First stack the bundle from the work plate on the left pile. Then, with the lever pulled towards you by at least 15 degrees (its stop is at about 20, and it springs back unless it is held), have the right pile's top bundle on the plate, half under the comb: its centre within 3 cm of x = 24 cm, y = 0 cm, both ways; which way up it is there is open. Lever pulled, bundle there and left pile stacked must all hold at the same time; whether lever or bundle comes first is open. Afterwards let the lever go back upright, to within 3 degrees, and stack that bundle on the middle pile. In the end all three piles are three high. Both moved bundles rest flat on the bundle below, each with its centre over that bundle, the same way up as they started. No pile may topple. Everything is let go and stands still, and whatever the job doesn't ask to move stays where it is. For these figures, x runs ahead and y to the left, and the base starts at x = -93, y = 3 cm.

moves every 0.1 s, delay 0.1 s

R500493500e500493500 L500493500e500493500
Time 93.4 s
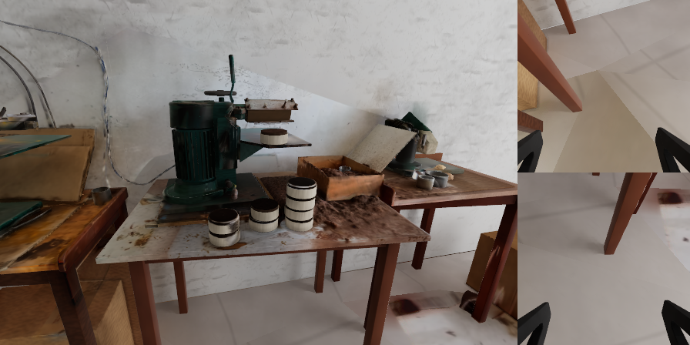C518 R592694366509563577599485501089e582661215 L446690370495559580599513497089e452661218 E500518

R498487501e500486501 L501488499e500486500
R499481501e500480501 L501482499e499480499
R500478500e500477501 L501480499e499477500
R499477500e500477500 L501479499e500477499
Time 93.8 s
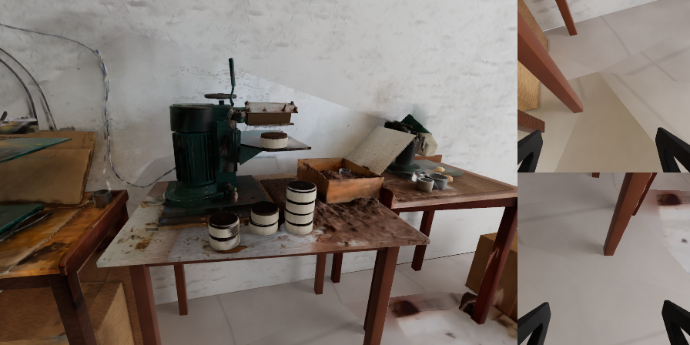C518 R592694366509563577599485501089e582661215 L446689370495559580599513497089e452662218 E500518

R499477500e500477500 L501479499e500477499
R499477501e500477501 L501480499e499477500
R499478501e499477501 L501480499e499477499
R499478500e499477501 L501479499e499477499
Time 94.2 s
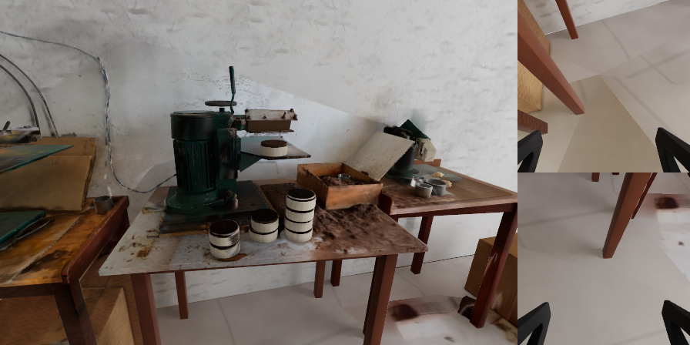C518 R592694366509563577599485501089e582661215 L446689370495559580599513497089e452662218 E500518

R499478500e500477500 L501479499e500477499
R499477500e500477500 L501479499e500477499
R499477500e500477501 L501479499e499477499
R499478500e500477500 L501480499e499477499
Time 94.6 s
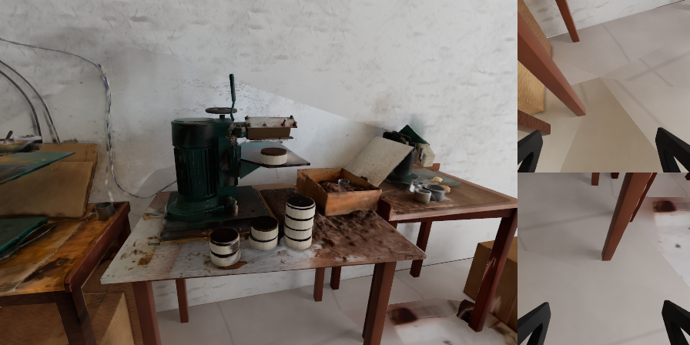C518 R592694366509563577599485501089e582661215 L446689370495559580599513497089e452662218 E500518

R499478500e500477501 L501479498e499477499
R499477501e500477501 L501479498e500477499
R499477501e500477501 L501479499e500476499
R500477500e500476501 L501479499e499476500
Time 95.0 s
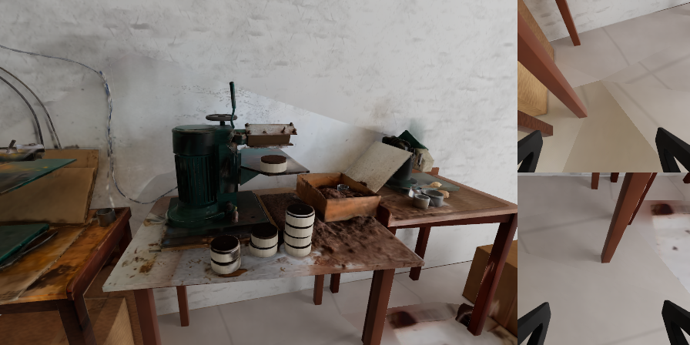C518 R592694366509563577599485501089e582661215 L446689370495559580599513497089e452662218 E500518

R500478500e500477500 L501480499e499476500
R499478500e499477500 L501480499e500477500
R499477500e499477501 L501479499e500477500
R499477500e500477501 L501479499e499477500
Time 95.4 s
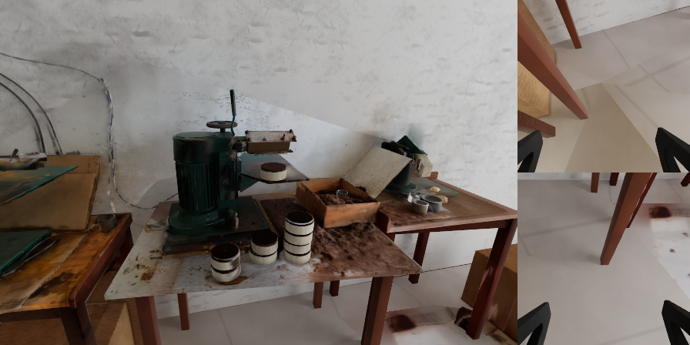C518 R592694366509563577599485501089e582661215 L446689370495559580599513497089e452662218 E500518

R499478500e500477501 L501480499e499477500
R499478500e500477501 L501480499e500477500
R499478501e500477501 L501480499e500477500
R499477501e500477501 L501479499e499477499
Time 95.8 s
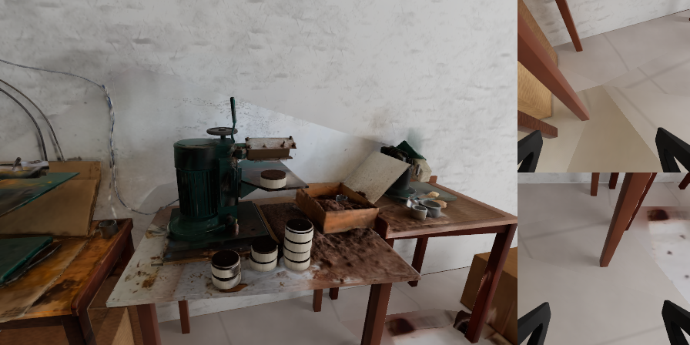C518 R592694366509563577599485501089e582661215 L446689370495559580599513497089e452662218 E500518

R499478500e500477501 L501480499e499477499
R499478500e500477500 L501480499e500477499
R499478500e500477500 L501479499e500477499
R499477500e500477501 L501479498e499477499
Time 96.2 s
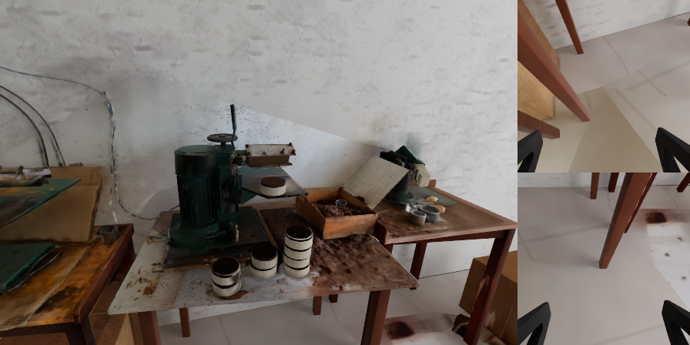C518 R592694366509563577599485501089e582661215 L446689370495559580599513497089e452662218 E500518

R499477500e499477501 L501480498e499477499
R500477500e500477501 L501480499e499476499
R500478500e500476501 L501479499e500476500
R499478500e500477501 L501479499e500477500
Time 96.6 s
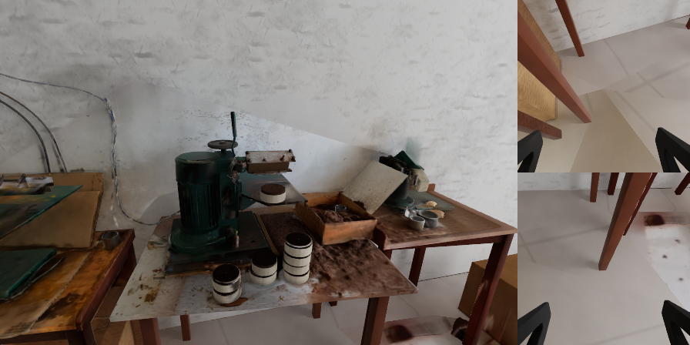C518 R592694366509563577599485501089e582661215 L446689370495559580599513497089e452662218 E500518

R499477501e500477501 L501480499e499477499
R500477500e500477501 L501480499e499477500
R500477500e500477501 L501480499e499477499
R500478500e500477500 L501480499e500477499
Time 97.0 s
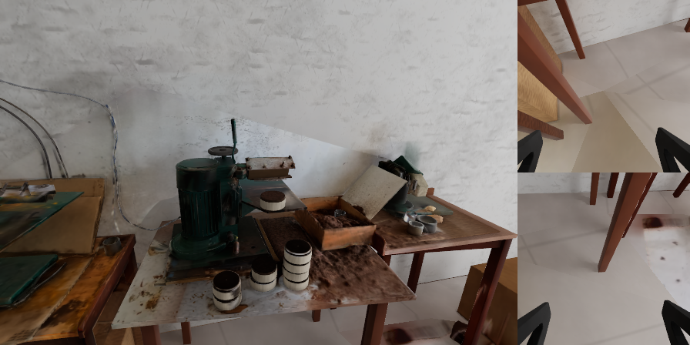C518 R592694366509563577599485501089e582661215 L446689370495559580599513497089e452662218 E500518

R499478500e500477501 L500480499e500477499
R499477500e500477501 L501479498e499477499
R499477500e500477501 L501479498e499477499
R500478500e500477501 L501480499e499476500
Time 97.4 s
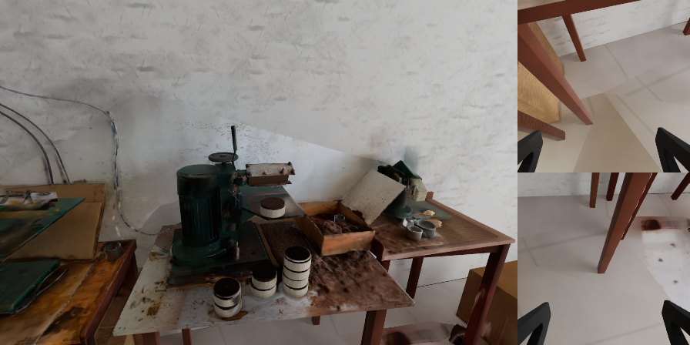C518 R592694366509563577599485501089e582661215 L446689370495559580599513497089e452662218 E500518

R500478500e500476501 L501480499e500476500
R499480500e500479501 L501481499e500478500
R499486501e500486501 L501488499e499486500
R500492501e500493501 L501495499e499493500
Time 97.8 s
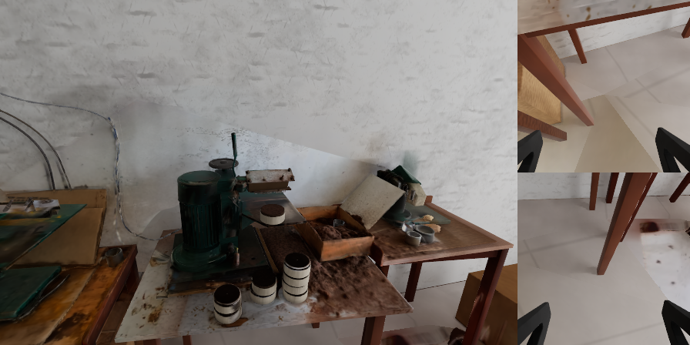C518 R592694366509563577599485501089e582662215 L446689370495559580599513497089e452662218 E500518

R500497500e500497500 Le500497500
Re499498500 L501501499e500498500
Re500498500 L501501499e499498500
hold
hold
hold
hold
R500498500
hold
hold
hold
R500498500
R499498500
R500498500
hold
hold
hold
hold
hold
R500498500
hold
R500498500
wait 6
R499498501 E500585
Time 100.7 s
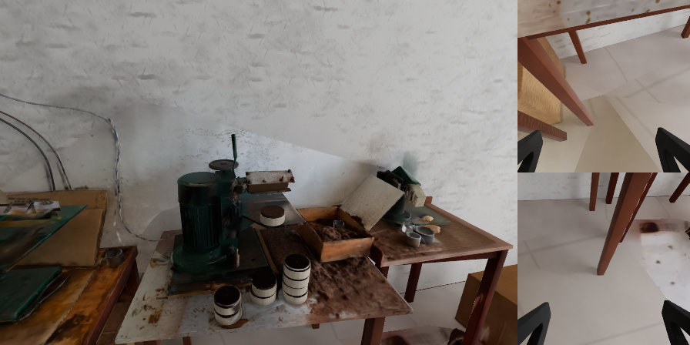C518 R592694366509563577599485501089e582661215 L446689370495559580599513497089e452662218 E500520

E500585
E500544
R500498500
R500498500
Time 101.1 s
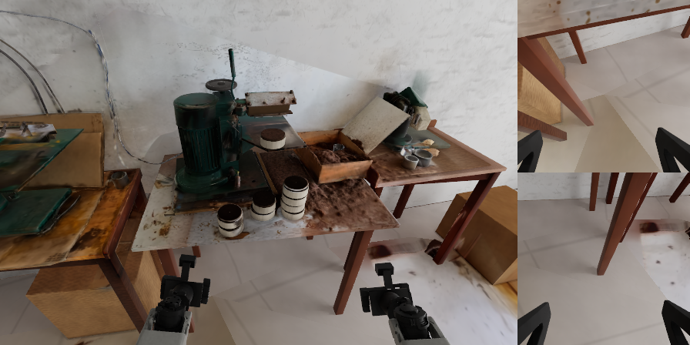C535 R592691362509563577599485501089e582658212 L446686367495559580599513496089e452658214 E500535

R493489499502498501500 L506486500501501499500
R486479498504497502500 L511473501503502499500
R482471497506496503500 L519455503505504498500
R480471496507495504500 L522446503506505497500
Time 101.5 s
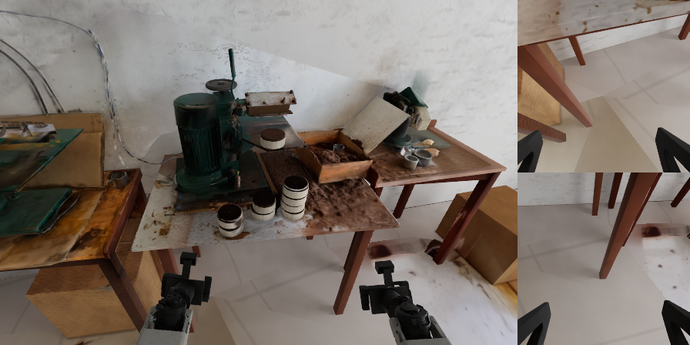C535 R590686362506560580599487502089e581658211 L449681367496558581599513495089e452658214 E500535

R479471495507495504500 L524442504507505496500
R480471495506495503500 L524441505507504496500
R479470496506495503500 L528442506507504497500
R479470496507495503500 L531442507507505497500
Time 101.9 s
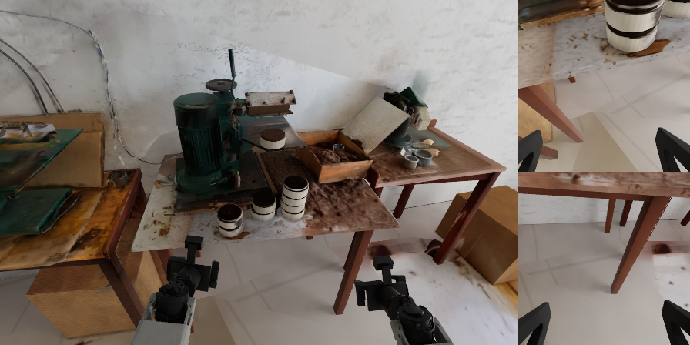C535 R582675361498553585599491508089e581658207 L457660368504552586599510490089e452658216 E500535

R480470496507495503500 L535444508507505496500
R480470495506495503500 L535446509507505496500
R480470496506495504500 L538448511507505496500
R480469496507495504500 L540449511506504496500
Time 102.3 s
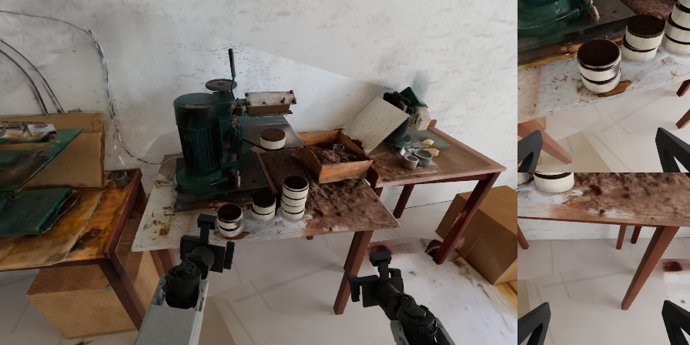C535 R574664360490545589599494514089e581658204 L471641370512544589598507484089e456658222 E500535

R480470496507495503500 L542451512506504496500
R478471495507495503500 L544453513506503496500
R479470495506495504500 L545457514505503497500
R480469496506495504500 L546459515505503497500e521492529
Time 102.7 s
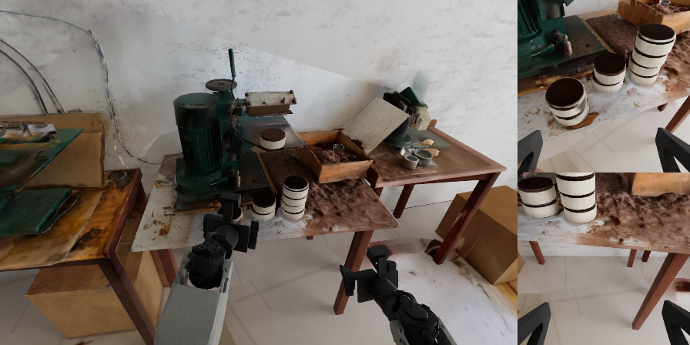C535 R566653359481536592598497521089e581658203 L488625374519537591598503478089e463657231 E500535

R482472497506495503500 L548460516506504497500e519490529
R483474497506496503500 L548464517505503497500
R488481498504497502500 L544467516504503497500
R491486498503498501500 L544468514504503497500e517488526
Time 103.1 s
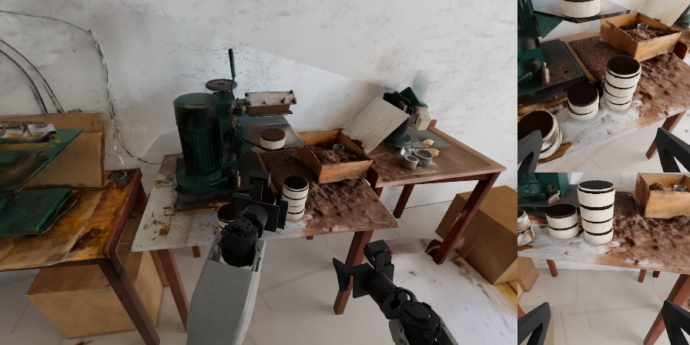C535 R559643358475528593596499527089e580658203 L507612380524531592597501474089e471654241 E500535

R496492499 L534473511504502498500e507490522
R499495499 L526478510504502498500
R500497500 L514484508503501499500
R499498500 L510490505
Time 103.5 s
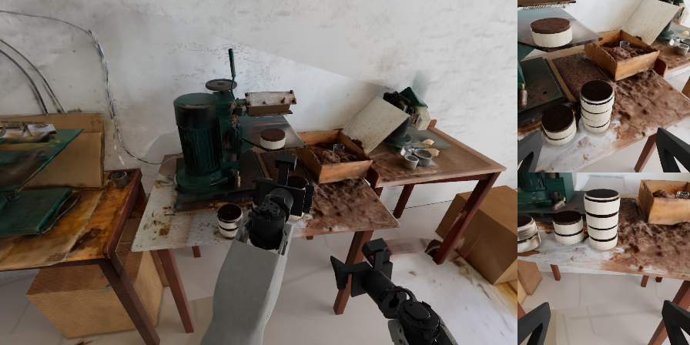C535 R557641357473526593596500528089e580658203 L520603384529526592595500470089e476651249 E500535

R499497500 L507492502e495496507
R500498500 L503495501e493497505
R500498500 L499495501
R500498500 L495497502
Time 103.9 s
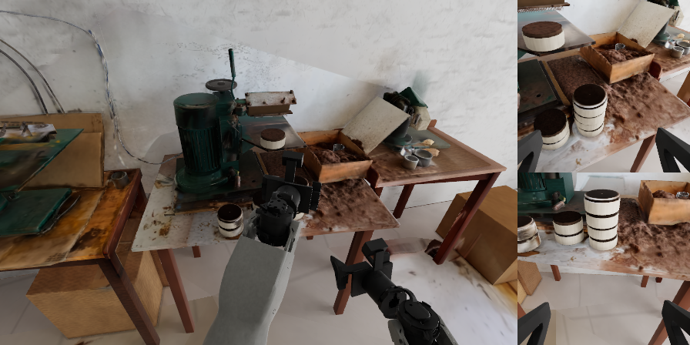C535 R557641357473526593596500528089e580658203 L523602384530526592595499470089e476650251 E500535

L497497501
R500498500 L498497500
L498498500
L499498501
L499498501
R500498500 L500498500
hold
L500498500
R500498500 L500498500
L500498500
hold
L500498500
L500498500
L500498500
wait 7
B505501500
L500498500 B509502500
B514503500
B517505500
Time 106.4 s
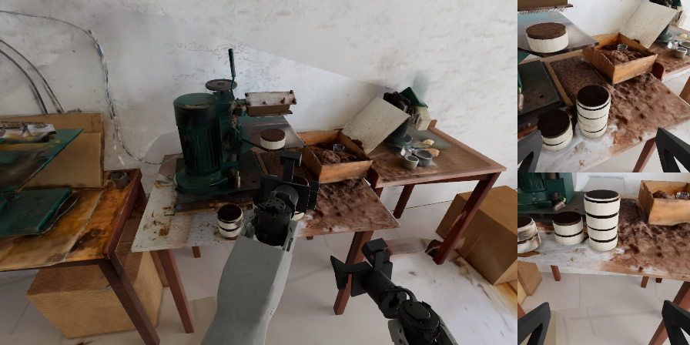C535 R557641357473526593596500528089e580658203 L522602384529525592595500470089e476650251 E500535

B519506500
B519506500
B519506500
B519506500
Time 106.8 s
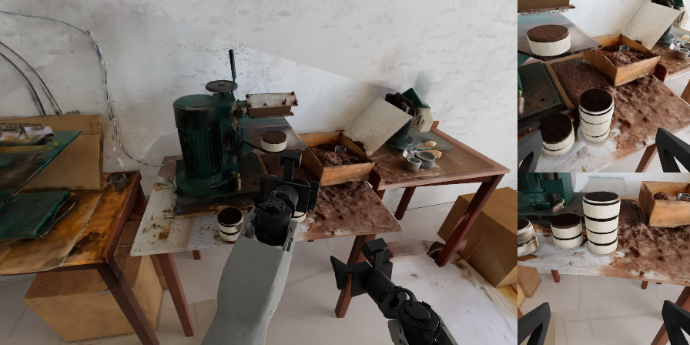C535 R557641357473526593596500528089e580658203 L522602384529525592595500470089e476650251 E500535

B519506500
B519506500
B519506500
L500498500 B520506500
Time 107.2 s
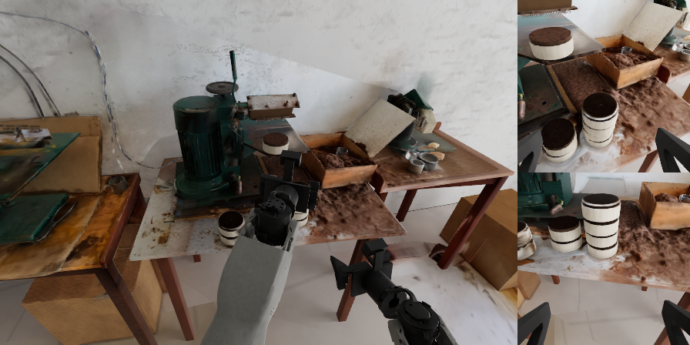C535 R557641357473526593596500528089e580658203 L522602384529525592595500470089e476650251 E500535

B519506500
R500498500 B520506500
B519506500
B519506500
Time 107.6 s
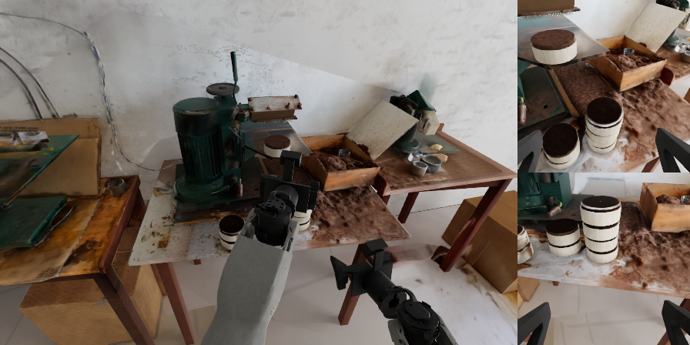C535 R557641357473526593596500528089e580658203 L522602384529525592595500470089e476650251 E500535

B519506500
B519506500
B519506500
B519506500
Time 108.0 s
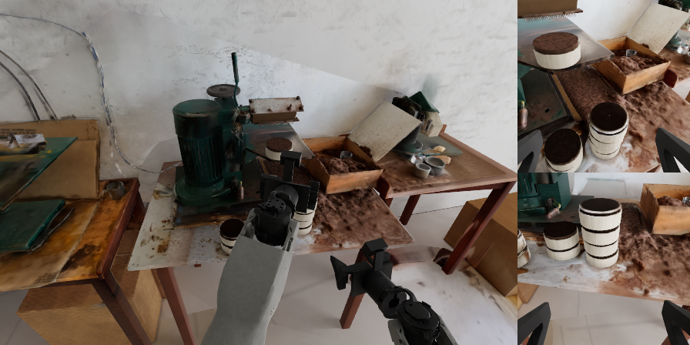C535 R557641357473526593596500528089e580658203 L522602384529525592595500470089e476650251 E500535

B519506500
B519506500
B520506500
B520506500
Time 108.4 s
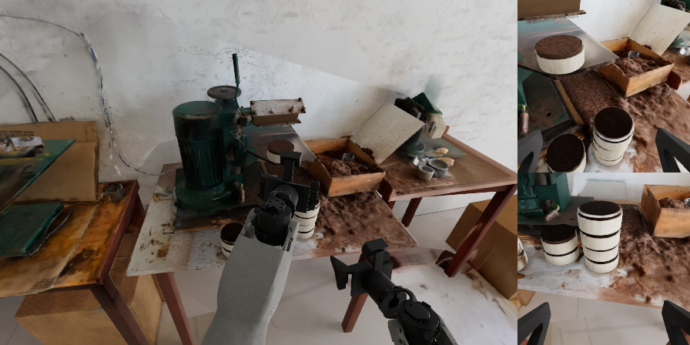C535 R557641357473526593596500528089e580658203 L522602384529525592595500470089e476650251 E500535

B520506500
B519507500
B519507500
B519507500
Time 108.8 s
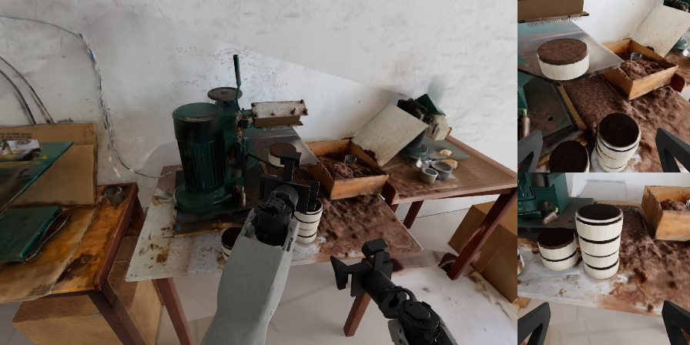C535 R557641357473526593596500528089e580658203 L522602384529525592595500470089e476650251 E500535

B519506500
B519506500
B519506500
B519506500
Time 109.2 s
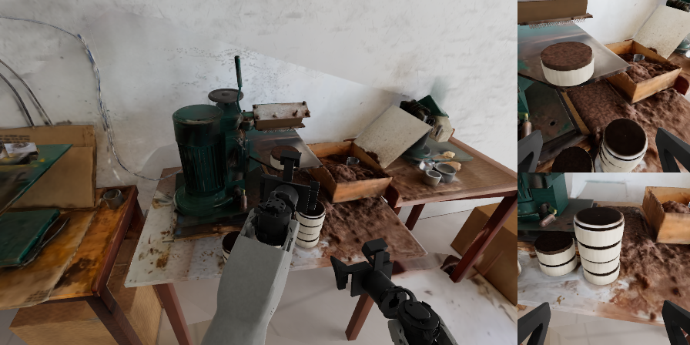C535 R557641357473526593596500528089e580658203 L522602384529525592595500470089e476650251 E500535

B519506500
B519506500
R500498500 B519506500
B519506500
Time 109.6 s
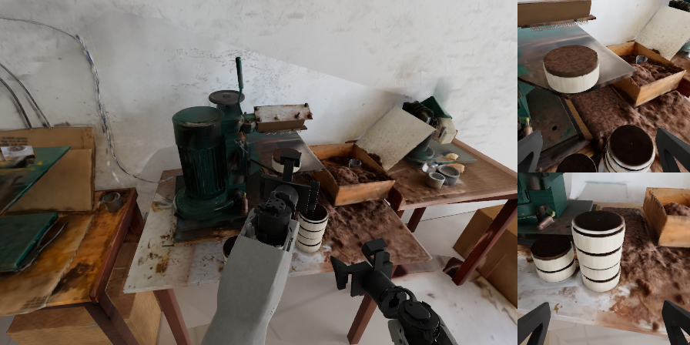C535 R557641357473526593596500528089e580658203 L522602384529525592595500470089e476650251 E500535

B519506500
B520506500
B520506500
B520506500
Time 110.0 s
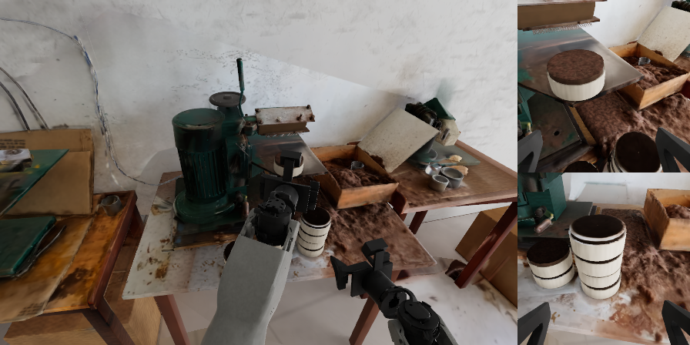C535 R557641357473526593596500528089e580658203 L522602384529525592595500470089e476650251 E500535

B519506500
B519506500
B519506500
B519506500
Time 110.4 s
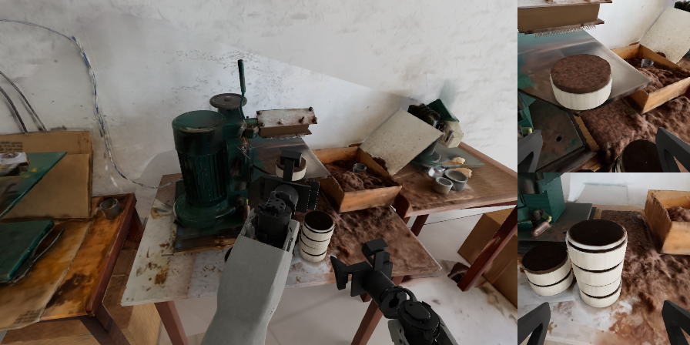C535 R557641357473526593596500528089e580658203 L522602384529525592595500470089e476650251 E500535

B519506500
B519506500
B519506500
B519506500
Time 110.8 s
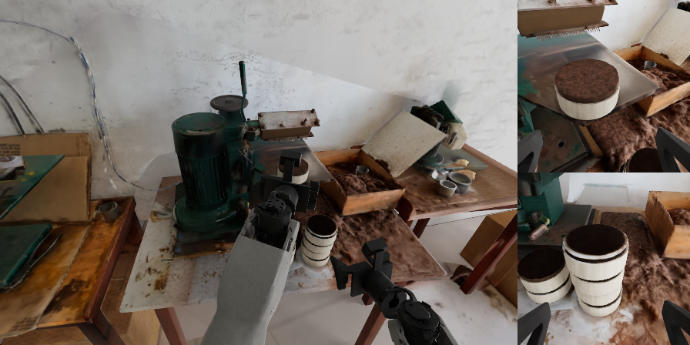C535 R557641357473526593596499528089e580658203 L522602384529525592595500470089e476650251 E500535

B519506500
B515505500
B510504500
B505503500
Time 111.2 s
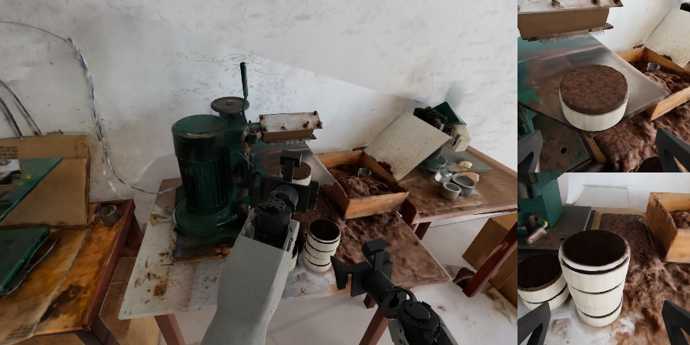C535 R557641357473526593596499528089e580658202 L522602384529525592595500470089e476650251 E500535

hold
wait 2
L501504508
L502509517
L503513525
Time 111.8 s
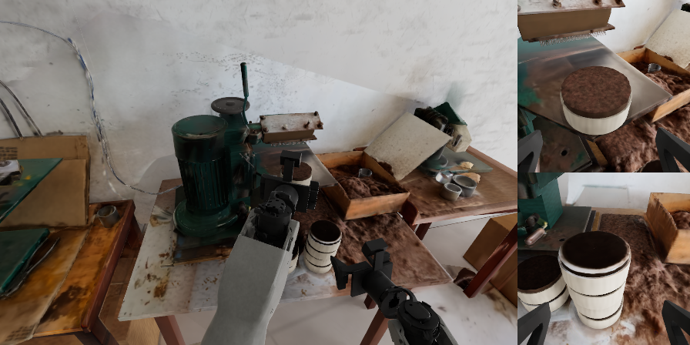C535 R557641357473526593596499528089e580658203 L523603386529525592596500470089e475650252 E500535

L504512527e488491519
L506508526e486490522
L505505525
L502501521
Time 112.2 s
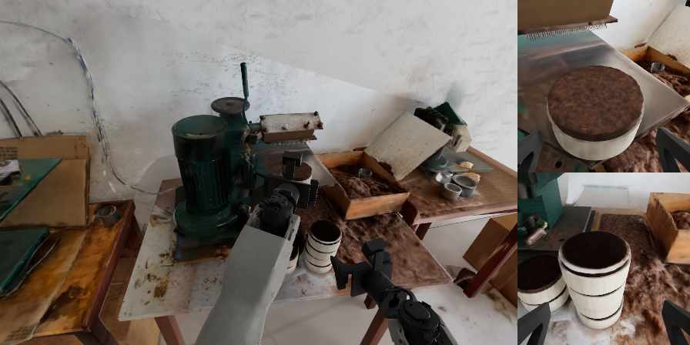C535 R557641357473526593596499528089e580658203 L525609396529526592595499470089e473648258 E500535

L504499516
L504498508e493494509
L503497503e493496506
L502497500
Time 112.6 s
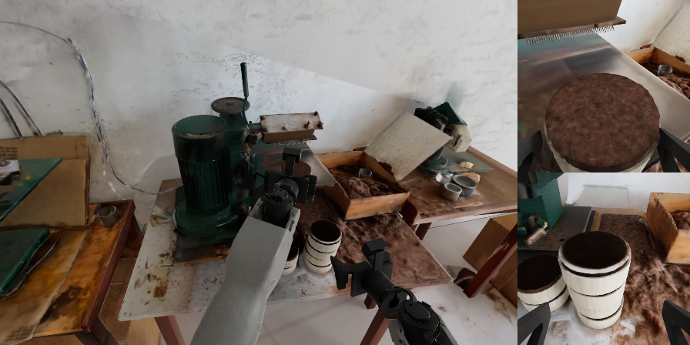C535 R557641357473526593596499528089e580658203 L526610401528526592596500471089e472646262 E500535

L497497501
L499498500
hold
L500498500
L500498500
L500498500
hold
hold
hold
L500498500
hold
L500498500
hold
hold
hold
hold
R500498500
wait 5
L500498500500500499476
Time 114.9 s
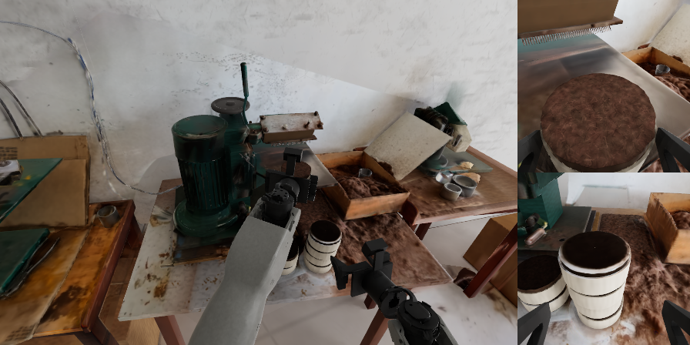C535 R557641357473526593596499528089e580658203 L526610401529526592595500470089e471646262 E500535

L500498500500500499476
L501498500500500499488
L501497500500500500490e489497505
L497484494500500500490e486496505
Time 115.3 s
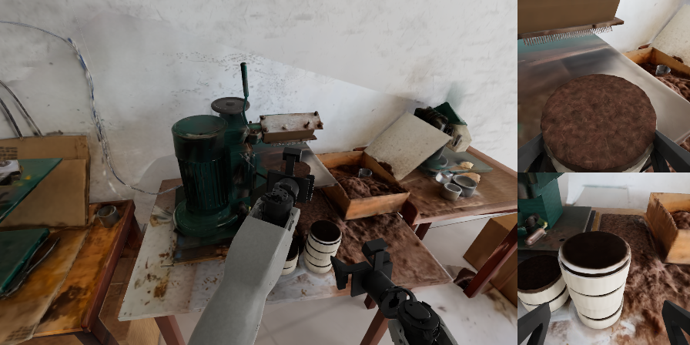C535 R557641357473526593596499528089e580658203 L526610401528525592596499471076e471646263 E500535

L492472488500500500490
L477472471502496499490
L467481455502494499490
L463502444500494499490e474520453
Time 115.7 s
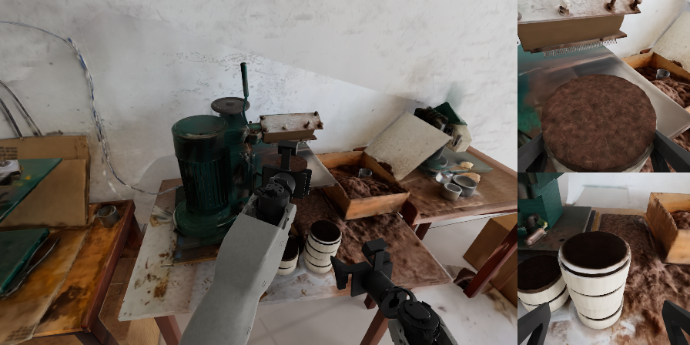C535 R557641357473526593596499528089e580658203 L520601394527524593596499473076e466647260 E500535

L459520445498494500490e468520447
L459533452499493501490
L461540457500492501490
L466551460500492500490e473511435
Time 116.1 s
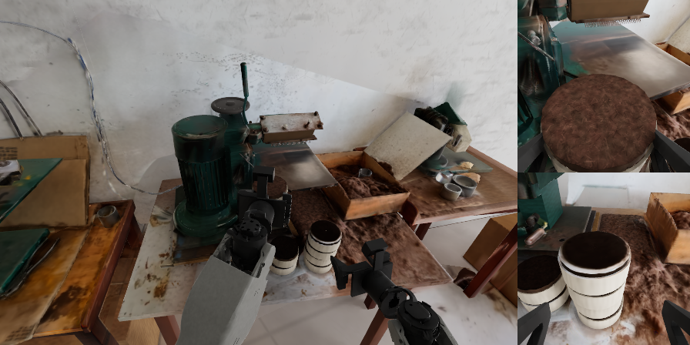C535 R557641357473526593596499528089e580658203 L505608375518525595598499482076e457654241 E500535

L467557461500492500490e472507433
R494501509 L465562463499491500490e474504433
R488504517 L466565464499491500490e480500434
R482506525 L475564472499494500490e485498445
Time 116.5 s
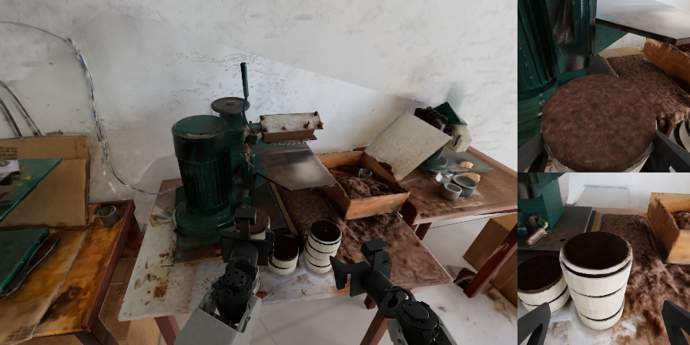C535 R556642358473526593596499529089e579658204 L493627363509525597600498491076e449658220 E500535

R482505529 L483564479499496500490e488496457
R486505529 L491554489
R490503528 L497540496
R494501523 L500520500
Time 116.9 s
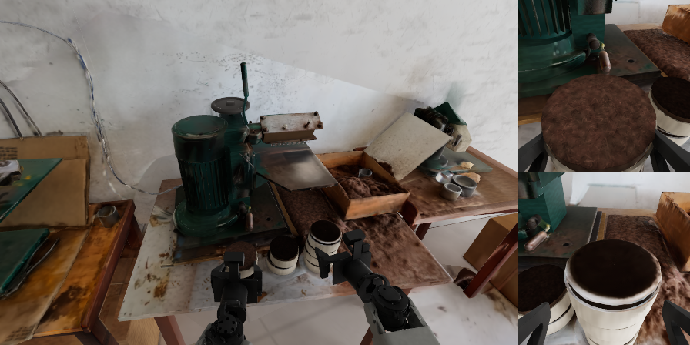C535 R549645368472526592596500529089e575659213 L487651356504527596600498496076e445657205 E500535

R496501518 L501514500
R498500510 L500506499
R498500504 L500502499
R499499501
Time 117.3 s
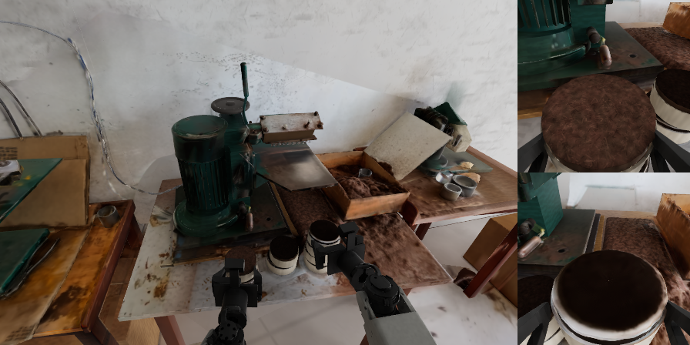C535 R548645374472525593596500529089e574658218 L487655356504525597600498496076e445657204 E500535

hold
hold
R499499500499500501476 L501499500500500500515
R499499500499500501476 L501499500500500500515
R500498500500500500488 L501498499500500500512
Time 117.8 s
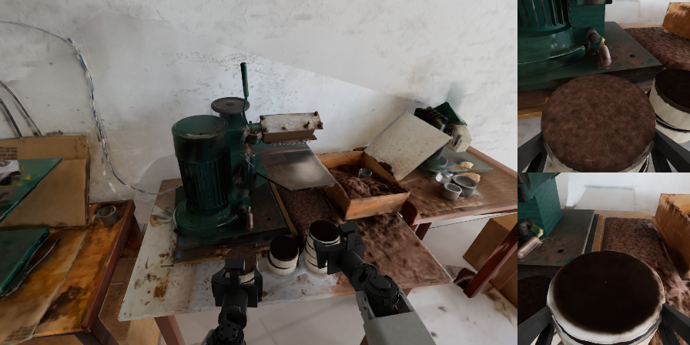C535 R548645374473525593596500528078e574658219 L487655356504525597600498496083e444657204 E500535

R500498500500500500489
R501484500500500500489 L499492488
R500470500500500500489 L498485476
R501449501 L499466484
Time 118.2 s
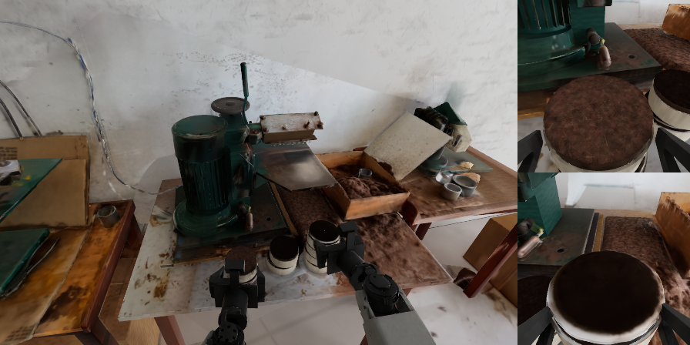C535 R548645374473527592596500528077e574658220 L487653354504524597600498496089e444657204 E500535

R501430502 L500452500500499500500
R500419503503500501490 L500436523503499500500
R500419502503500501490 L501427536505499499500
R497425513503500501490 L503429540504499499500
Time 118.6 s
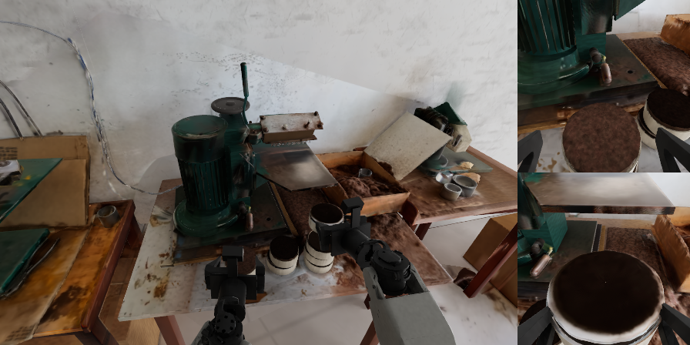C535 R547624373473530592596501528077e573657228 L487637355503525597600500497089e445657207 E500535

R494430523503501501490 L502430540503499499500
R486453543503503501490 L503431539503499499500
R480474557503504500490 L503430539504499499500
R477492563501504500490e483478550 L503429540503499499500
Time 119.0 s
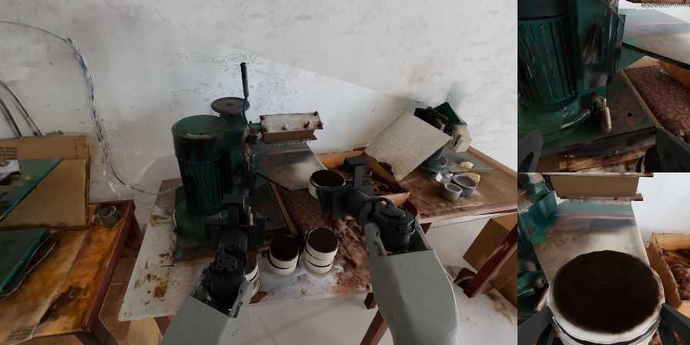C535 R545604385476527593597501525077e569653246 L487613369502522598600500498089e452657229 E500535

R476494561501503501490e486476547 L503429540503499499500e519480569
R483493554502503500490 L503426542503499499500e516474572
R488492548503503500490 L503423543503499500500e515468574
R489499541 L502420546503499500500e514462576
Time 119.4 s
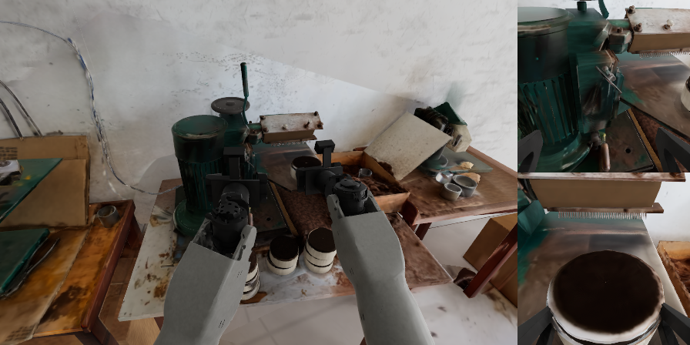C535 R536607407479528594598501522077e562645263 L488592382500519598600500500089e457651251 E500535

R490506537 L502417549503499500500e504454580
R493508535e506483523 L503418557504499499500e501447581
R494507534e508482524 L502418565504499500500e500440581
R495503534 L501423576503499500500e499433581
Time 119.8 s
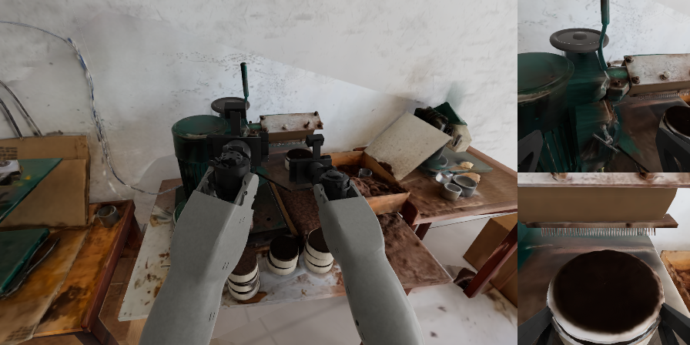C535 R532609421480525595598501520077e560639272 L488574395500517599600499500089e459641271 E500535

R497502534 L500427585503499500500e497426579
R495501534 L500436595e495421576
R493501533 L498443603e496416573
R495500527e503477523 L497453605e497416566
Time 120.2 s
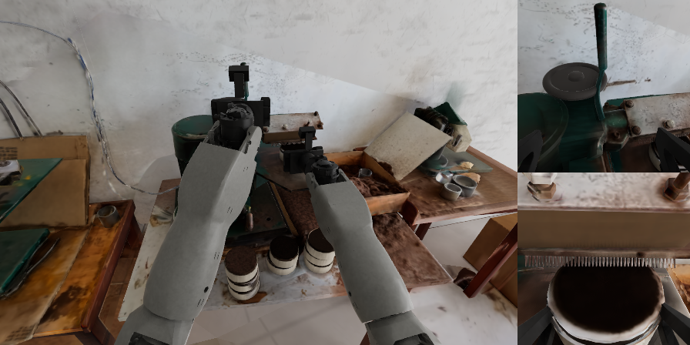C535 R530609435479524595598501521077e560632282 L489561414499516599600499501089e459627288 E500535

R497500522e506481519 L496461605502499500500e500416560
R501500512 L495468596e502421552
R503501505 L494474586e505426544
R502501500 L494478569e506438534
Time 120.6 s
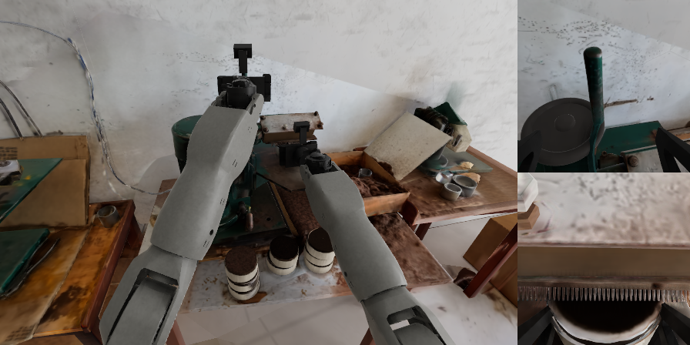C535 R527609441479525595598501521077e561626288 L490554437500514599600499501089e459610301 E500535

R502501500 L495483553e507450526
R502500500e507498501 L498486529e505469515
Re507498501 L503490509
R505500501 L507495499
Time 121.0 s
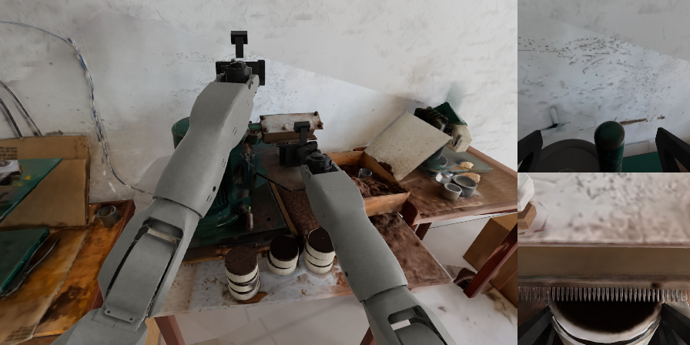C535 R527610442479525595598501521077e561626288 L487549454498513599600500502089e460595309 E500535

L506501499
L505501500
L504501500
L503499500
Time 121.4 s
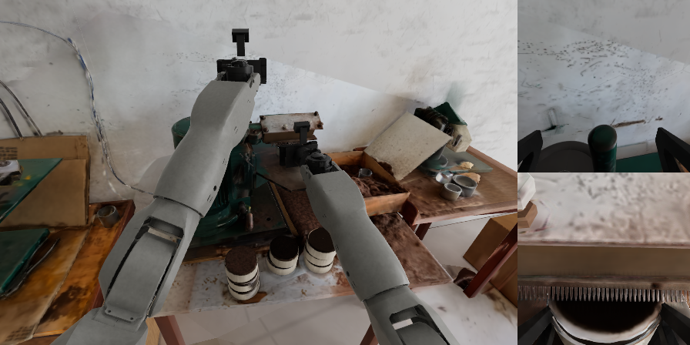C535 R527610442479525595598501522077e562626288 L488548453498513599600500502089e460595310 E500535

L502499499
hold
R502499500
R502499500
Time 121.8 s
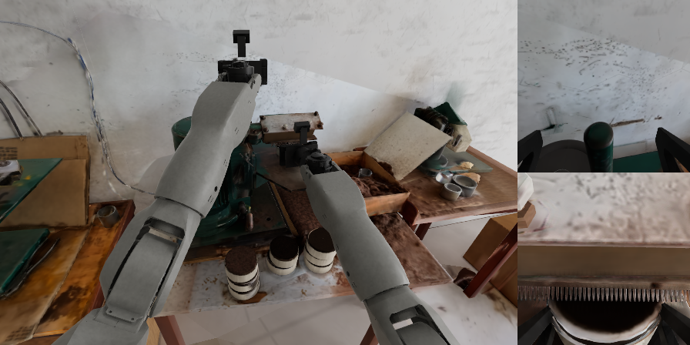C535 R527610442479525595598501522077e562626288 L488549453498513599600500502089e460595309 E500535

L500497500
L501497500
L500497500
L500498500
L500498500
L500498500
L500498500
L500498500
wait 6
R499498500499500500514 L500498500501500500460
R499498500499500500514 L500498500501500500460
R499498500500500501511 L500498500500500500460
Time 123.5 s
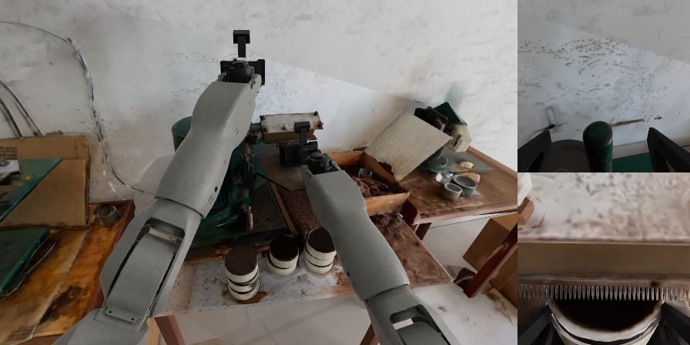C535 R528611441480526594598500521084e562626288 L489549453499513599600499501066e460595309 E500535

R497493500 L500498500500500500460
R497491500e506496502 L500497500500500500471
R498492501e507496503 L500498500500500500486
R502494501 L500498500500500501491
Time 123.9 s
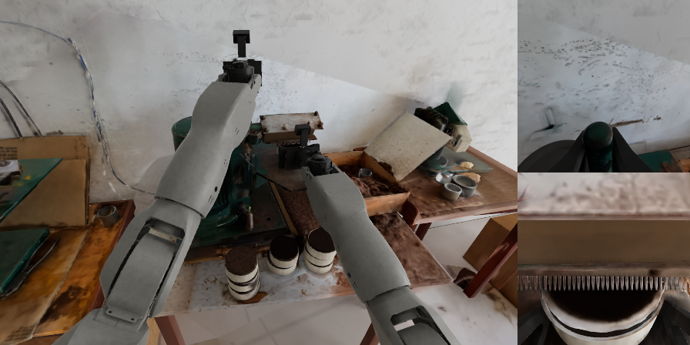C535 R528612441480527594598502521089e563626288 L489549453499513599600499501019e460595309 E500535

R499493501 L501498499500500501491
R497495500 L502496495504500501491
R497497500 L502494490508500502490
R499498500 L504492483513500503490
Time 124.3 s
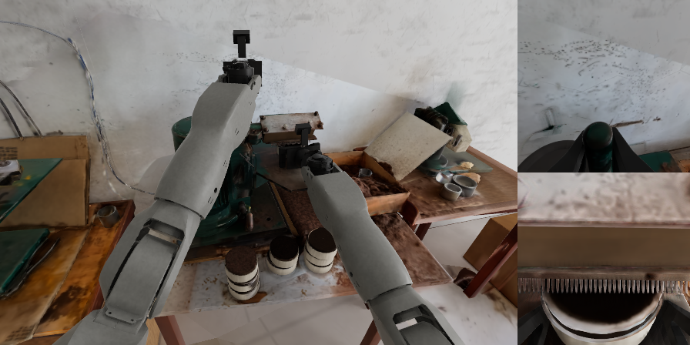C535 R529611441480526594598501521089e564626288 L489549453499511599600499501019e459597309 E500535

L504491479516500504490
L504492478517500504490
L504493478517500504490
Re507497501 L503495482513499504490
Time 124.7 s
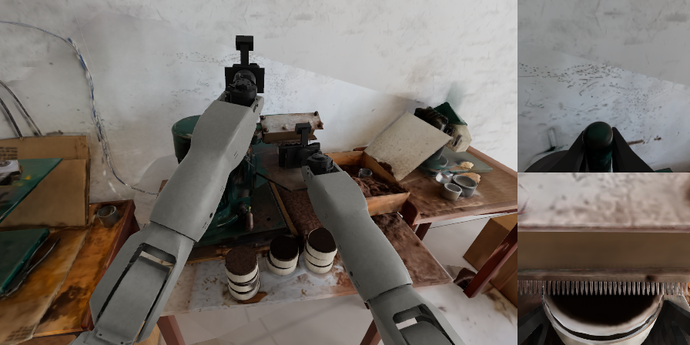C535 R529611442480526594598502521089e564626288 L491546445499490599600503501019e455605304 E500535

Re508497502 L502496485511499503490
R502498500 L501498492506499502490
L500498496503499502490
L499498498
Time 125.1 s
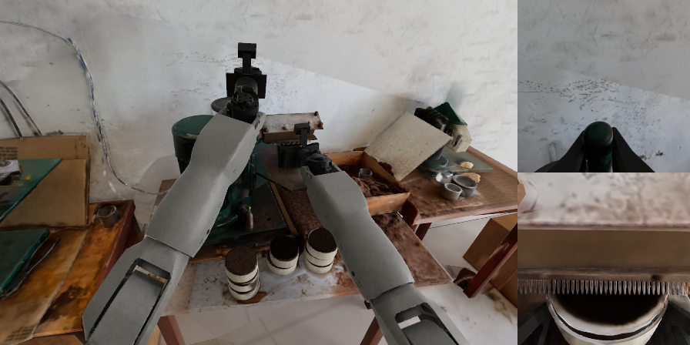C535 R528611441479526594598501521089e566626289 L492545441500478598600505501019e452610301 E500535

L500498498
L501498498
L501498498
L501498498
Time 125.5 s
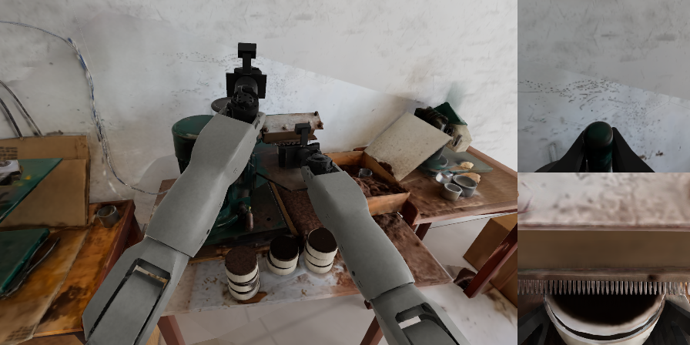C535 R528611441480526594598502521089e566626289 L492545441500478598600505501019e452610301 E500535

L501498498
L501498498
L501498498
L501498498
L501498498
L501498498
L501498498
L501498498
L501498498
R500498500500500499476 L501498502497499501490
R500498500500500500476 L500499506493499500490
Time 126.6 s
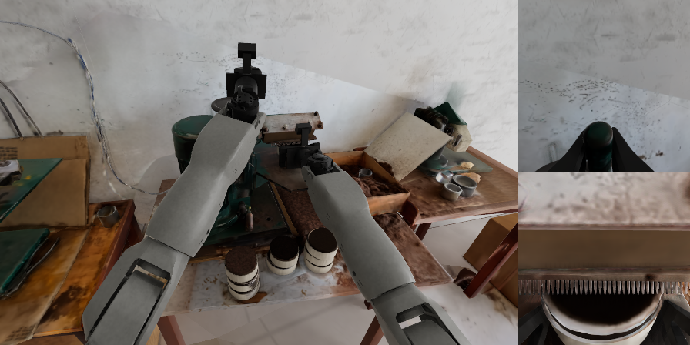C535 R529611442480526594598502521084e566626289 L492545441500478598600505501019e453609302 E500535

R501498501500500500487 L497503515487499499490
R500498500500500500490 L496504520483499498490
R499497500500499500490 L495506522482499498490
R500497500500499500490 L496505521482499498490
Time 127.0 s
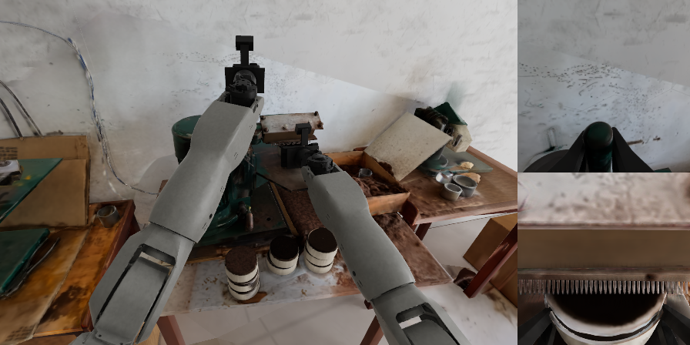C535 R529611441480526594598502521076e566626288 L490546447499495600600501501019e456604305 E500535

R504497488 L496505517486499499490
R506497474 L498503512489499500490
R507497462501500499490 L499501506494499501490
R508502458 L500499502498499502490
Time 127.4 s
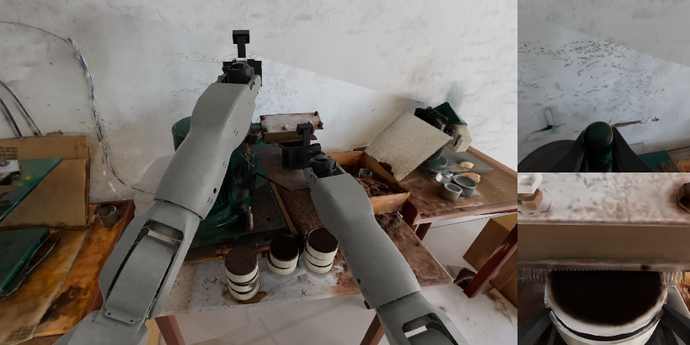C535 R529610435479527594598501521076e569630285 L489549453499513599600498501019e460596309 E500535

R509491456 L501498500
R509481455
R503475449e514518472
R497475444e509519469
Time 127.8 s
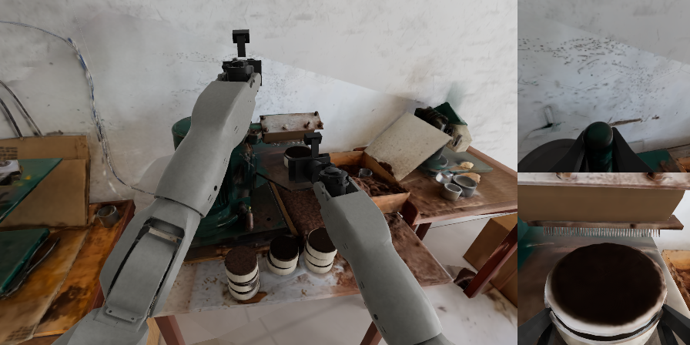C535 R533608418480528594598500521076e573639273 L489549453499514599600498501019e460595310 E500535

R489485440502501500490
R481494439
R474501437500501502490
R474501438
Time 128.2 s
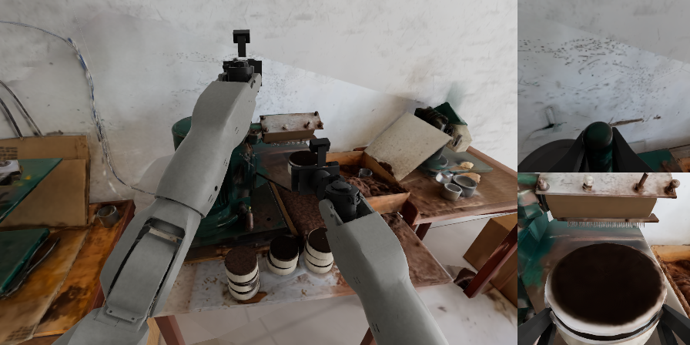C535 R531602396484526595599499517076e573647260 L489549453499514599600499501019e460595310 E500535

R479499439501502501490e493516458 Le494496501
R479499440501502501490e496513458 Le493496501
R488521456501503501490
R491543471500504501490 L498498500
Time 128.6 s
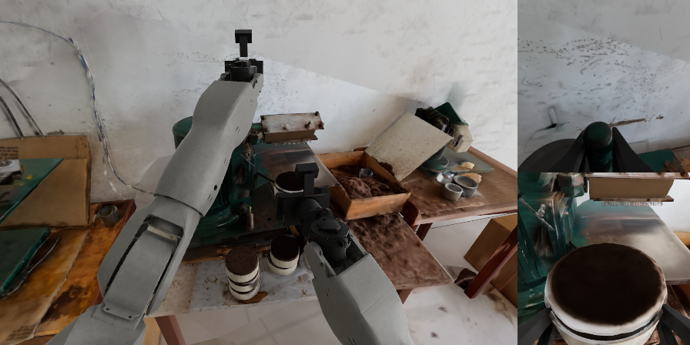C535 R521604373485525596599499515076e570654243 L489549453498514599600500502020e459594310 E500535

R498561489499505500490 L498498500
R498565499498504500490 L499498500
R499562510 L499498500
R498557517 L500498500
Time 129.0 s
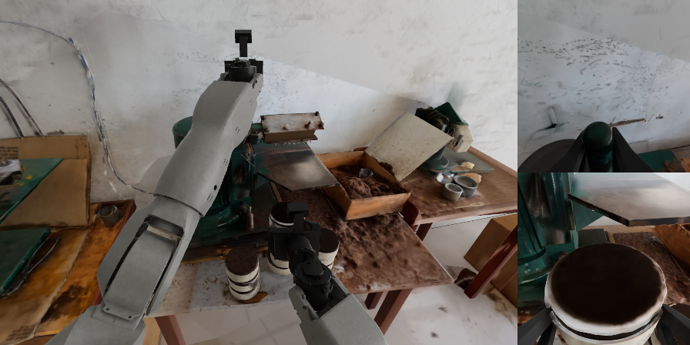C535 R519627369491527596600500509076e571657230 L489549453498514599600500502020e459594310 E500535

R497551515 L500498500
R498547510 L500498500
R499538504 L501498499
R499533501 L501498499
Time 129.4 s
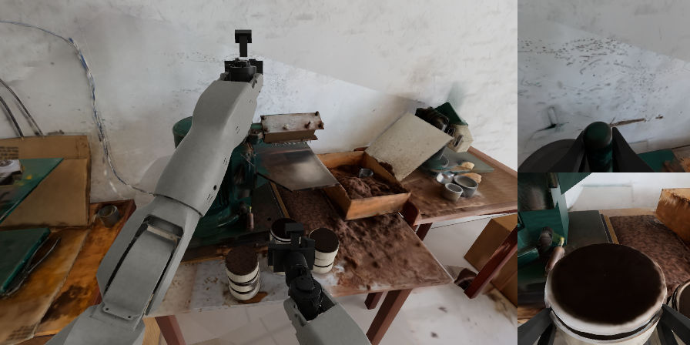C535 R520648374493527596600500507076e572657228 L489549453498514599600500502020e459594310 E500535

R498522499 L500498500e493495501
R499514500 L500498500e493495501
R499503500
L498498500
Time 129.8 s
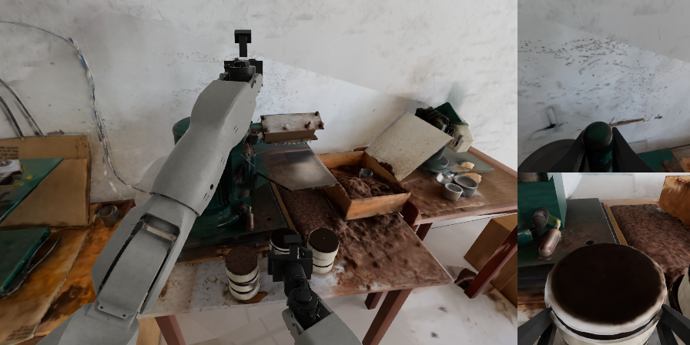C535 R520657374493527596600500508076e573658226 L489549453499514599600500501019e457594310 E500535

R499498500 L499498500
R499498500 L499498500
R499498500 L498498500
R499498500 L498498500
R499498500 L498498500
R499498499 L499498500
L499498500
R500498500500500500516 L499498500499500499540
R500498500500500500516 L499498500499500499540
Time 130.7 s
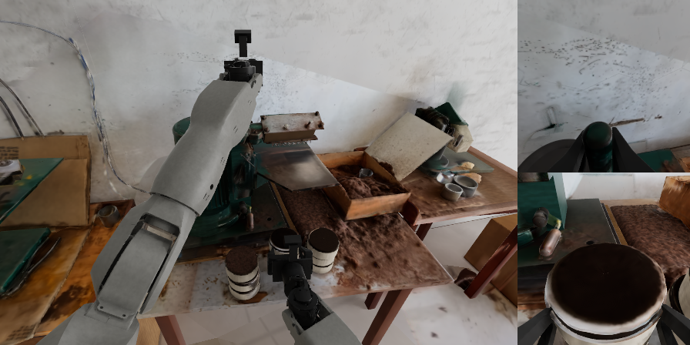C535 R520657374492526596600500508077e573658226 L489549453499514599600500501024e457594310 E500535

R500498500500500500512 L499496500501500499533
L499496501501500499512
R501494489 L499497491
R502490478 L500498480
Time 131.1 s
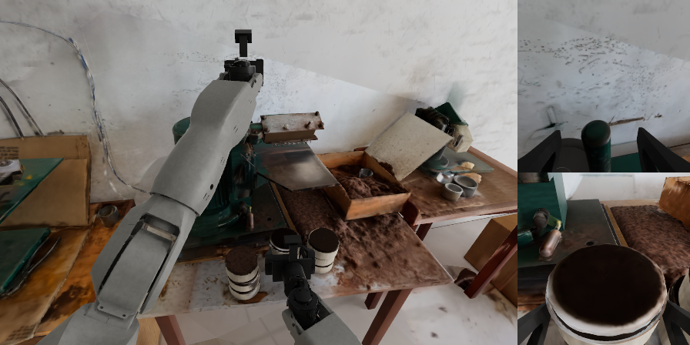C535 R520656374492526596600500508089e573658225 L489549453499514599600500501060e457595310 E500535

R503487465 L501499470
R504489459 L499504467
R504489462 L497504469
R504489468 L498503473e484515490
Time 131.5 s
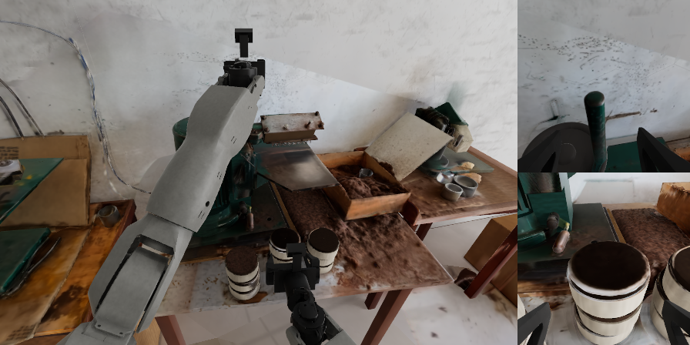C535 R520650362491525596600501509089e576658217 L490547441499514599600500501060e455601306 E500535

R504492476 L499501480e484508493
R503493482 L496500485
R502496491 L494498493
R501498497 L497499497
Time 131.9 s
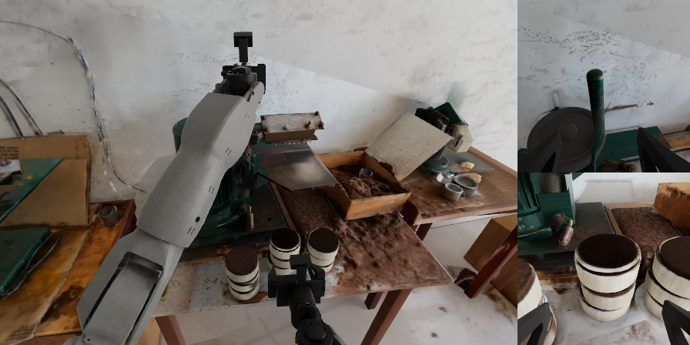C535 R521648353491526596600501509089e578658209 L491548434499514599600499501060e451606304 E500535

hold
L498501501
L498501501
L498500500
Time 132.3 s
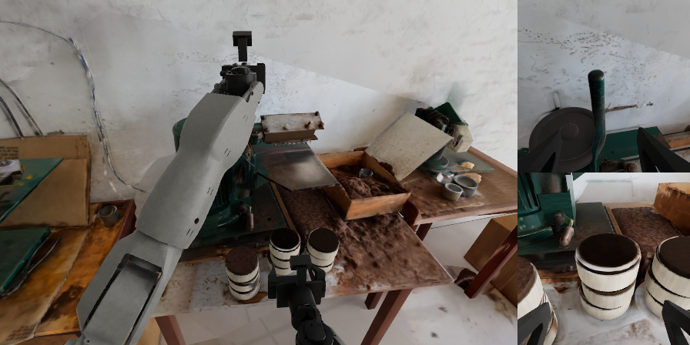C535 R521648353491526596600501509089e578658209 L490548433499514599600499501060e451606303 E500535

hold
hold
hold
L500498500
hold
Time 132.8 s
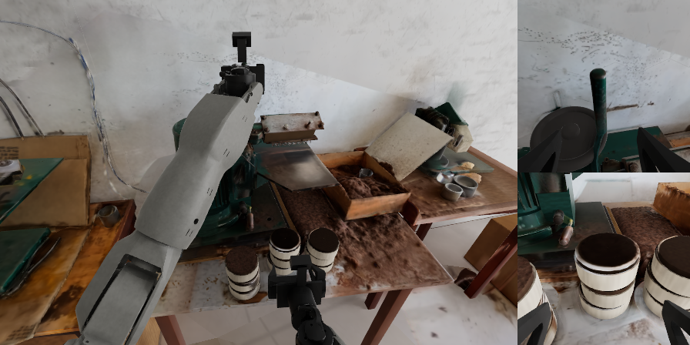C535 R521648353492526596600500509089e578658209 L490548433499514599600499501060e450606303 E500535

hold
hold
L500498500
hold
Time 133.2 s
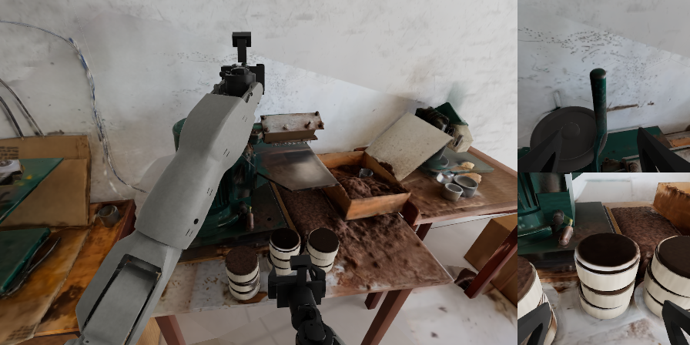C535 R521648353492526596600500509089e578658209 L490548433499514599600499501060e450606303 E500535

hold
R500498500
hold
L500498500
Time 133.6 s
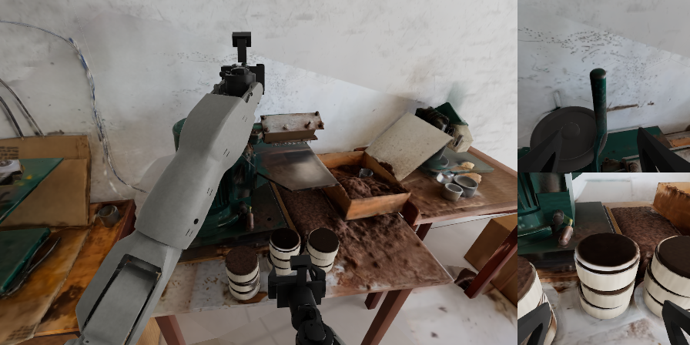C535 R521648353492526596600500509089e578658209 L490548433499514599600499501060e450606303 E500535

hold
hold
hold
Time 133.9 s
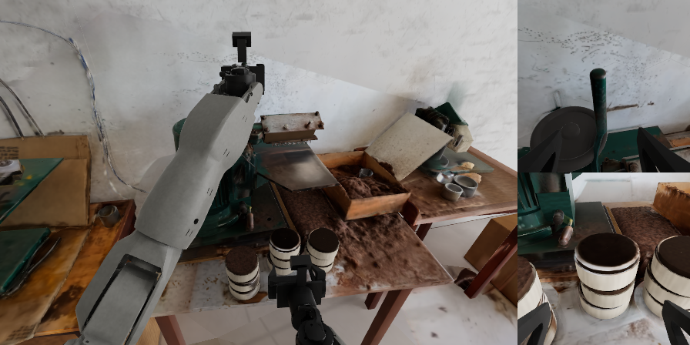C535 R521648353492526596600500509089e578658209 L490548433499514599600499501060e450606303 E500535

hold
hold
L500498500
hold
hold
L500498500
hold
L500498500
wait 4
L500498500
done
